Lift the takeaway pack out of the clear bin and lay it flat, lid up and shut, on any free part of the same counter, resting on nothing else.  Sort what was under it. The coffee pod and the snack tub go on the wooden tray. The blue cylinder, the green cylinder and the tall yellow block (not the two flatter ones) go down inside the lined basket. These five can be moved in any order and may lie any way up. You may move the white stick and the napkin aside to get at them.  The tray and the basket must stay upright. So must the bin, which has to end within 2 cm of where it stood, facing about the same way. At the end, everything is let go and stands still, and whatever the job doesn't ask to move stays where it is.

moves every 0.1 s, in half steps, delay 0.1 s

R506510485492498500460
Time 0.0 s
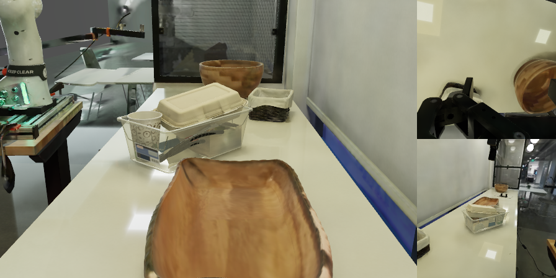C517 R466478615511595530482472594088e338409600

R512520472485496500460
R524542440469492500460
R536558417456490501460
R549576391444486502460
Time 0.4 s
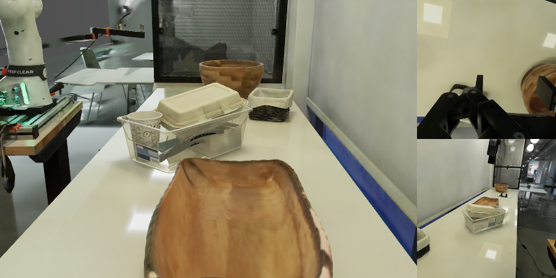C517 R466481610510597522481480596061e340409600

R557586377435484502469
R563592370432482501478
R564594368429482502487
R562594367429484502500
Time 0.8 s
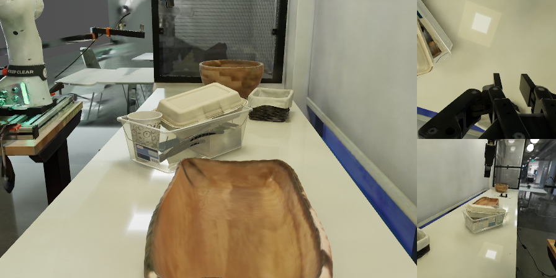C517 R473494592508599491473511596027e349409602

R561592369432484501500
R558584381436484500500
R554576390442486499500
R545558417455488498500
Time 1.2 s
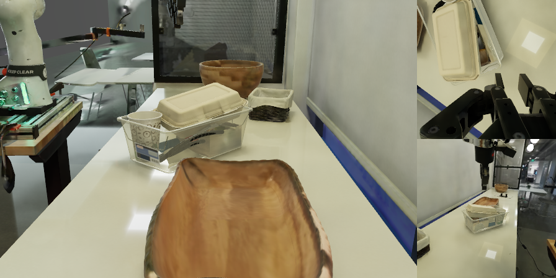C517 R481507572509590457465543583025e361410603

R537542437467492500500
R526520463480494499500
R520504480488498497500
R517492492495498495500
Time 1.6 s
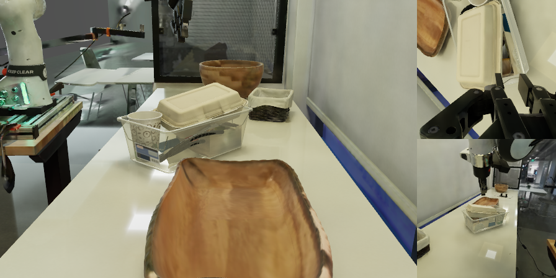C517 R484515564509582444461555574025e369411603

R516488496
R514488495
R512490495
R509492496
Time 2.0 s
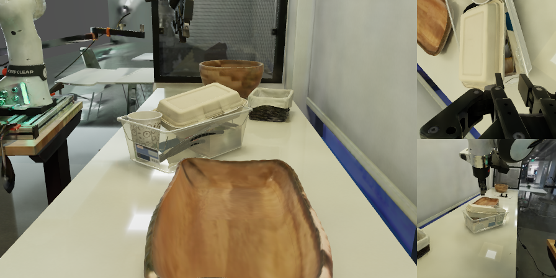C517 R485515563510581442461557573025e370412603

R505496497
hold
hold
hold
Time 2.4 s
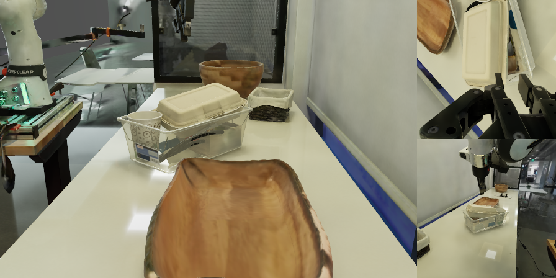C517 R486514562512581442462558572025e370412603

hold
R502518494496502499500
R505536487493502496500
R510572476487504493500
R513604466482506489500
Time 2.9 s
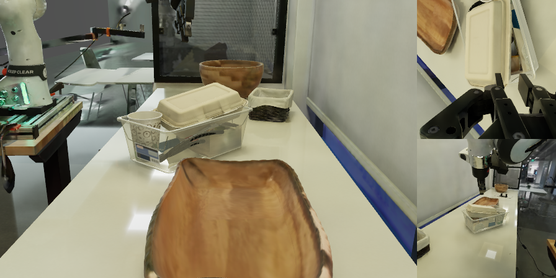C517 R487516561513579440463560571025e372412602

R513628458481506487500
R517640453479508486500
R518636449479508484500
R520628447479508484500
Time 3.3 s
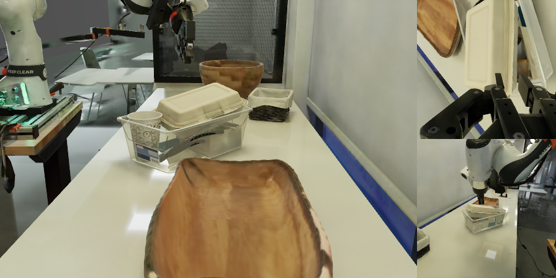C517 R489530556516571432469569565025e381416602

R524604448485506488500
R528582449489504493500
R529558452493502496500
R529542454
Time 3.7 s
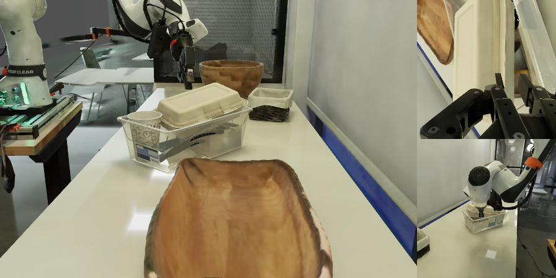C517 R490549548518564426476576560025e394423601

R523532459
R520528462
R513518473
R511510482
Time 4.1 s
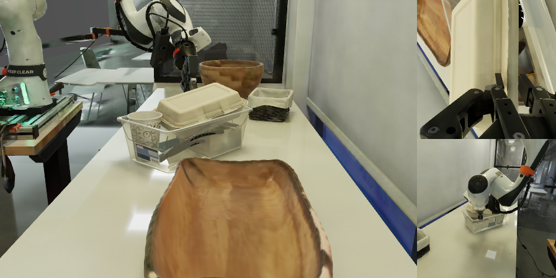C517 R492554543518563425476577559025e399427600

R509504490
R506500493
R506500493
R504500493
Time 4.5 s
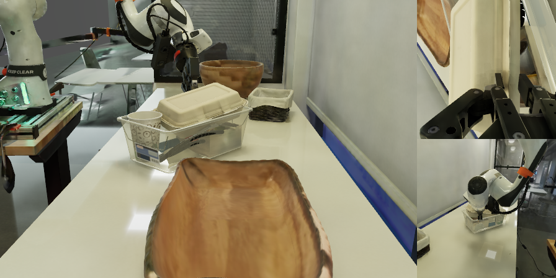C517 R493554542518563425476577559025e401428599

R503502495
R503502497
hold
hold
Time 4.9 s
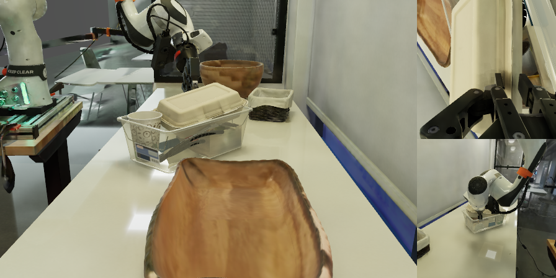C517 R493555541518563425476577559025e401429599

hold
hold
hold
hold
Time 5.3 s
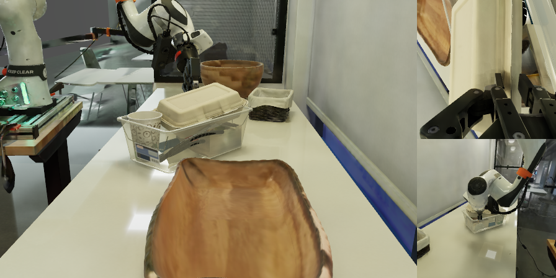C517 R494555541519563424476578558025e401429600

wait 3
R499496498500500500492
R499492496500500500492
R499492496500500500477
R499494498500500500483
R498494499500500500486
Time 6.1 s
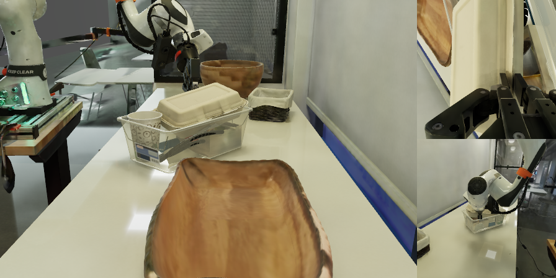C517 R494554541519563424476578558014e401429600

R498496499500500500493
R498496499500500500494
R498496499500500500494
R498496499
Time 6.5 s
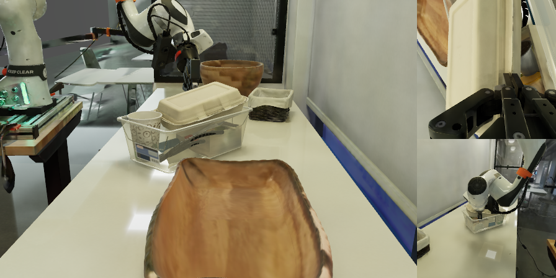C517 R494554541519563424476578558006e401429600

R498496499
R498496499
R498496499
R503478505
R506462508
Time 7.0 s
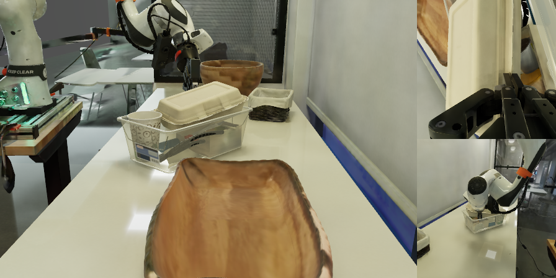C517 R494554541519563424477578558006e401429600

R507438512
R507422514499502504494
R498402522498506508494
R488388528496508509494
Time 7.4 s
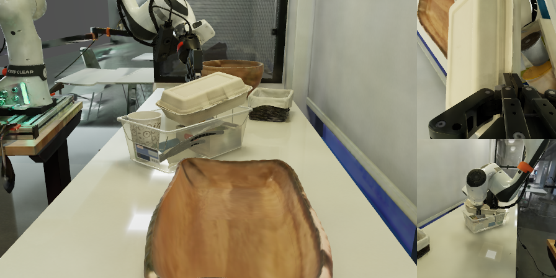C517 R496546541520563425478578559006e397426600

R473416570493512513494
R461448608491512512494
R448490642490514514494
R440518658490512516494
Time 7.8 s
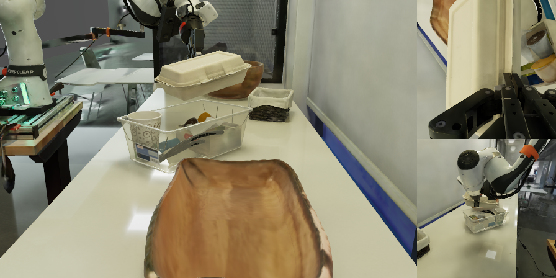C517 R496533547516561422479579558006e391421602

R438528657490514514494
R439530652491516512494
R443532646491516510494
R448534643491516510494
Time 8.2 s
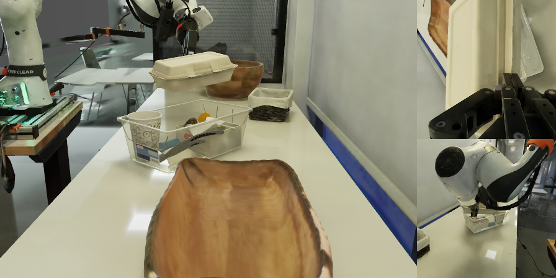C517 R488535575508559419476580555006e391421611

R455546641489518510494
R459556638489518510494
R469586618489516510494
R475612595492514508494
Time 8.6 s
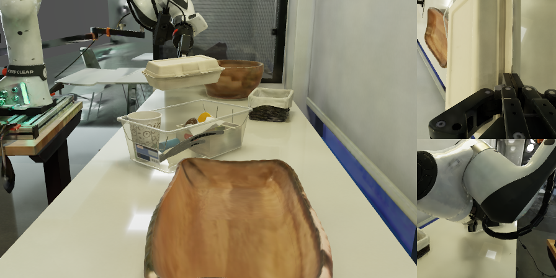C517 R482539593503557418476580554006e393424618

R485636558492512506494
R490648530493510504494
R495638513495510505494
R502628509497508503494
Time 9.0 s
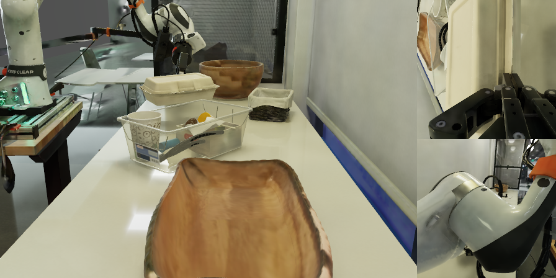C517 R478555605499554416476581553006e402433625

R508606508
R509588506
R509570506
R507560506
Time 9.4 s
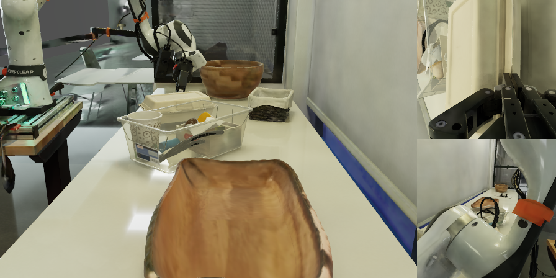C517 R477571605496554416476581553006e410443628

R507542506
R505530505
R505520503
R505516503
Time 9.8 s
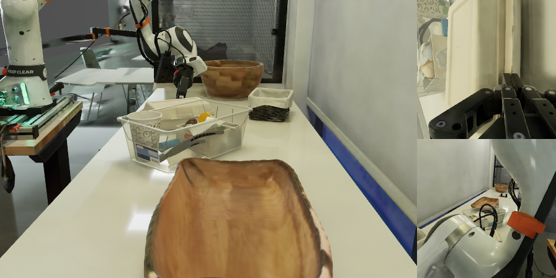C517 R478576605496554416476581553006e412447629

R503514503499500498520
R503516505498500499520
R501514504498500499519
R501512502498500499510
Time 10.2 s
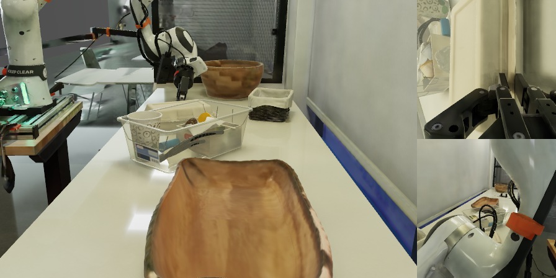C517 R478577605496554416476581553016e413447629

R501506502
hold
hold
R499496498
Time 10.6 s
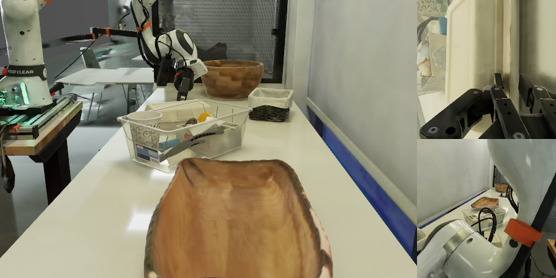C517 R479579606496553415476582553026e413449630

R496496499
R496496499
R496496499
R496496499
R496496499
R496496499
R496496499
R496496499
R496498499
R496496499
R496496499
R496498499
R496498499
R496496499
R496496499
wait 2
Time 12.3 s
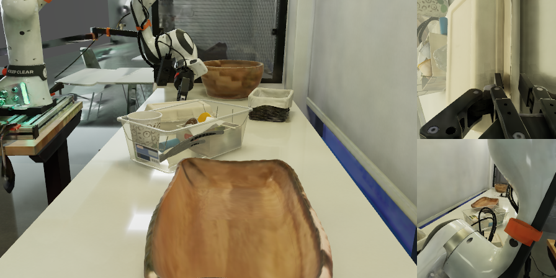C517 R479578606496553415477582553026e413449630

hold
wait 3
R500490515
R503480530
R503444534510496503509
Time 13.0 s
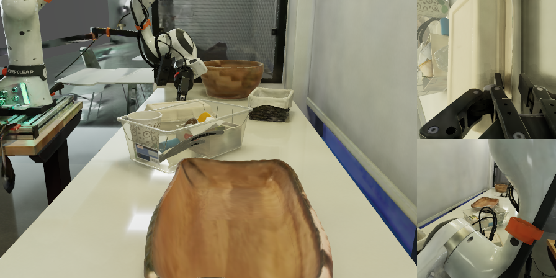C517 R478577606496553415477582552026e412448630

R506410533519492507509
R505378497530488512507
R499360463542484515500
R498378413553480518500
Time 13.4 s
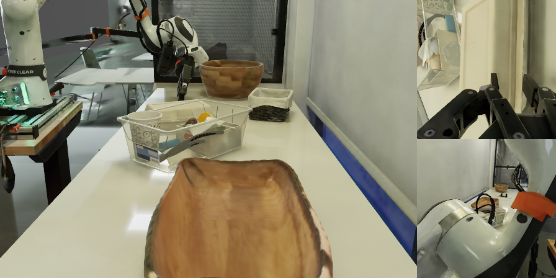C517 R480566609497559419473577557035e407440627

R495402379559478518500
R491438353561476518500
R492466343562476516500
R494484341560474516500
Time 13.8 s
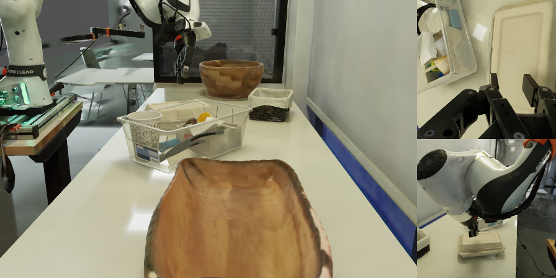C517 R481550591496578437461557573035e394424611

R502494343557474513500
R508496343555474512500
R516496345553474512500
R523494343553474512500
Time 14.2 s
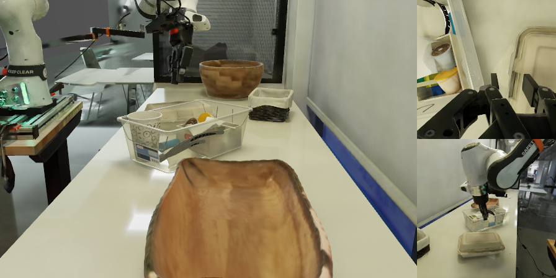C517 R478549565492592462449529581035e387419599

R533492337551474509500
R540496333551476509500
R541504329550476513500
R545510330552476516500
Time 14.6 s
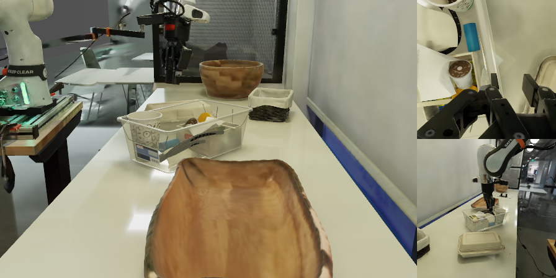C517 R477546544489598484441507581035e387420590

R549514329554474516500
R549528352550476513500
R548542372544480512500
R542566420533484507500
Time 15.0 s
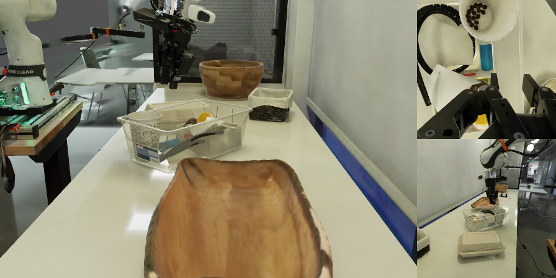C517 R476544518480597510433479571035e396433573

R533582461522488504500
R528582489512492501500
R518572501506496500500
R517546498
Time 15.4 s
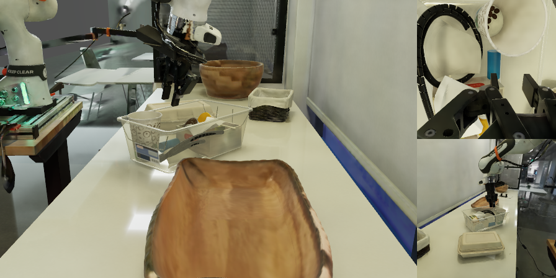C517 R478553512476595520431469565035e403446564

R519526491
R520514487
R521512485
R521512485
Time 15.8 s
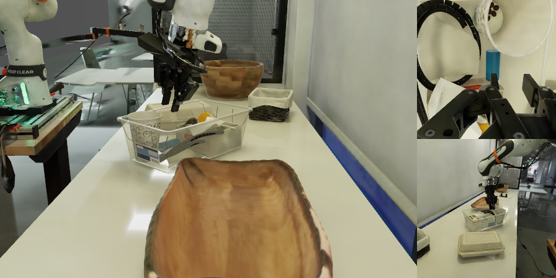C517 R477556514475594521431467565035e404448564

R521512485
R518514486
R514514487
R508512492
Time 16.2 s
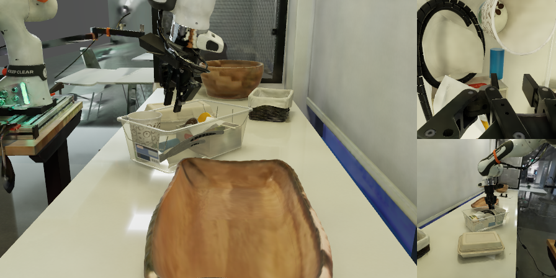C517 R479556513476595521430468564035e404448564

R503506495
hold
hold
R498496501
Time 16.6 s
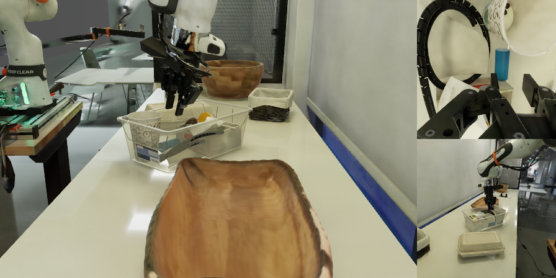C517 R480558512477595521430469564035e405450563

R498496501
R497498503
R497498503
R497498503
R497498503
R497498503
R497498503
R492512506
R489528510
R486552515
R483570518
R482580522
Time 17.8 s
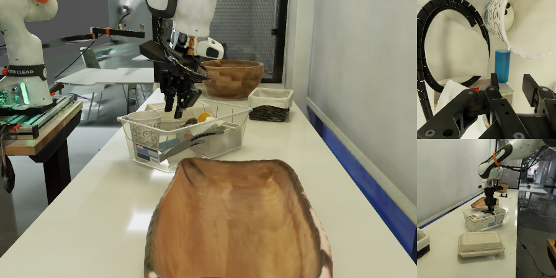C517 R479562512477595521430469564035e405450563

R482586522
R484580521
R487572519
R488562515
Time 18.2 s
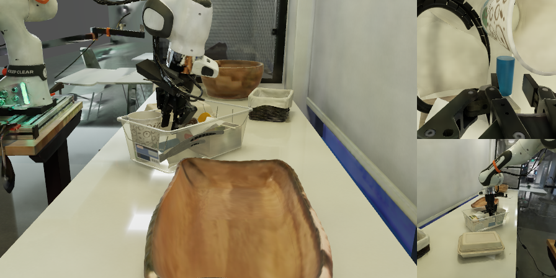C517 R476573515477595521430468564035e406452562

R490558514
R491552512
R493548513
R493542511
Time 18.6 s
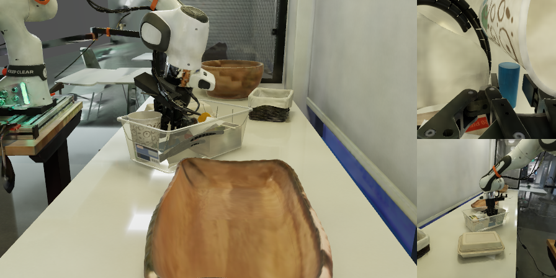C517 R474581517477595521430468565035e406454562

R495538511
R498528508
R499518504
R501512502
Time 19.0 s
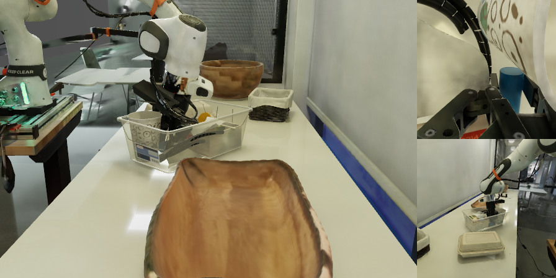C517 R473585518477595521430468565035e407455562

R501508502
R501508502
R501508502
R501508502
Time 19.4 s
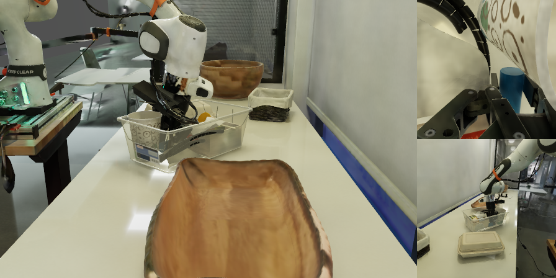C517 R473585518477595521430469565035e407455562

R499508502
R499506502
R498504499
hold
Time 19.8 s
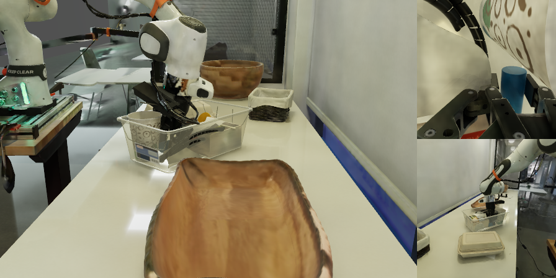C517 R474586519477595521430469564035e407455562

hold
hold
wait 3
R496500499499500502465
R498500499499500502465
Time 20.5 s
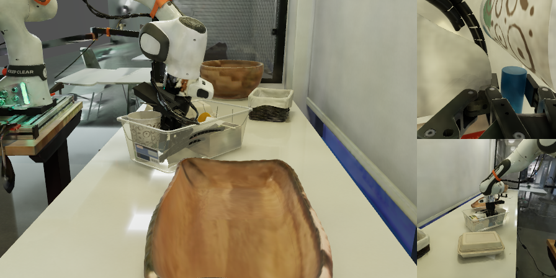C517 R474586519477595521430469564033e407455562

R498500499499500502468
R498500499499500502472
R498500499499500502472
R498500499499500502472
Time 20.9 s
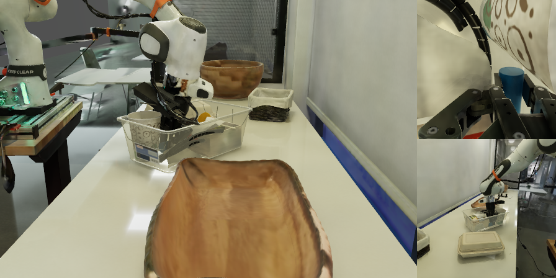C517 R474586518477595521430469564028e407455562

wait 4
R500484494497500503490
R501470488494500507490
R507446481494500507490
R516424477492500506490
R525396476495500503490
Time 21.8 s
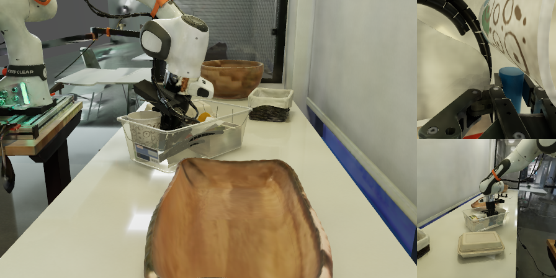C517 R473584517474595519430468564028e408455563

R529374475
R532360473
R532356471
R541358486497512497490
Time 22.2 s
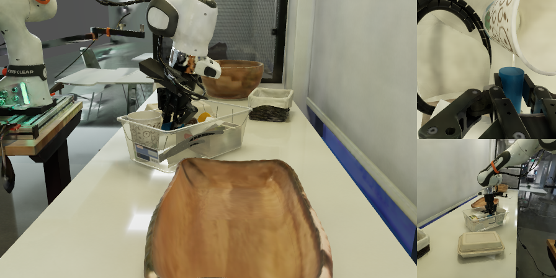C517 R476572514473595518430468564028e407453564

R549362501498524493490
R569400553499534489490
R585432601499540487490
R594462638500540485490
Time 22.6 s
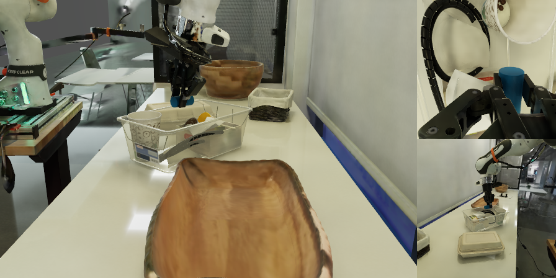C517 R483554512477595518435471570028e406449565

R597480658500542485490
R596488662500542484490
R591488658500544484490
R588484653498544483490
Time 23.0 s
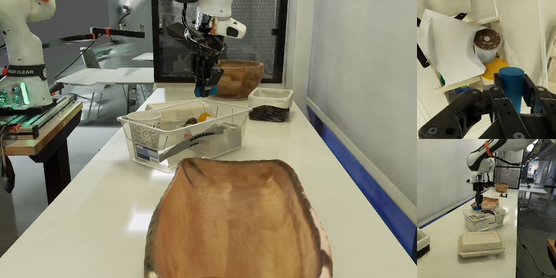C517 R500551537486597522450474582028e408446574

R585482650499544481490
R586480651499544481490
R584478652501544482490
R585478650501544482490
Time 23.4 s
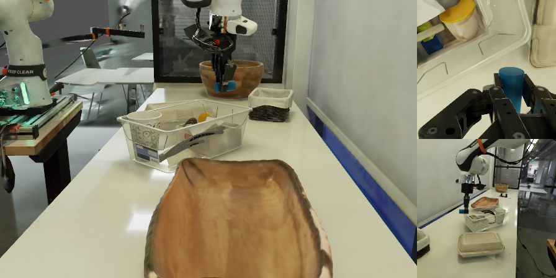C517 R514552559498597523465478591028e410443582

R587480649501546482490
R587480649500546484490
R589482648500544484490
R592482646501544482490
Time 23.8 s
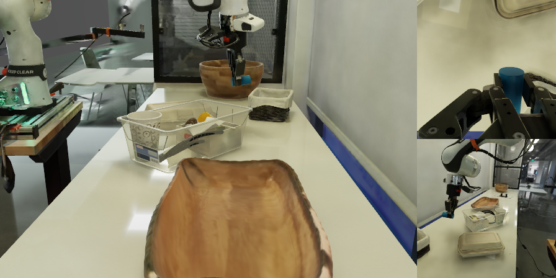C517 R528551583509597522483480597028e413443591

R597488643501544482490
R600492640501546482490
R606494638501546482490
R604494624500542484490
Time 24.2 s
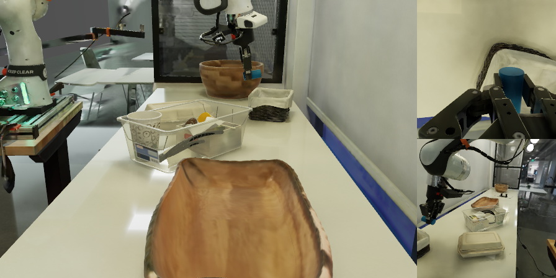C517 R538550604518597519499481598028e415444600

R601494611500538484490
R586492581500530485490
R575492555499524487490
R554492522499516489490
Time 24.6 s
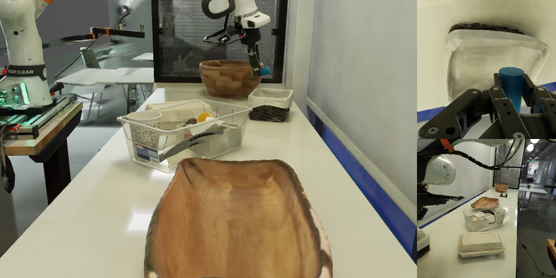C517 R550550625526595515517480597028e419451611

R541490502498512491490
R529490491498508493490
R523488490500506494490
R520488493500504494490
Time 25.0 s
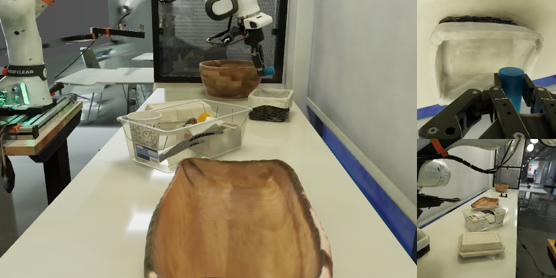C517 R553551627529595513520480596028e421455614

R518488496500504494490
R516490496
R511494497
R505498497
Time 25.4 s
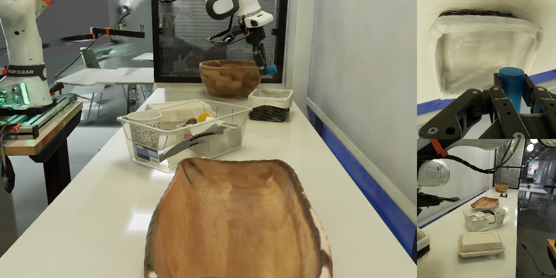C517 R555549627531594513521480596028e421455614

hold
hold
hold
hold
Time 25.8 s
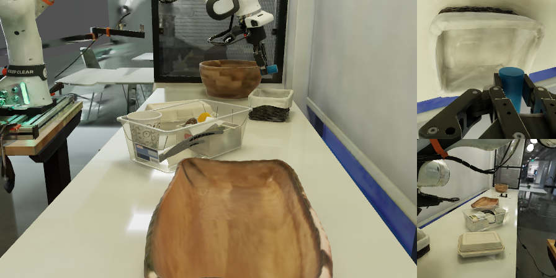C517 R556549626532594512522480596028e421456614

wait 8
R506516502
R512534503
R523568506500502500490
R535596507
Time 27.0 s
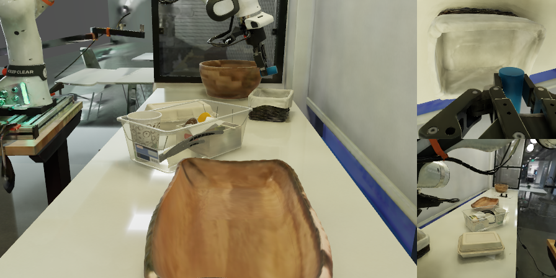C517 R556550627531594513522480596028e421456613

R540610506500504500490
R542614507
R538606506
R534596505
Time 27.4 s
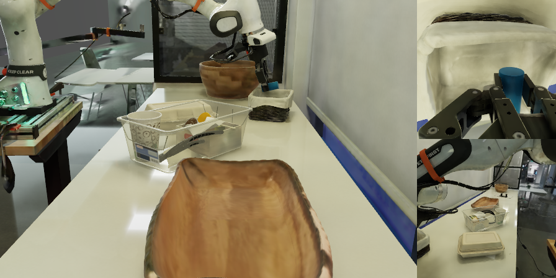C517 R558566627530595512523481595028e426468614

R528578505
R523564506
R519550507
R517540507
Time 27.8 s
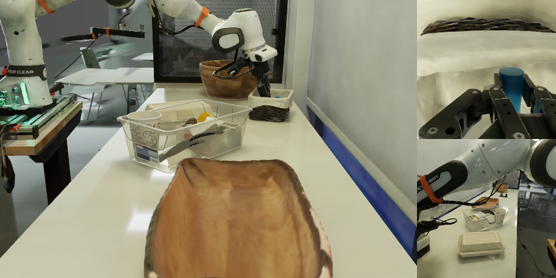C517 R560578627530595512523481595028e428479614

R515524506
R513512505
R511504505
R509500506
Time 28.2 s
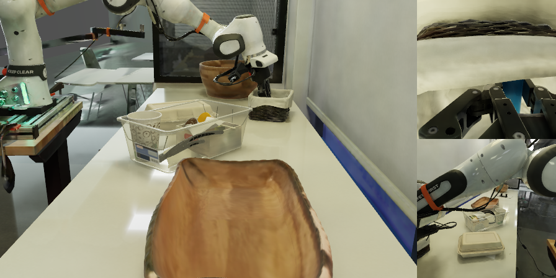C517 R561583627530595512523481595028e428485614

R507500506501502498514
R505502505501502498514
R505502505501502498514
R503504505501500498507
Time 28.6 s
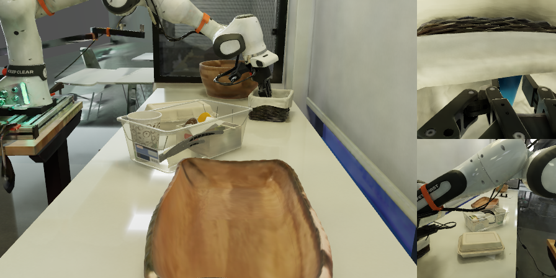C517 R562582627531594512524480595038e428485614

R501502504
R499502504
hold
hold
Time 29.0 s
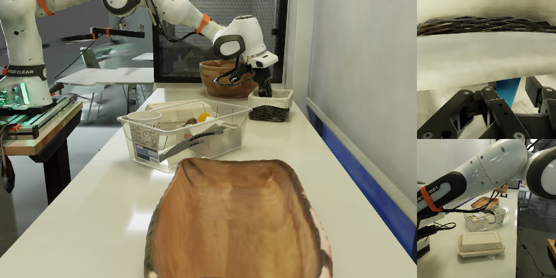C517 R562583628532594512524480595042e429486614

hold
hold
hold
hold
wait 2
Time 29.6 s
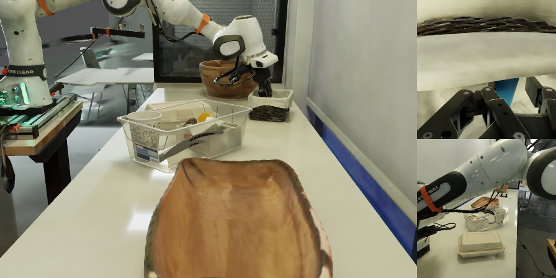C517 R562583628532594512524480595042e429486614

hold
R491482496
R485462494
R472428488
R458396487
R446372478498494506484
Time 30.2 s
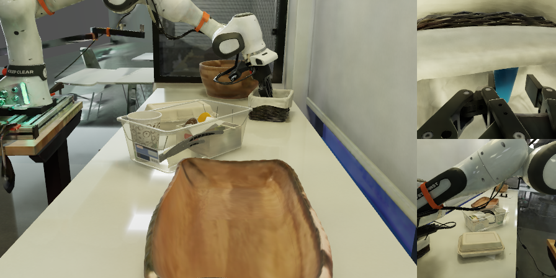C517 R562579627534593512524479595042e428481614

R435360471496490507484
R423368440494478509487
R411382413493470513500
R396416376490456516500
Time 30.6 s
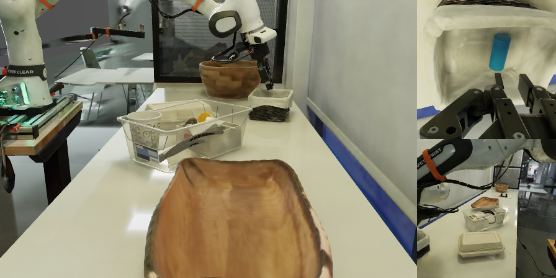C517 R560560622535593512519481596025e424464612

R390442353489444518500
R385464346489440518500
R385476346490440516500
R390482351490442514500
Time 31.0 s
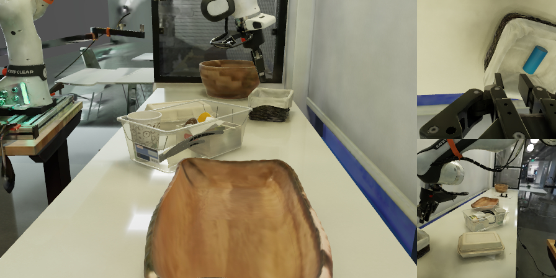C517 R548551598527596512497488599025e419451602

R393482356488442513500
R395480357488442513500
R397476355489442512500
R400474354489442512500
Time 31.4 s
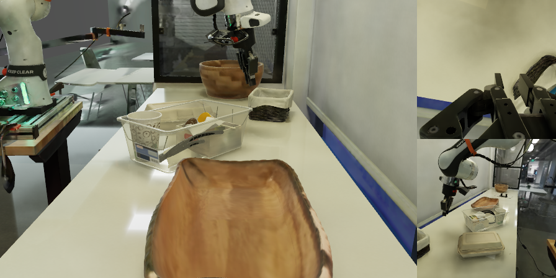C517 R537551576520597512474493596025e415446592

R402474352489442512500
R405476351489442512500
R407478351489440512500
R417488368489444512500
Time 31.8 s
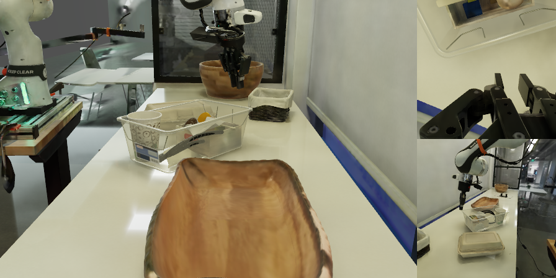C517 R525549551514598510450498587025e410443583

R429496384489448512500
R458520433492460508500
R480542472496470507500
R496556501498482506500
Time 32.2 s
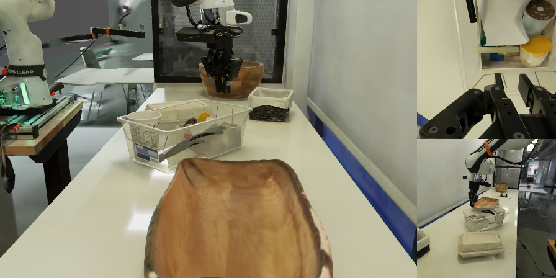C517 R513550530508599507430501572025e407443576

R504562509498488506500
R510542503497492503500
R511522497496494501500
R512504493496494499500
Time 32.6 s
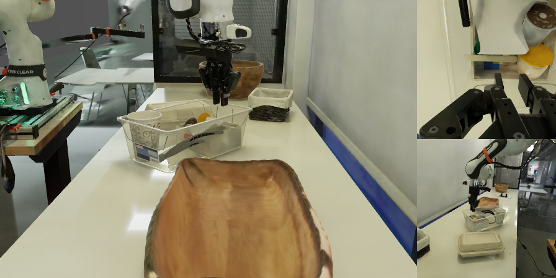C517 R512558532505600508427498568025e409446575

R512494493496494499500
R512494493
R512494493
R510496494
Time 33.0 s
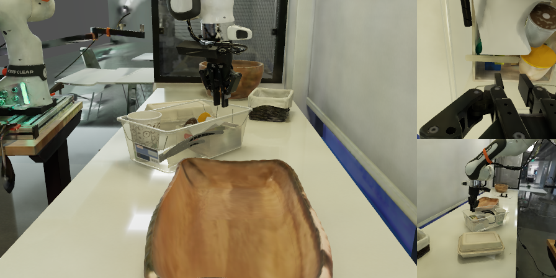C517 R512558531505600507426499567025e409446575

R505500497
R501502498
R499504498
hold
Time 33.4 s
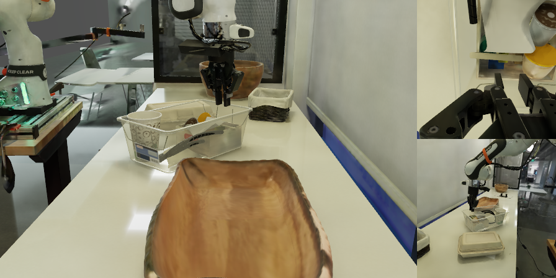C517 R513558531506600506425500566025e410447575

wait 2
R497498503
R497498503
R497498503
R498498501
R498498501
R498516501
R497534503
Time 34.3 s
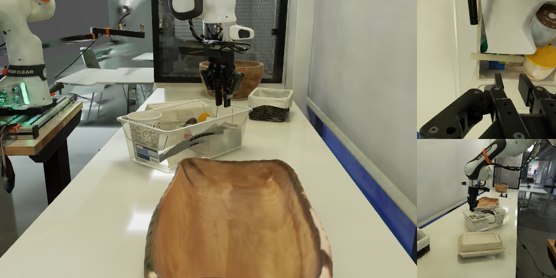C517 R513559531506600506425500566025e410447574

R496550501
R498560499
R498556493
R499548487
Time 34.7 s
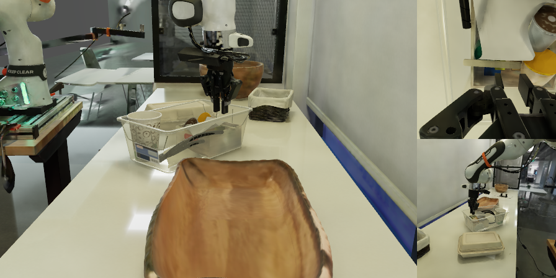C517 R512564531503600507425497566025e411449574

R495532478
R491520471497502495500
R486510465497502495500
R482508464498502493500
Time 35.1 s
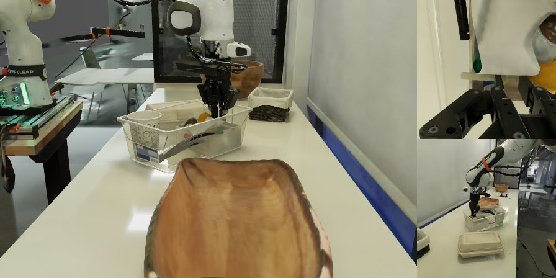C517 R510569529503600508425497566025e411452572

R479506461498502493500
R473506462497500495500
R469506461
R465504460
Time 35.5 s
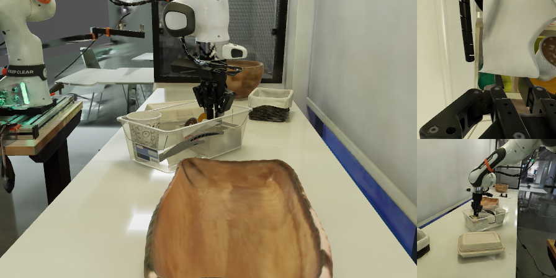C517 R507570524503600507425497566025e410452570

R465498462501502496500
R465490466502502499500
R472468488513504507500
R479446511523504516500
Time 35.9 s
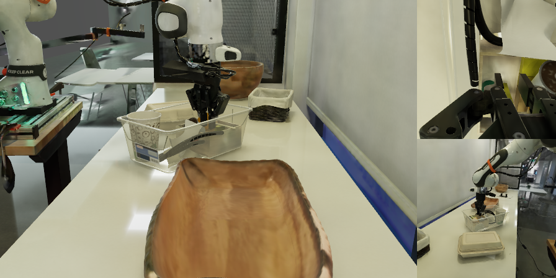C517 R502570517502600508425496566025e409452567

R487426527533506525500
R496418530536506528500
R491436518538508529500
R486460507538510529500
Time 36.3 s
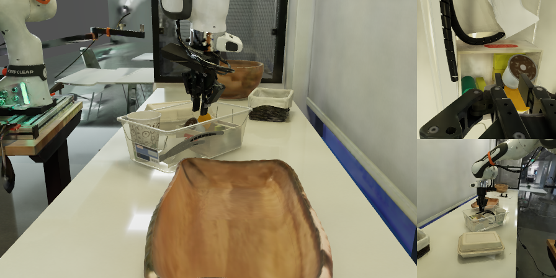C517 R497559520488597522427476564025e409454565

R490508506529512522540
R499546510521510514540
R508566519513508505537
R511566528508506502528
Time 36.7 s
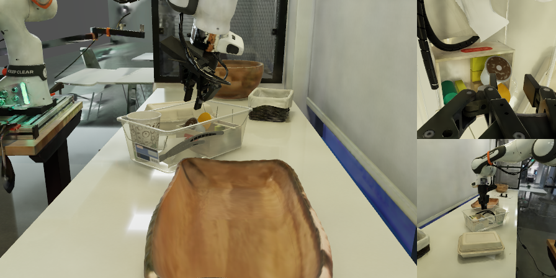C517 R492557521477591536433459561042e411464561

R514540524504506501519
R517518515501506498510
R521504508499508496500
R521500506497508495500
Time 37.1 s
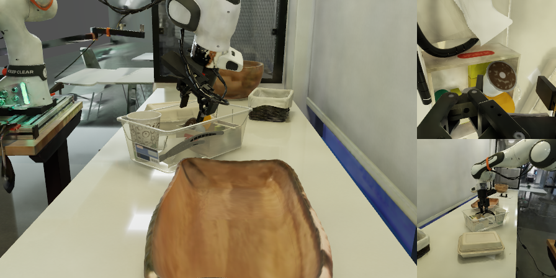C517 R491564523475589539434455560066e412469560

R519502505499508496500
R519502505499506498500
R515502504499506498500
R512504503
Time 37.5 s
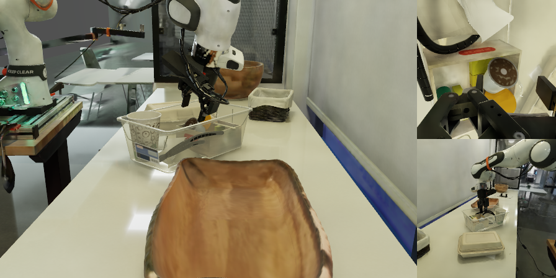C517 R492563524476589539434456561066e412469560

R506504502
R500504500
R496504499
R496504499
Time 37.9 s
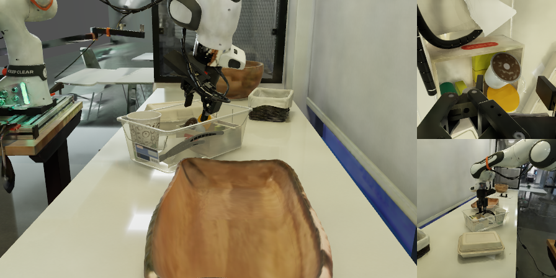C517 R494563524478589539435457562066e412469560

R496504499
R496504499
hold
hold
hold
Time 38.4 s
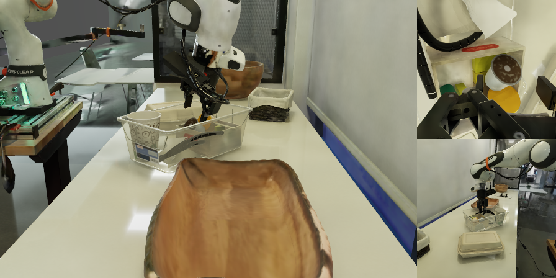C517 R493564524478589539435457563066e412469560

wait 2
R497510505
R493522511
R488534515
R485538519
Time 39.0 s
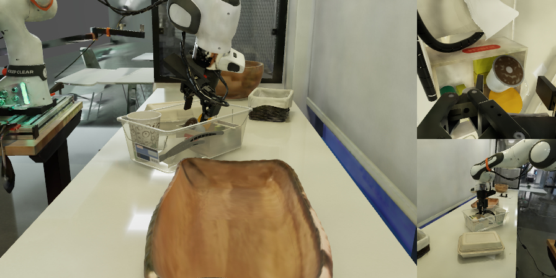C517 R493565524478589539435457563066e412469560

R485532519
R485524517
R486516515
R488512513
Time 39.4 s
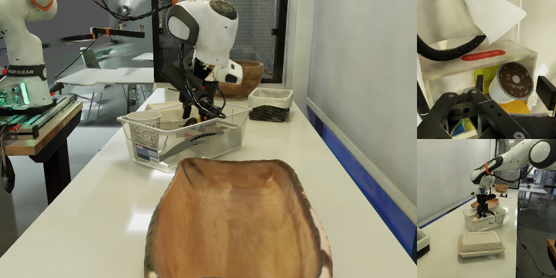C517 R492573527478589539436457563066e413469561

R489502510
R492494508
R493488504
R495486505
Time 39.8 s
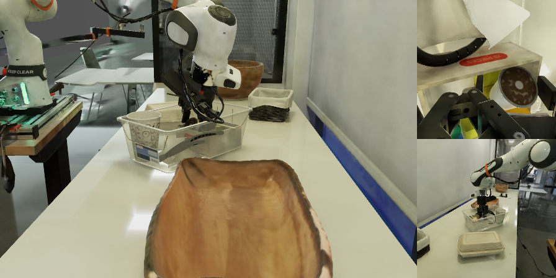C517 R491576528478589539436457564066e413469561

R495486503
R495488503
R495492503
R498498501
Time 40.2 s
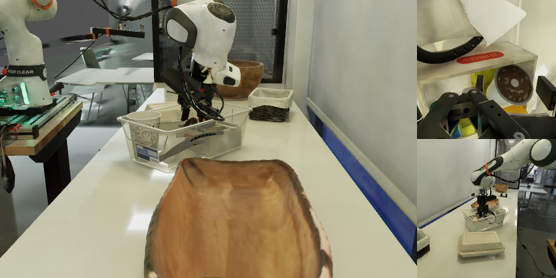C517 R491574528478589539435457563066e412467561

R498502501
hold
hold
hold
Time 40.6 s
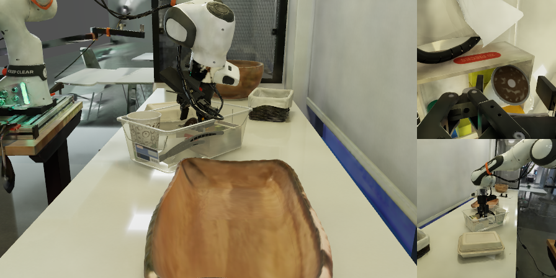C517 R490574528478589539435457562066e412466561

hold
hold
R502500499498500499460
R502500499500500500460
R502500499500498500460
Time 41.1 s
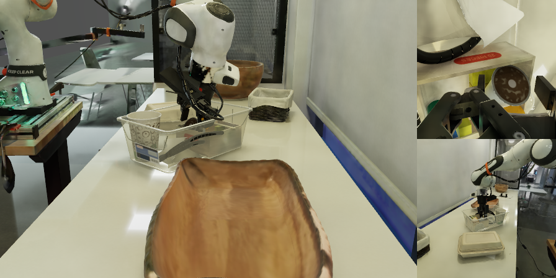C517 R491574528478589539435457562058e412466561

R500500500500498500460
R500500500500500500460
R500500500500500500460
R500500500500500500460
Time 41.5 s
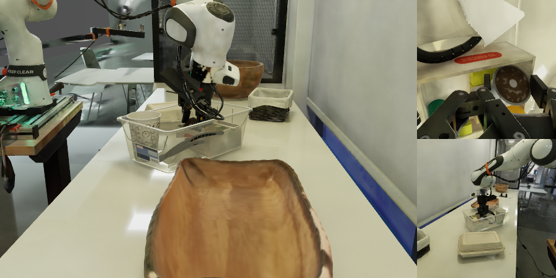C517 R491574528478590539435457562050e412466561

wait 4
R502484494
R501468490
R508442479
R512420470
R516396461499502502490
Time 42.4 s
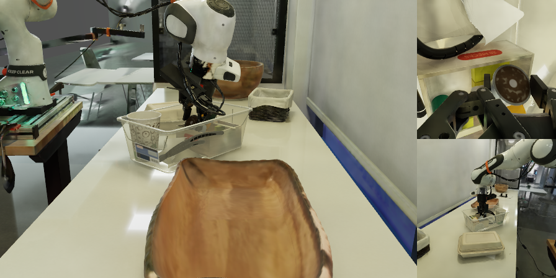C517 R492570527479590538434458563050e412466561

R520384454500506500490
R521392429492522490490
R518404408484540481490
R508438374480552474490
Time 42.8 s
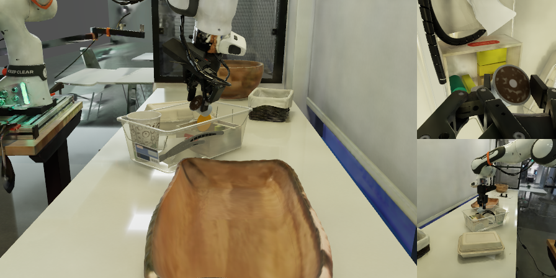C517 R495557521482591536434461564050e411465561

R499464353477558469490
R490488342477562469490
R488500342477562469490
R490504342478562467490
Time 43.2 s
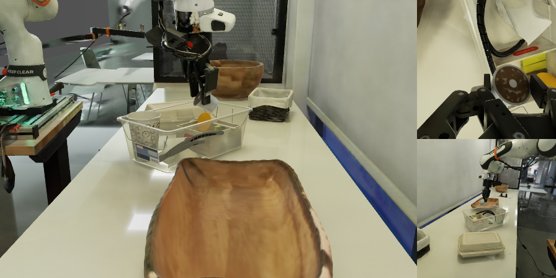C517 R498548494508597524451484585050e405457557

R493504345478562467490
R494504350478562467490
R496506352476562467490
R499518361478560467490
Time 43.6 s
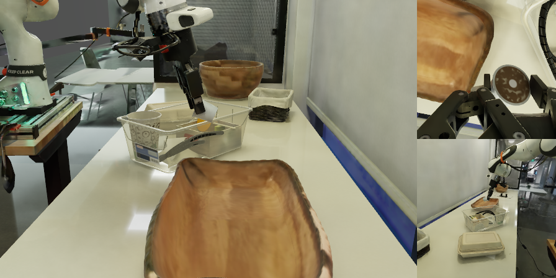C517 R497548468530595504477503597050e400456553

R502532368478556467490
R506562375480554468490
R510588376480554468490
R511606395483548471490
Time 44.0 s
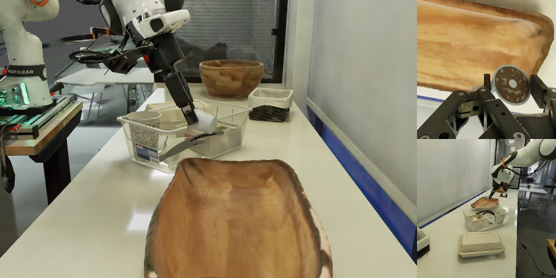C517 R496551448544588481506518598050e400460550

R518612410484544473490
R521606429489530479490
R525598443494518484490
R526582457499510489490
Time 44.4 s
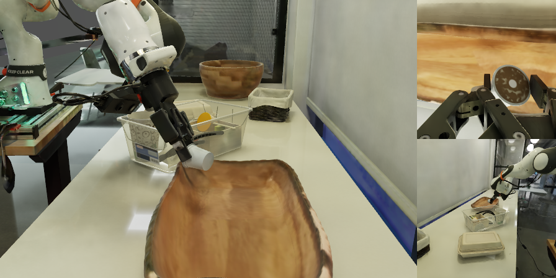C517 R495567437546582465526525593050e402475547

R522570464499506489490
R518558472500504492490
R514550479500504492490
R510534484502504494490
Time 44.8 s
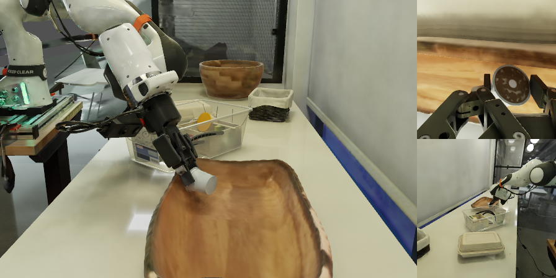C517 R497576434547580464528525592050e403487545

R509522488502502494490
R507512489
R504508491
R504508493503502497516
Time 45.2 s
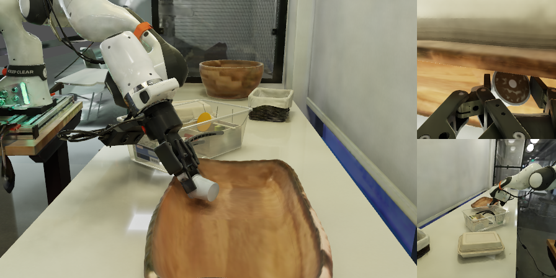C517 R498579433548579463529526592050e403492545

R503510495503502497516
R503512497505502497516
R502508499504500499511
R502504499
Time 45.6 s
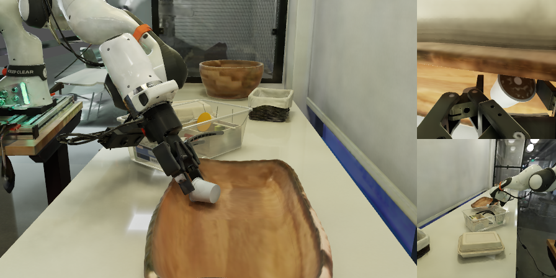C517 R498580432549579463530525592066e402495545

hold
R504496501
R503498503
hold
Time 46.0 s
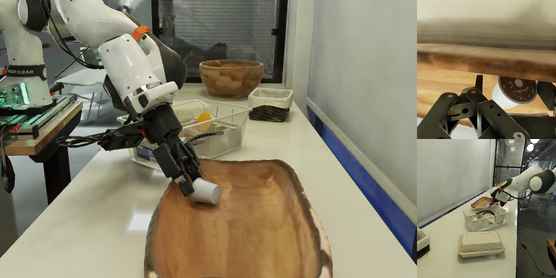C517 R498580431549579464530524592067e402496544

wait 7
R495482503
R492464506
R488430513499500502490
R486398523501498502490
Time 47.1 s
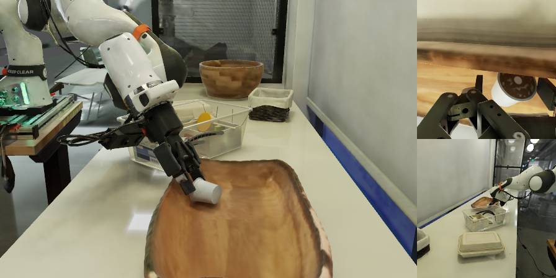C517 R498580432549579464530524592067e402496544

R488370546505486512492
R490354570509474519500
R493374612515462529500
R490396642518456536500
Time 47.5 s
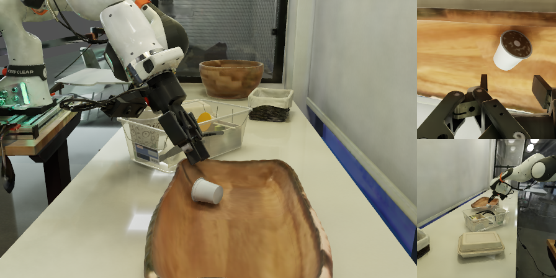C517 R501562435548582468523523595057e402479546

R489436669518452540500
R489464683518450540500
R491486690518452540500
R491494690517452538500
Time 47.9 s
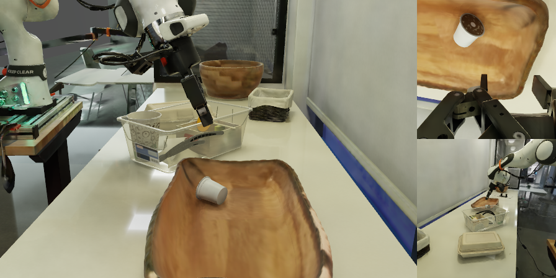C517 R504552458538591487497515599057e403462552

R492496686516452535500
R493492682516452535500
R494490678516452533500
R499488678514454533500
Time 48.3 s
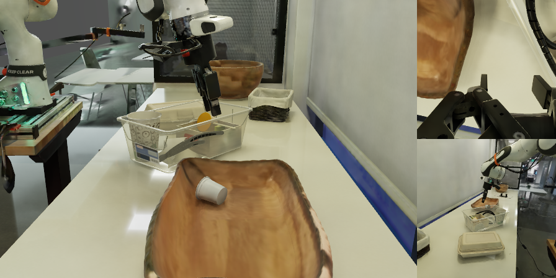C517 R506553483524597502476504597057e405456559

R501488676515452531500
R505488677517452531500
R509488672519450532500
R514488665519450530500
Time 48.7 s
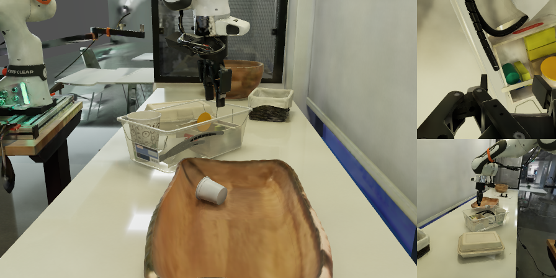C517 R507553513502599514453488587057e410453568

R516502637516456525500
R517520610513460520500
R511546567509470513500
R505562536509480506500
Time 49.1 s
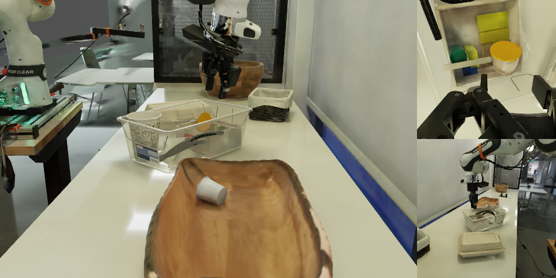C517 R508553536483596520440474575057e415456573

R500562515506486502500
R498556508504490499500
R505534503503494497500
R512516501502494494500
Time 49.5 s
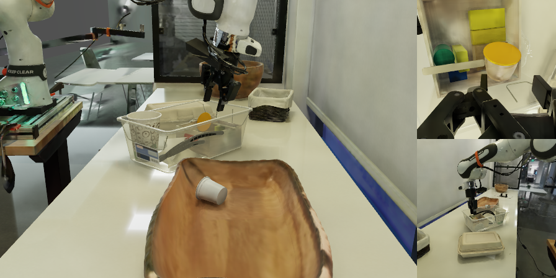C517 R506562540477595522437469572057e417462574

R515504500502494492500
R517498498500494492500
R517498498500496492500
R517498498500496492500
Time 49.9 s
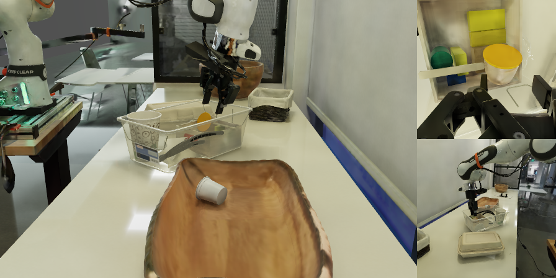C517 R505563540477595522437468571057e417462574

R515498500502496492500
R510498503502496494500
R505498503
hold
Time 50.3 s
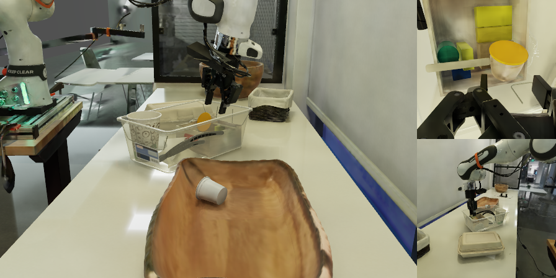C517 R508563539479596521435471570057e417462574

hold
R497498503
R497500503
R497500503
R497500503
R497500503
R497498503
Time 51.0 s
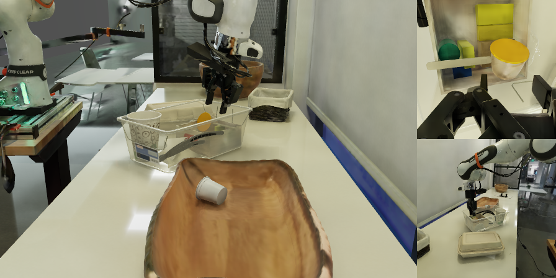C517 R508563539480596521434471570057e417462573

R498498501
hold
hold
hold
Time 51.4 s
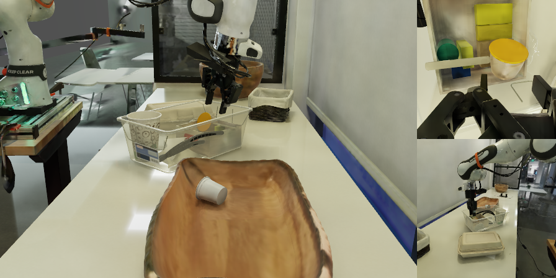C517 R508563540480596522435471570057e417462573

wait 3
R497516503497502503500
R496530507497502505500
R493544511495502505500
R493554511495504505500
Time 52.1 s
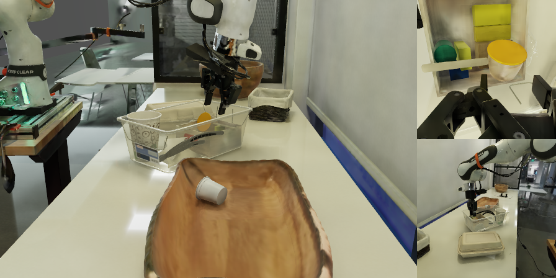C517 R507565540479595522435470569057e417462574

R494556509493504504500
R494554507495504505500
R495546503495504505500
R498540499493504502500
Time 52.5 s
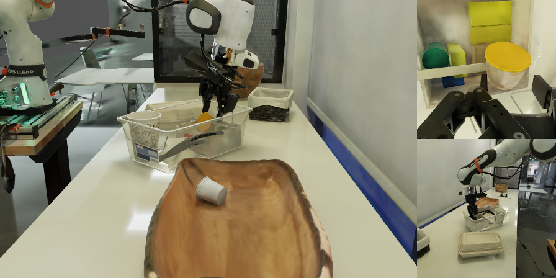C517 R505571543478595522435469569057e418462574

R501530498493504502500
R503520497493504502500
R503514497495502503500
R505510495495502503500
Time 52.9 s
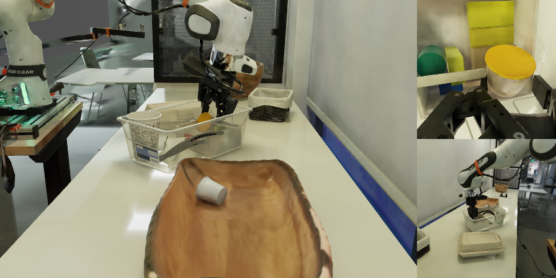C517 R504574543479595522435470570057e418463574

R505510495495502503500
R505510495495502503500
R505510495495502503500
R504508493495502503500
R504506491
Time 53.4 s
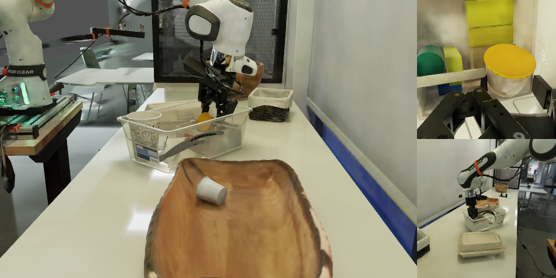C517 R504575544478595521436470570057e418463575

R504504491
R504502493
R501502496
hold
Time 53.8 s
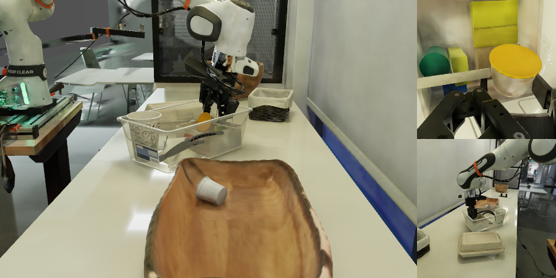C517 R505575542478596519436471571057e419464575

R496500501
R493500502
R493500504
R493500504
R493500502
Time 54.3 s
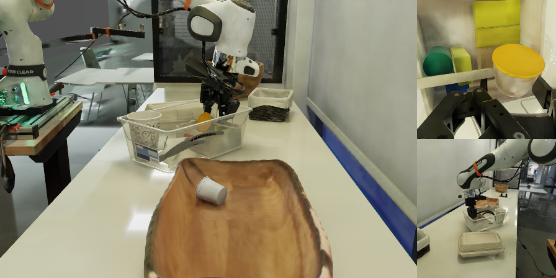C517 R506576542478596519436471571057e419465575

R495500503
hold
hold
hold
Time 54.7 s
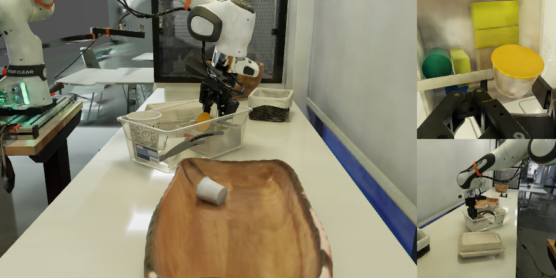C517 R505576542477595520436470571057e419465575

hold
R500498500500500500460
R500498500500500500460
R500500500500500500460
R500500500501500498460
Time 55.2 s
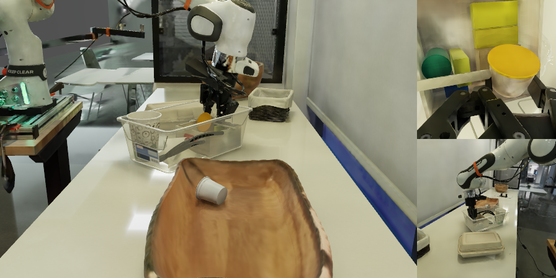C517 R505575543477595520436470571048e419465575

R500500500501500498460
R500500500501500498460
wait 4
R498484501
R495468503
R493442502
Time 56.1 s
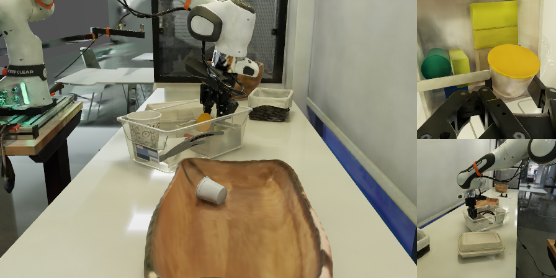C517 R505575543477595520436470571047e419465575

R493418502
R499386498496502491490
R498362493494504484490
R501362459491506473490
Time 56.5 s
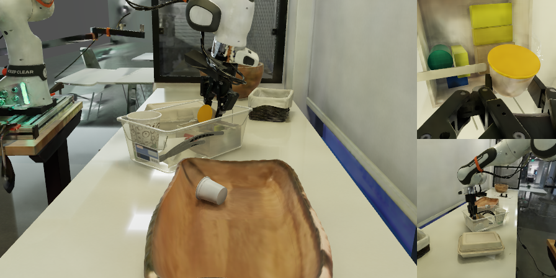C517 R506567542480596519436473572047e417459575

R501370426487508462490
R499410384487510455490
R496448356489510454490
R496476342490508452490
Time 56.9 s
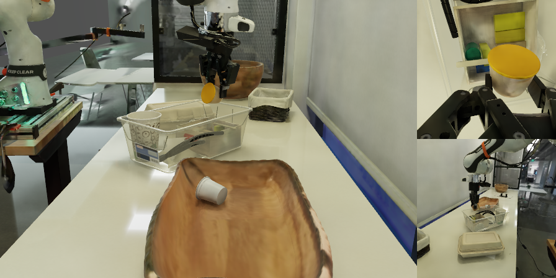C517 R509551529498599512436490576047e409447574

R502490335490508452490
R510492335488506451490
R520488338486506451490
R530490338486506451490
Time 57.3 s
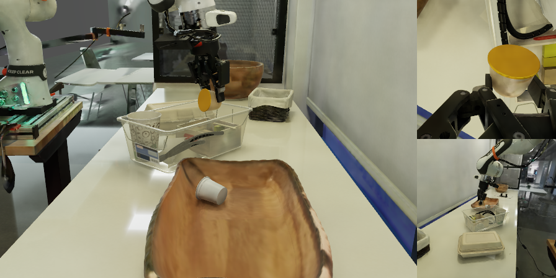C517 R507550502522598504440510580047e403445567

R535494335486506451490
R538504332485506448490
R543510329485506446490
R545532338485506448490
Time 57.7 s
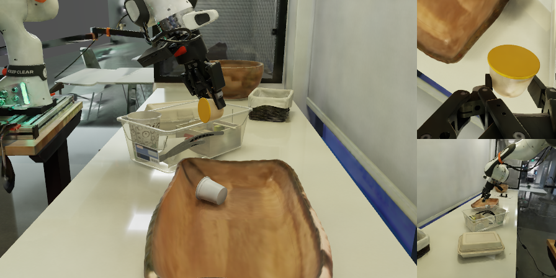C517 R508550478543590495448529581047e400451557

R545550346486506453490
R543564369486506457490
R544572389487506462490
R541574414491504471490
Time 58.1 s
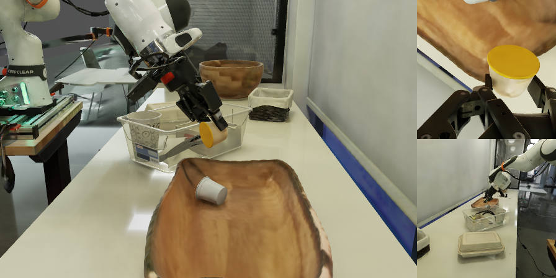C517 R509559459560580489458543580047e398465546

R537572431493502480490
R535558447493502486490
R531546461495500488490
R530534473494498490490
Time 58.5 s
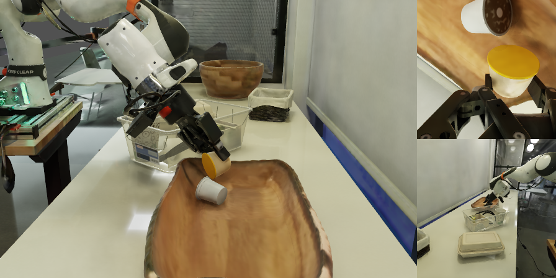C517 R511572451564575486463547580047e398482542

R527526482496498493490
R524510486496496493490
R521500489498496493490
R518496494497494495490
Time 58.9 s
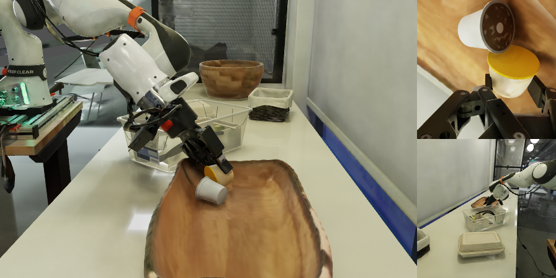C517 R512577448566574484465548580047e399490542

R517494498499494496490
R516492500499494498514
R515492500499494498514
R513492499499496498514
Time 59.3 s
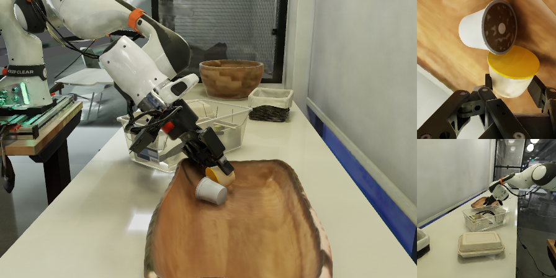C517 R513577448566573485465549580050e400492542

R509494498499498498508
R506500502
hold
hold
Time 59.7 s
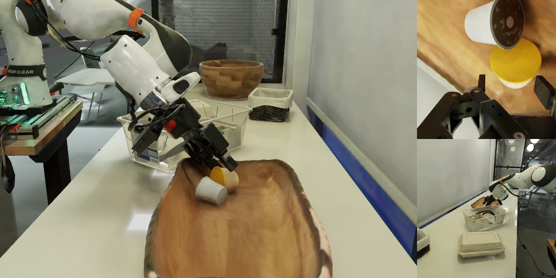C517 R514576448568572485464550579061e400494543

hold
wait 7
R493482502
R489464503
R485430510501502502488
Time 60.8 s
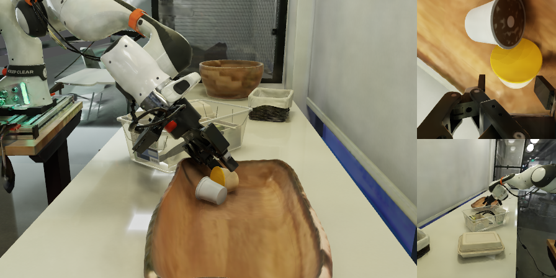C517 R515576448568572485464550579061e400493543

R478398515503506503488
R473374540512524509491
R468362566521540514500
R461388599527554522500
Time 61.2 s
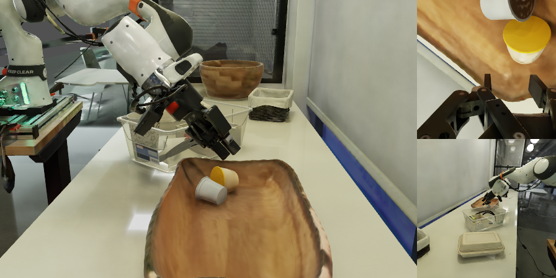C517 R516564450567573485466548581049e400482544

R452414620528562526500
R443446638530570527500
R435464646530576527500
R431474653530578527500
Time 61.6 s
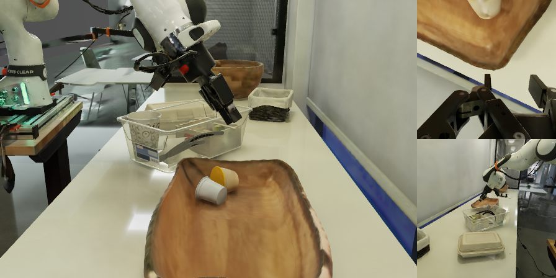C517 R518553469554582482483531593049e405460556

R430476657530578527500
R433474662530578527500
R434474665533578525500
R436472663533578525500
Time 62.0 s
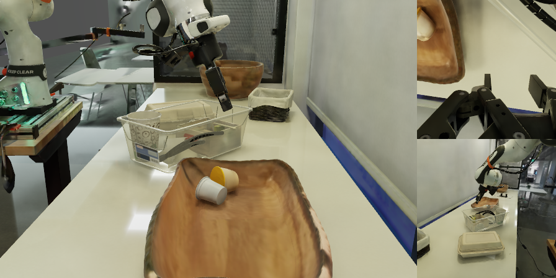C517 R515553494535591480513517598049e411448577

R439472662533578523500
R444476651531576523500
R449478640531576523500
R455490610526566519500
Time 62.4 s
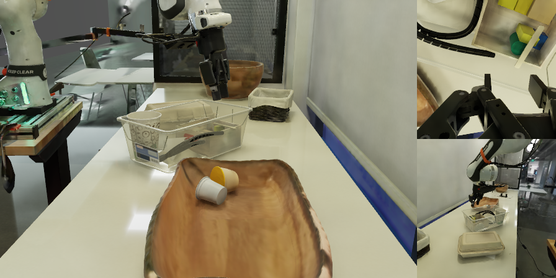C517 R511552521517598486545505589049e412441593

R462500583523558516500
R468522541516544510500
R475538510511532507500
R482546489505522503500
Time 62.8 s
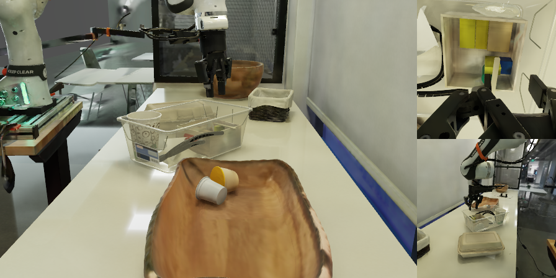C517 R508554536506600494564501577049e412441598

R490552485504516501500
R495536486502512499500
R504516486503512497500
R510498484502510494500
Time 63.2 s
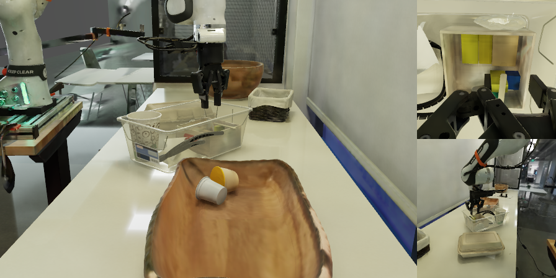C517 R505562536502600495567502574049e414443598

R512490485502510492500
R512488485502510492500
R510490486502510492500
R507492487500508494500
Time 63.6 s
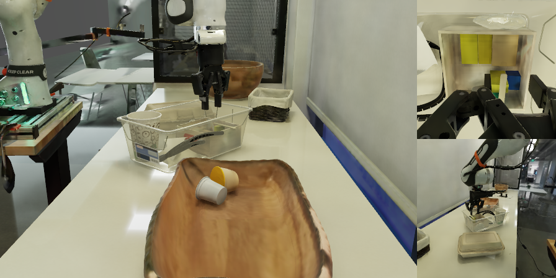C517 R506562536503600496568501573049e414444598

R504494491499506496500
R502496499
R501496502
R499498504
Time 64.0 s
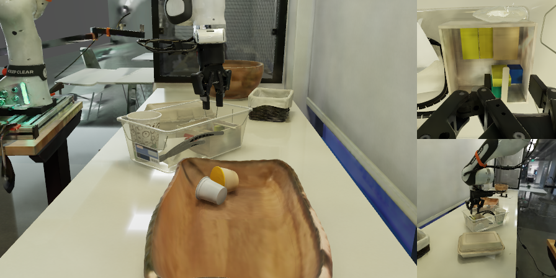C517 R507561534505600495570500571049e414444597

R497498503
R498496501
R498498501
R498498501
R496498501
R496498501
R496498501
R496500501
R495500503
R495500503
R496516501500498500480
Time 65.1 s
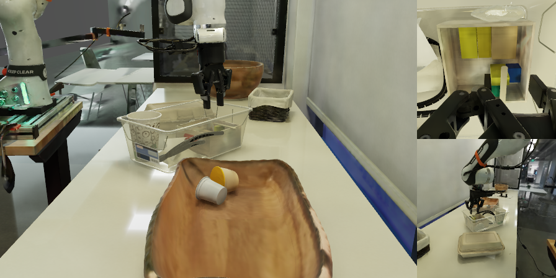C517 R507561534505600495571500571049e414444597

R498530501500496500480
R500544500500496500483
R504554499500496500493
R508558492
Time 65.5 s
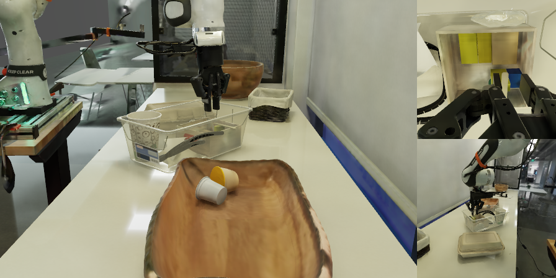C517 R506564535505600496571500571029e414444597

R509558488
R512552487
R514546485
R516532486
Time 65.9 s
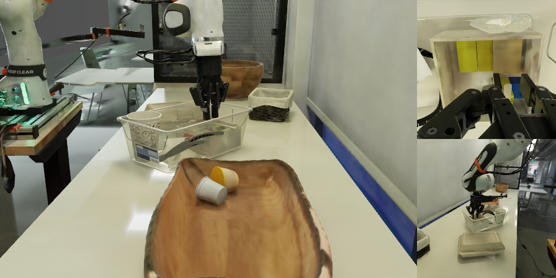C517 R505570536504600496571500571029e416447597

R518522486
R518516486
R518514488
R515514490
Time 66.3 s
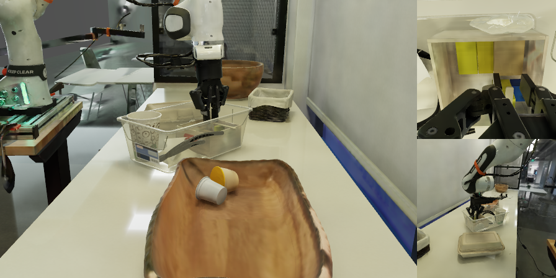C517 R505572535504600496570500571029e417448596

R511512490
R507508496
R502502499
hold
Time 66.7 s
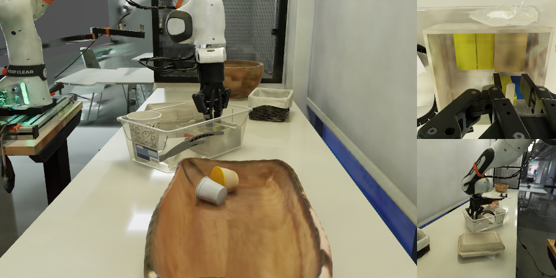C517 R507574534505600496570500572029e418450595

R499496502
R498496501
R497496503
R495496503
R495496503
R495496503
R495496503
R495496503
R495496503500500500470
R495496503500500500470
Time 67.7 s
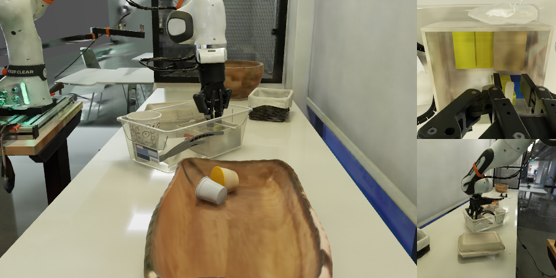C517 R507574534505600495569500572029e418451595

R495498503500500500474
R495498503500500500483
R495498503500500500491
R498500501500500500491
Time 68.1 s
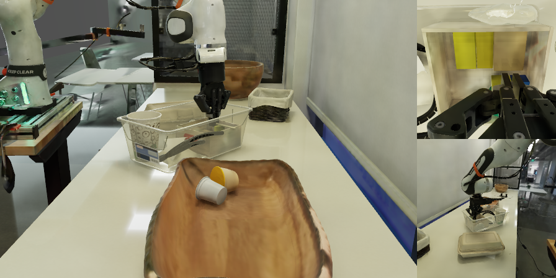C517 R507573534505600496569500572009e418450595

R499500502500500500491
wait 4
R498488499
R498476501
R489466501
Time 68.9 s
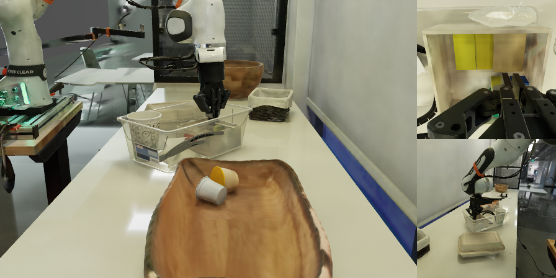C517 R507573534505600496569500572009e418450596

R482460499
R457468491
R434478483
R419494477
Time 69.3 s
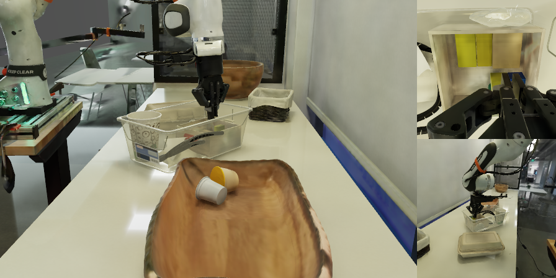C517 R505569534507600496570498572009e416446596

R416508474
R433528480
R452542487
R473552493
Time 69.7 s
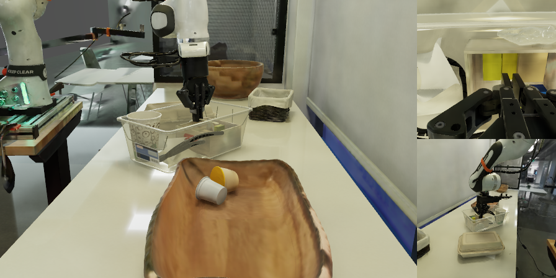C517 R495570531505600496570500572009e413442596

R491556496
R502554494
R507552489
R507540487
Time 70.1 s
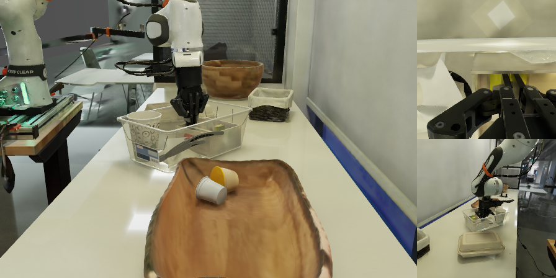C517 R491577532505600496569500572009e413443595

R510526486
R512516485
R514510485
R514510487500500500517
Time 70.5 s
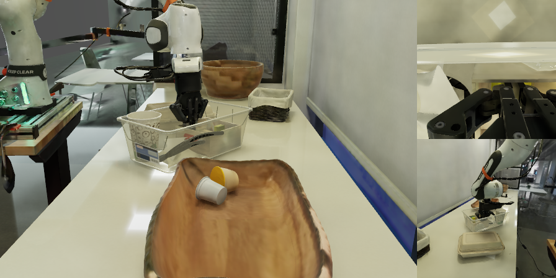C517 R491580532505600496569500572009e414445595

R514510487500500500517
R514510487500500500516
R511510490500500500508
R505508495
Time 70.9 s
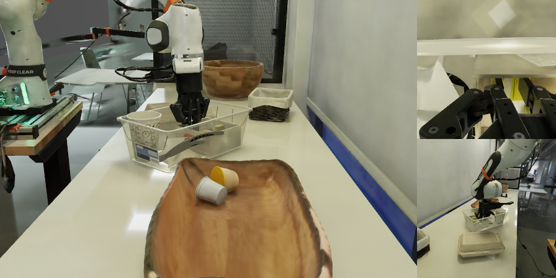C517 R492580531505600495570500572026e415446594

R502504499
hold
R499496504
R497496503
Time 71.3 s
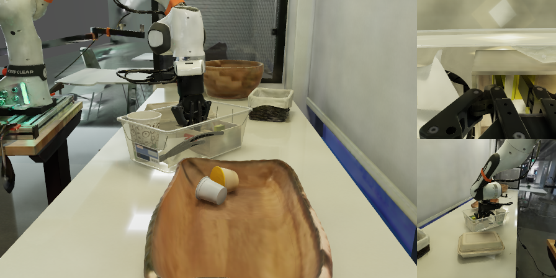C517 R493581530505600495569500572026e416447594

R497496505
R497496505
R497496505
R497496505
R497496503
R497496503
R497496503
R498496501
R498496501
R498496501
R498496501
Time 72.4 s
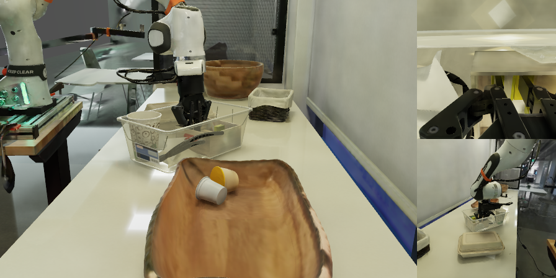C517 R493581530505600496569500572026e416447594

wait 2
R496500501
R496502501
R496502501
hold
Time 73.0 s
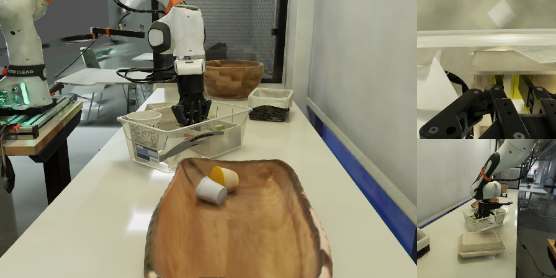C517 R493581530505600496569500572026e416447594

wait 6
R501482496
R501462496
R504430499
R503406503
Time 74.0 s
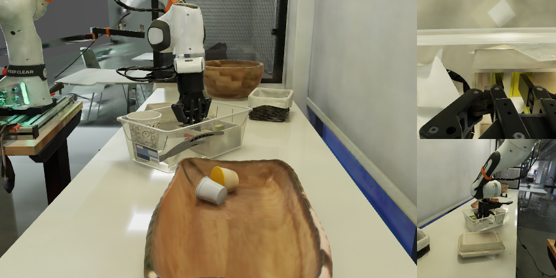C517 R493580530505600495569500572026e415446594

R523394508496498493524
R538392512488496482524
R554410514482494473521
R565428513478494467512
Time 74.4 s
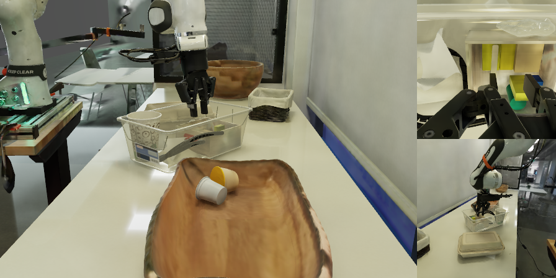C517 R498563531512599493568497573042e410439596

R552480505480496474500
R538524498486496482500
R527552491492498490500
R524564481494500492500
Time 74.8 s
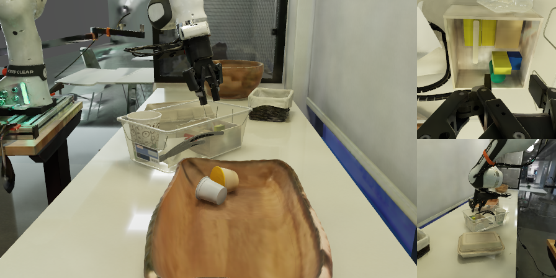C517 R505557533523596486566495575049e408435599

R523550477495500495500
R522534479495498495500
R523518483
R526510486
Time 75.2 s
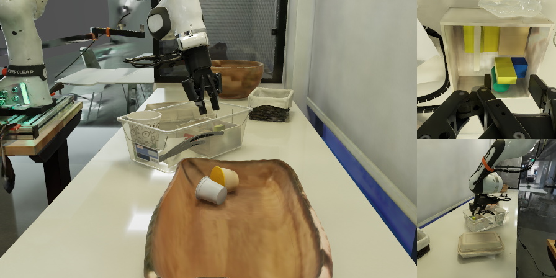C517 R504564532524596485566495575049e410438598

R524508486
R524508488
R520510487
R513510489
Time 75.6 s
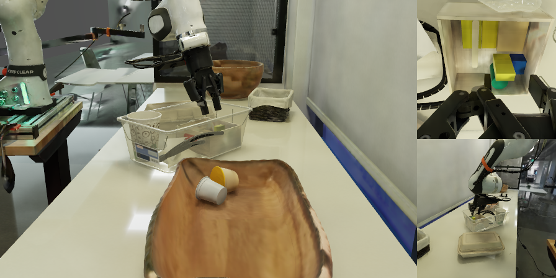C517 R506564531526595484566495575049e411439597

R508508494
R504504499
hold
R499498502
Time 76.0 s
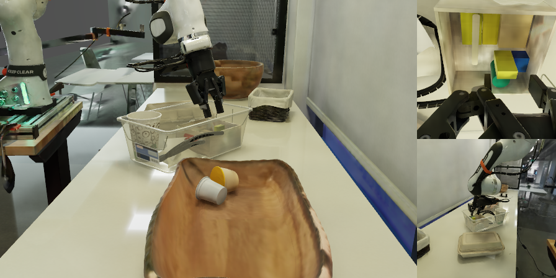C517 R508566530527595483565495576049e412441596

R498496501
R498496501
R498496501
R498496501
R498498501
R498498501
R498498501
R500510500
R504524499502502501500
R509538496
R512552493
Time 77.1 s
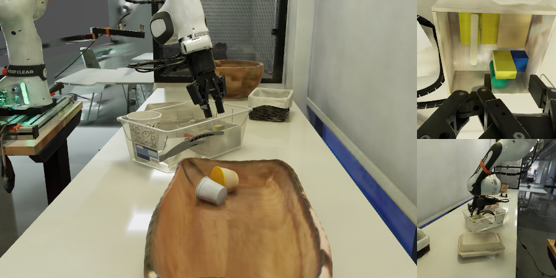C517 R508566530527595484565495576049e412441596

R516554488
R518552486
R518544486
R520538489
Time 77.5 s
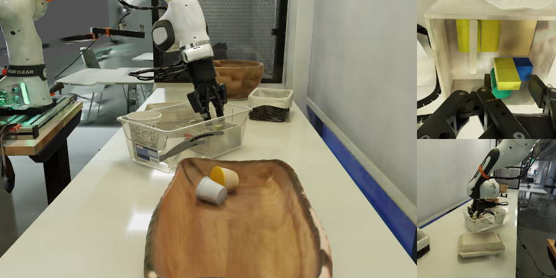C517 R508572530526595484566494575049e415445595

R517528490
R514520493
R512514495
R510510494
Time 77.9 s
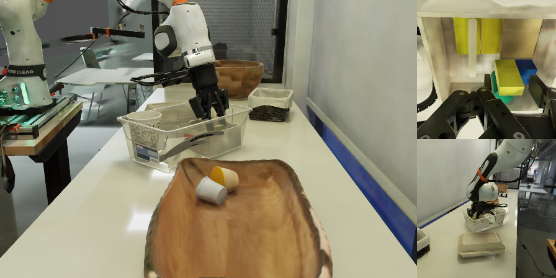C517 R510575529526595484566494575049e417448594

R507508496
R507508496
R505508495
R505508497
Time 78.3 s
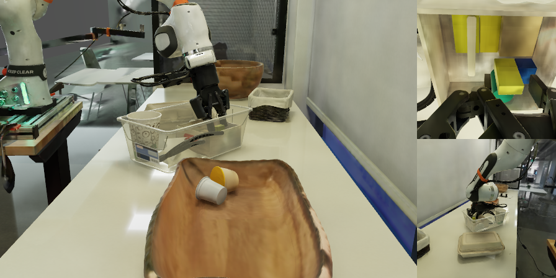C517 R510575529526595484566494575049e417448594

R502506499
hold
hold
hold
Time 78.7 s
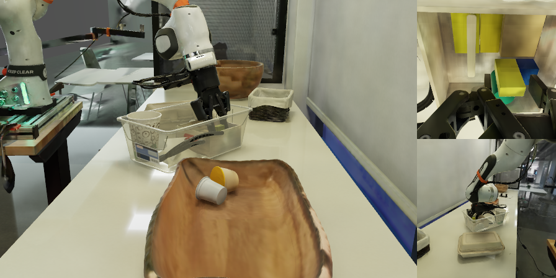C517 R511577528526595484566494575049e417450593

hold
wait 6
R498498501500500500460
R498498501500500500460
R498498501500500500460
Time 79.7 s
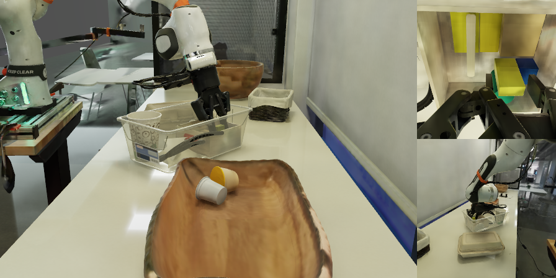C517 R511577528527595484566494575046e417450593

R498498501500500500463
R498498501500500500470
R498498501500500500470
R498498501500500500470
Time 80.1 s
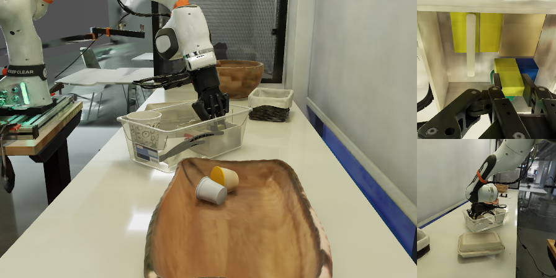C517 R511577528527595484566494575029e417450593

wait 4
R490484506
R481470509
R473448516
R468430520
R461406523
R456388526
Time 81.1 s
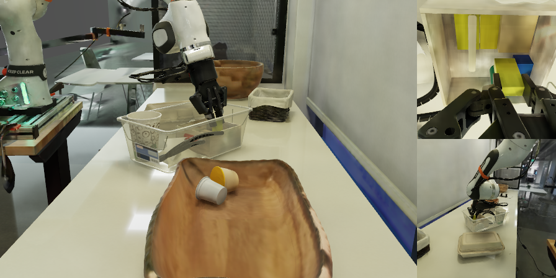C517 R510572529528595484566494575029e415446594

R451374530501498504490
R447368536502496507490
R470386573504490509490
R497408605504484509490
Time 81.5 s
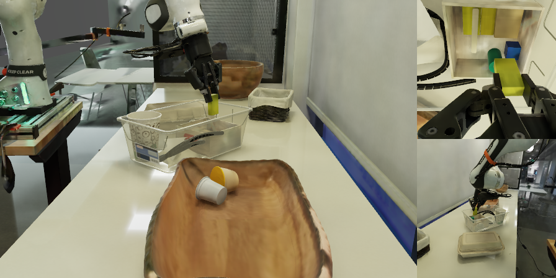C517 R506553532529594483563495577029e406433600

R532446639502482509490
R557476654499480510490
R573496654499482510490
R583504648497482510490
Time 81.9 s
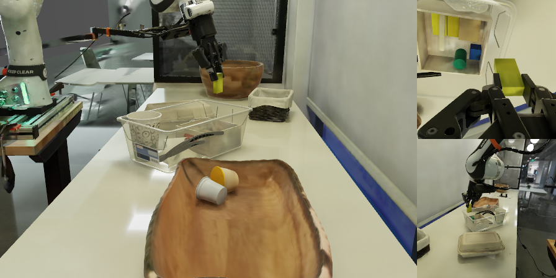C517 R510543550530594487555494583029e399427605

R595506641496482509490
R603508635494482509490
R608512634493482511490
R609514634493482511490
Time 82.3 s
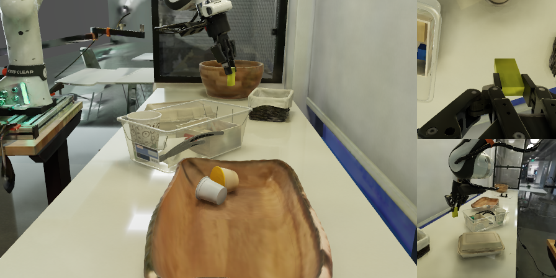C517 R521542575530595491544494590029e401429612

R611514635493482511490
R613514635492482508490
R615518636492480508490
R616524634490480508490
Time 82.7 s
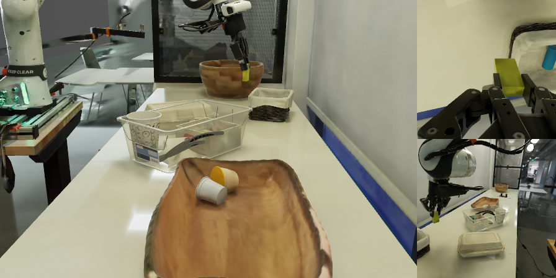C517 R535542598529595495533495594029e408436618

R603558604490486508490
R593592572490492506490
R570620533490498506490
R552632505492502506490
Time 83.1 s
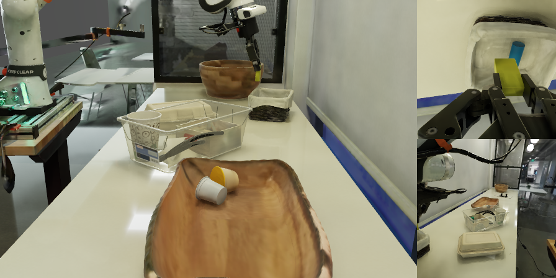C517 R549547619528596497521497598029e416450623

R537626491495504505490
R532614490495506503490
R528592495
R525578500
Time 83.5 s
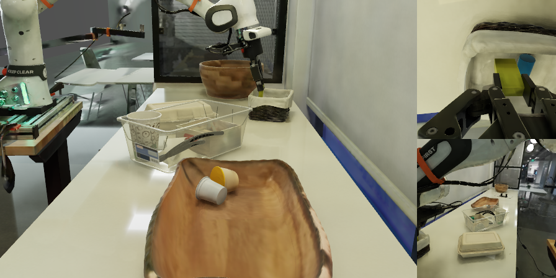C517 R551565618525597495521500598029e422463623

R522564504
R520556503
R520540503
R518526503
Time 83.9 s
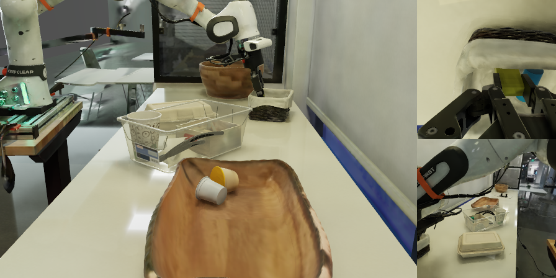C517 R552572618525597494521500598029e424468623

R516518502
R516514502
R514514502501504498514
R512514503501504498512
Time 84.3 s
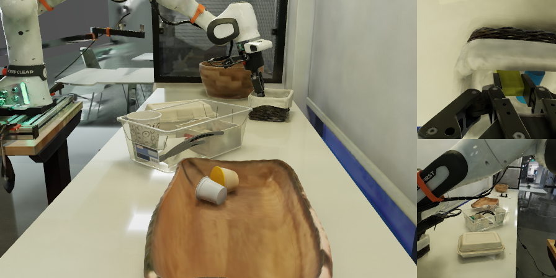C517 R553574618526596494521500598029e425470623

R510514501501504498512
R510510501500502500506
R506506500
R504500501
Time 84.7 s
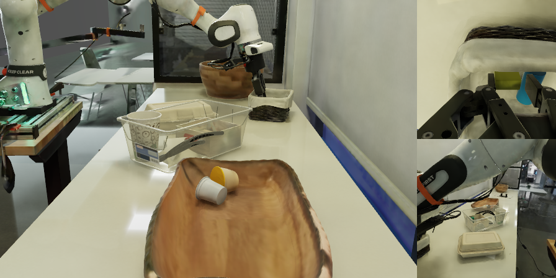C517 R554576618526596494523499597041e425473622

hold
R496496499
R494496498
R492498498
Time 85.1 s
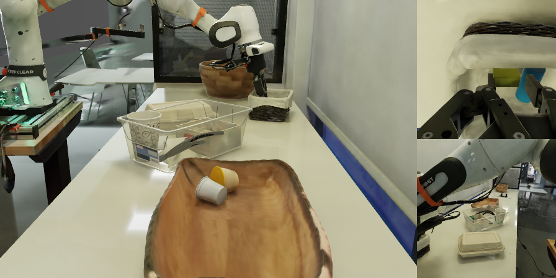C517 R555576619527596494523499597041e426474622

R492500498
R492498500
R494498500
R496498501
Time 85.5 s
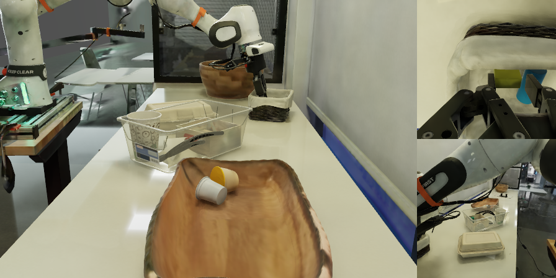C517 R555576618526596494523500597041e426474622

R496496501
R498496501
R498496501
R498496501
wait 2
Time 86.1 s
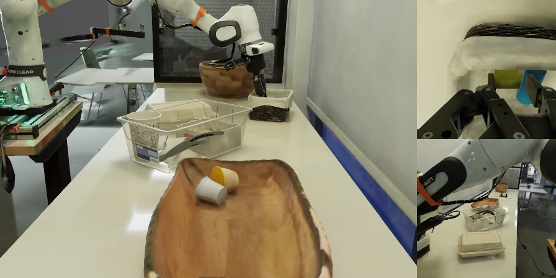C517 R555576618526596494523500597041e426474622

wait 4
R492484500
R487468501
R479434501
R471408501
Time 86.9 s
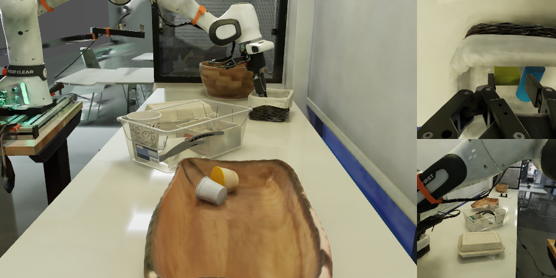C517 R555574618526596494523500597041e425473622

R458388481500504500508
R447378457500510500508
R430404411498516499506
R416430379498520499500
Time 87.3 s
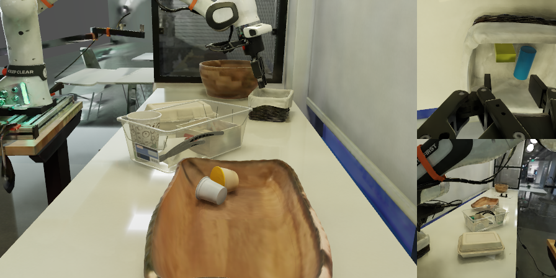C517 R552558616527596494525499597050e421459622

R406464355500522500500
R406484347501522498500
R409496344502520494500
R415498345500518492500
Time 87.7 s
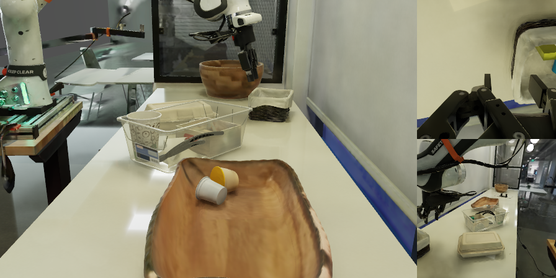C517 R540552595524597491537500593049e415446617

R417496346500518492500
R420492349502518492500
R422490349503518490500
R425488346501518490500
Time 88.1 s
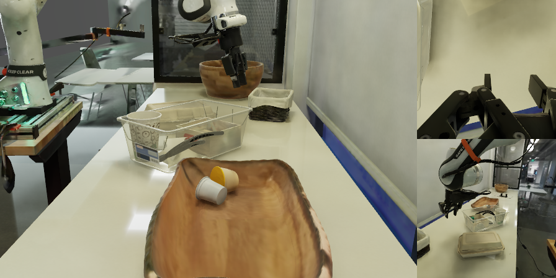C517 R527553572523597488547500589049e411439610

R425488344501518490500
R427488344501518490500
R431490345501518490500
R435492346499520489500
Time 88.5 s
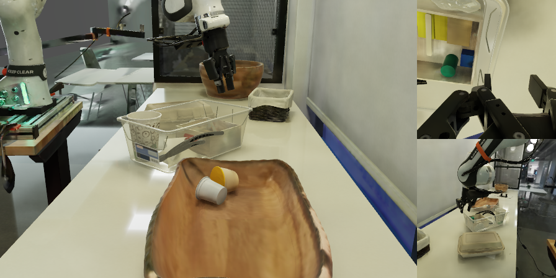C517 R515553549523596487556498583049e408435603

R456512370499518489500
R475532392497514489500
R502548430496510491500
R521562452494506490500
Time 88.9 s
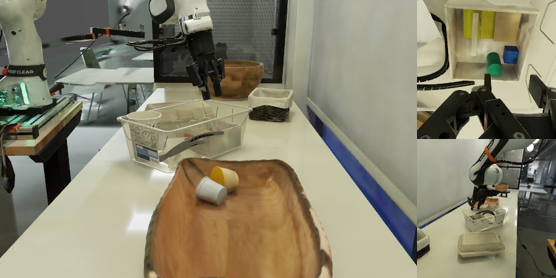C517 R507554532523596486563496578049e406434596

R534566465494502492500
R542562468494500492500
R538542465494500492500
R534524464494500492500
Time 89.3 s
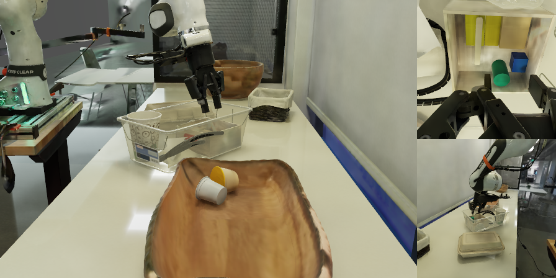C517 R506563530523596487565495576049e410439594

R530508464494500492500
R527502468494498492500
R524500471494498492500
R522502473494498492500
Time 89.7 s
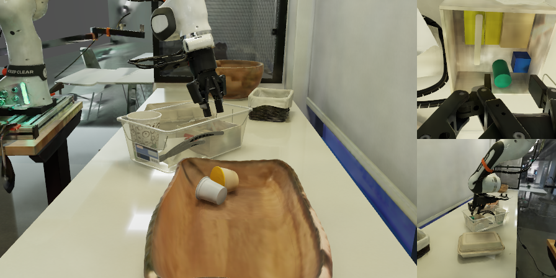C517 R508565529523596486565495576049e412441593

R519504476495500495500
R513506483
R509504490
R505500495
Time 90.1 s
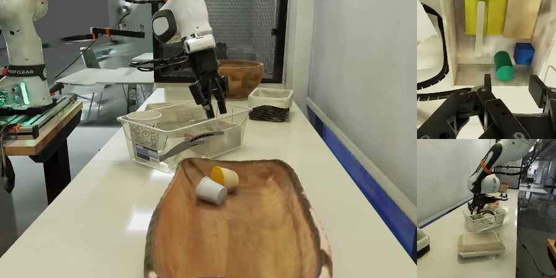C517 R510565526526595484564495576049e413443593

hold
R498496499
R496496501
R496498501
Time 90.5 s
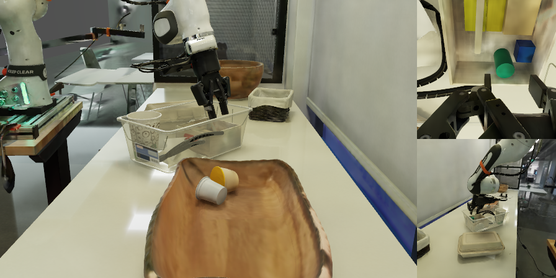C517 R511566525526595484564495576049e413444593

R494498500
R496498501
R495498503
R495498503
R495498505
R495498505
R501514502
R504532501
R509548498
R516560494
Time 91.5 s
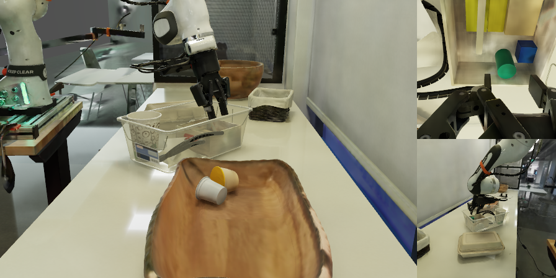C517 R511566525526595484565495576049e414444593

R523562490
R528558487
R529552485
R529544485
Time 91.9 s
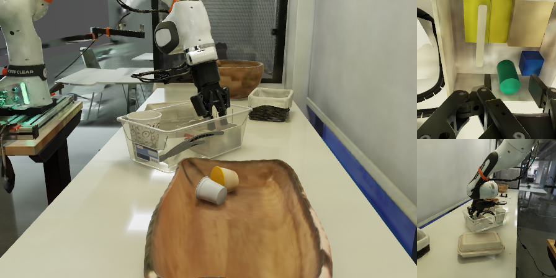C517 R510574525524596484565496576049e416449592

R526532486
R523520490
R521512491
R518508494
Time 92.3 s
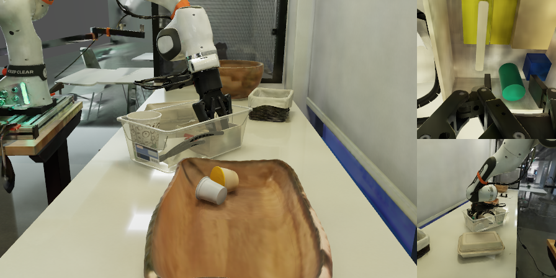C517 R512578524524596484565497576049e418452591

R518508494
R516508496
R514508495
R509508496
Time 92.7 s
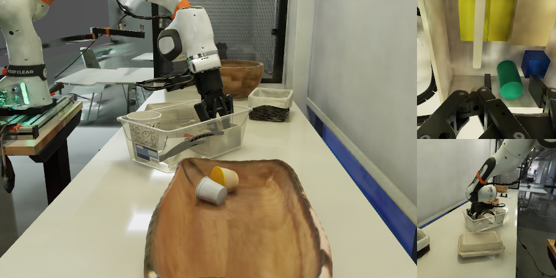C517 R513578524525595484565496576049e419453590

R505504497
hold
hold
hold
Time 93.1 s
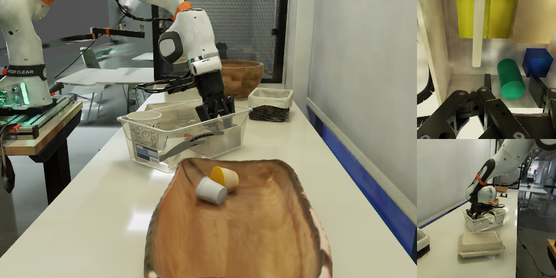C517 R514579523526595484565495576049e419454589

hold
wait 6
R498498501500500500460
R498498501500500500460
R498498501500500500460
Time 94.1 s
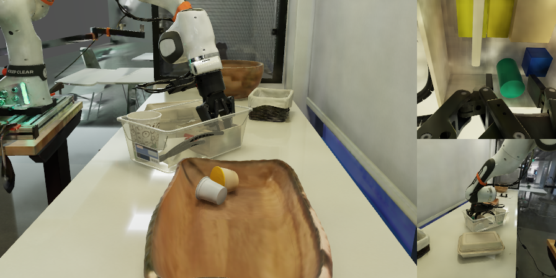C517 R514579523526595484564495576041e419454589

R498498501500500500463
R498498501500500500471
R498498501500500500472
R498498501500500500472
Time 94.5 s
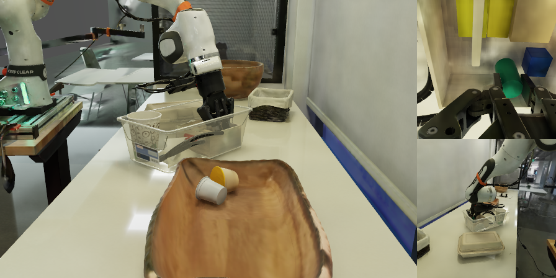C517 R514579523526595484564495576028e419454589

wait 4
R490486508
R482472512
R476454514
R471438517
R464414518
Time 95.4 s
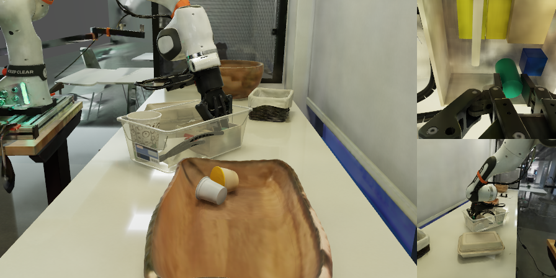C517 R513576525527595484564495576028e417451590

R459396520
R455382523
R449374528501496504490
R472388561501490504490
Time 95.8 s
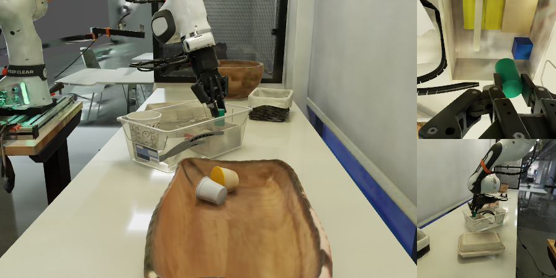C517 R510561526529594483564495577028e411441594

R495404592501486504490
R530442624500484506490
R556472641498482506490
R574494644497484505490
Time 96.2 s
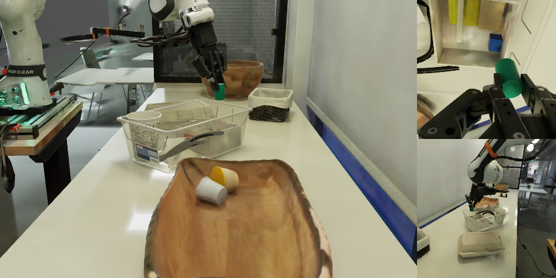C517 R511548537531594485558494581028e404431599

R582504635497484505490
R594506628495484505490
R602508622495484505490
R609510622493484504490
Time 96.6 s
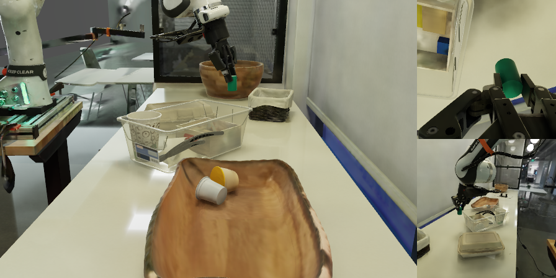C517 R523546564533594488547494588028e405432608

R612512623493484504490
R616514626493484504490
R618514626493484504490
R618516626491484504490
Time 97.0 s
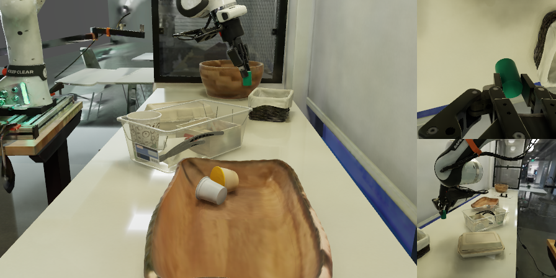C517 R536545586535593491536495593028e409438614

R620516627491486502490
R619524622491484502490
R619532620491484502490
R606568586491490502490
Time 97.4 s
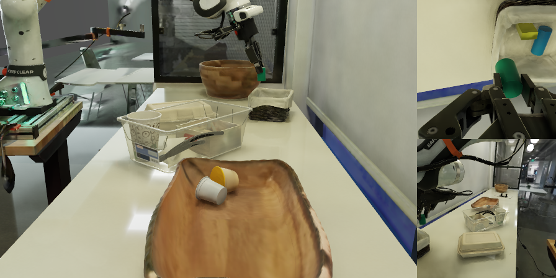C517 R550545607537593494526496596028e415448620

R594598552491496502490
R572620517493500502490
R557626496493504502490
R542618488495504503490
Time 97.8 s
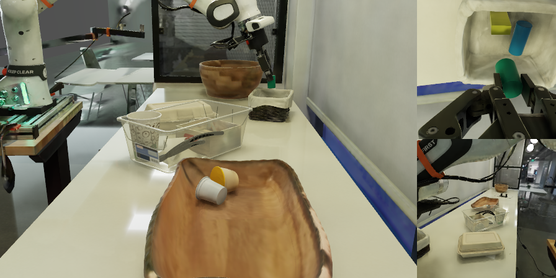C517 R560554617537593494521498598028e422461622

R534606490
R526588495
R521574497
R519560499
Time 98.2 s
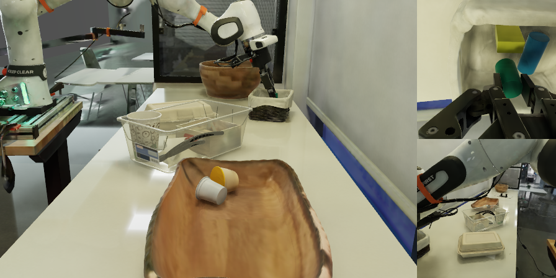C517 R563571616536593493521500598028e426475621

R519552499
R517536498
R517526498
R515518498
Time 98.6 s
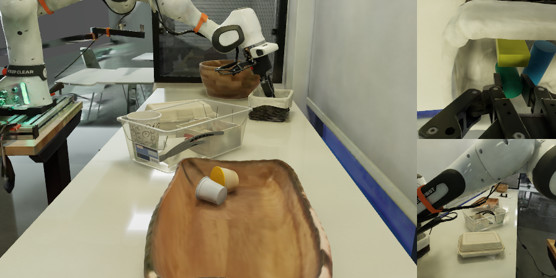C517 R563576616535593492521500598028e427481620

R513514499
R511514499500504500514
R511514499500504500513
R509512498498504499513
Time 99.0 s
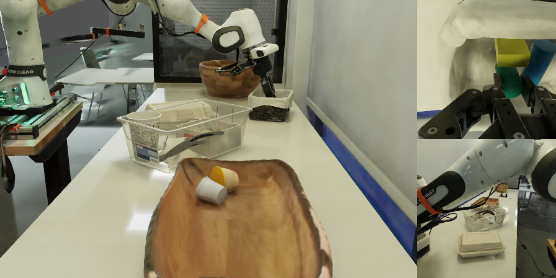C517 R564577616536593492522499598031e427482620

R508506500498502499507
R507498504
R505492505
R501490502
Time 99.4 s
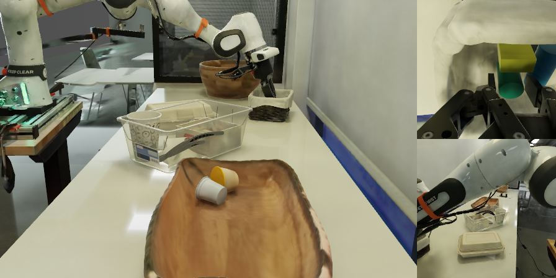C517 R565579616536593491523500597041e428485619

R500492500
R496496499
R496500499
R496500499
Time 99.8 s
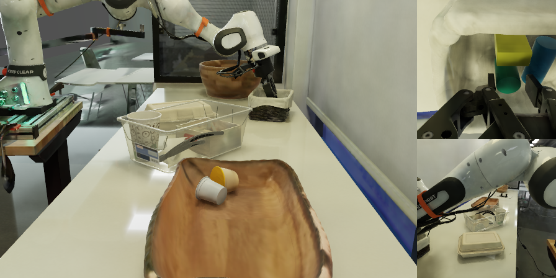C517 R565578616536593491523500597042e428486619

R496500499
R496500499
hold
hold
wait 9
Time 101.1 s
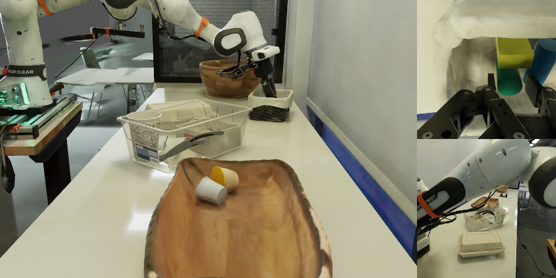C517 R565578616536593491523500597042e428485619

hold
hold
hold
hold
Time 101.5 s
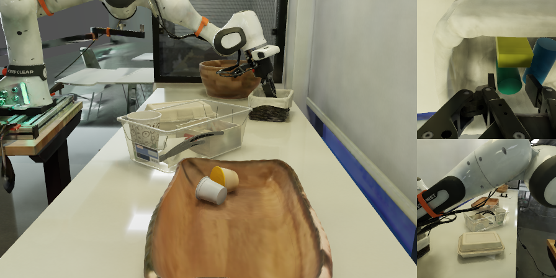C517 R565578616536593491523500597042e428485619

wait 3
R496484501
R491468502
R482444504
R476424506
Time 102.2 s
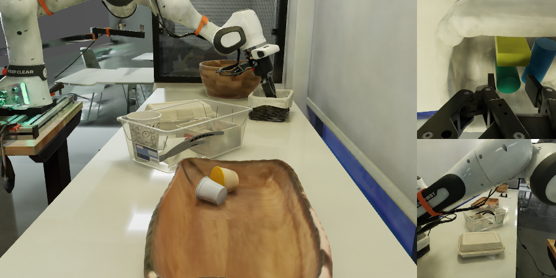C517 R564576616536593491523500597042e427482620

R461400506
R448380507
R443374506
R437376504
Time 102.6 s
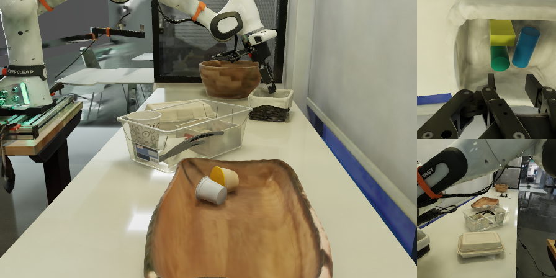C517 R562562618537593492522500597042e424469622

R444400502
R449426497
R464460495
R477484492
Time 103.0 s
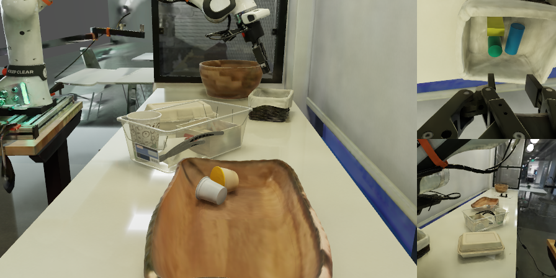C517 R555547620537593492522499597042e418454624

R488498491
R496502491
R503500490
R504496493
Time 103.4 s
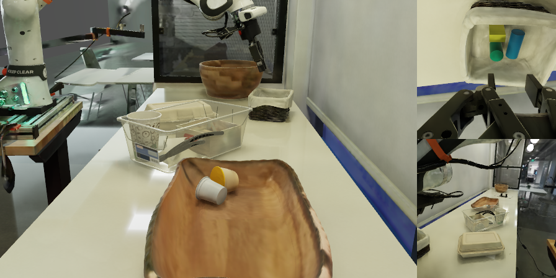C517 R553546620535593492523500597042e416451624

R505496497
R506496500
R506498502
R504498501
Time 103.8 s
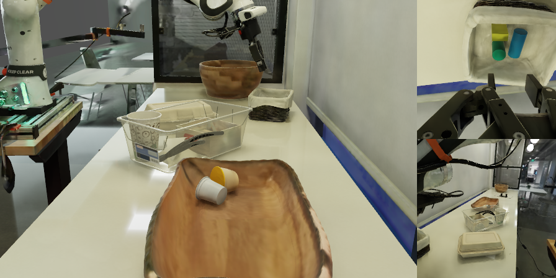C517 R553546619535593491523500597042e416451624

R504498501
R504498501
R504500501
hold
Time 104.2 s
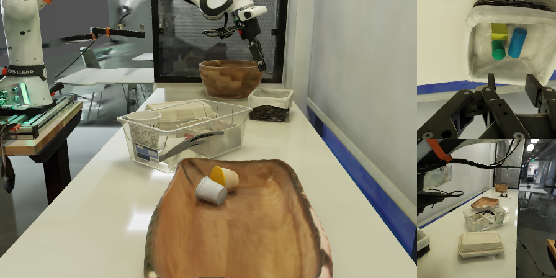C517 R553546619536593491523500597042e416451624

hold
hold
hold
hold
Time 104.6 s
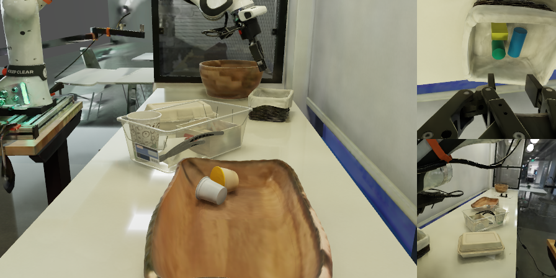C517 R553545619536593491523500597042e416451624

hold
hold
hold
hold
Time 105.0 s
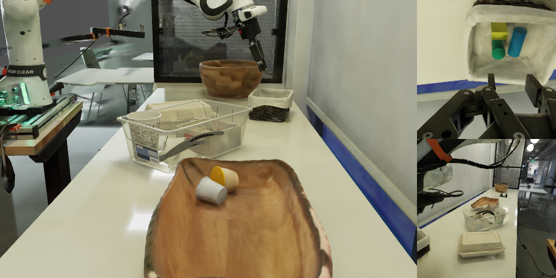C517 R553545619536593491523500597042e416451624

done
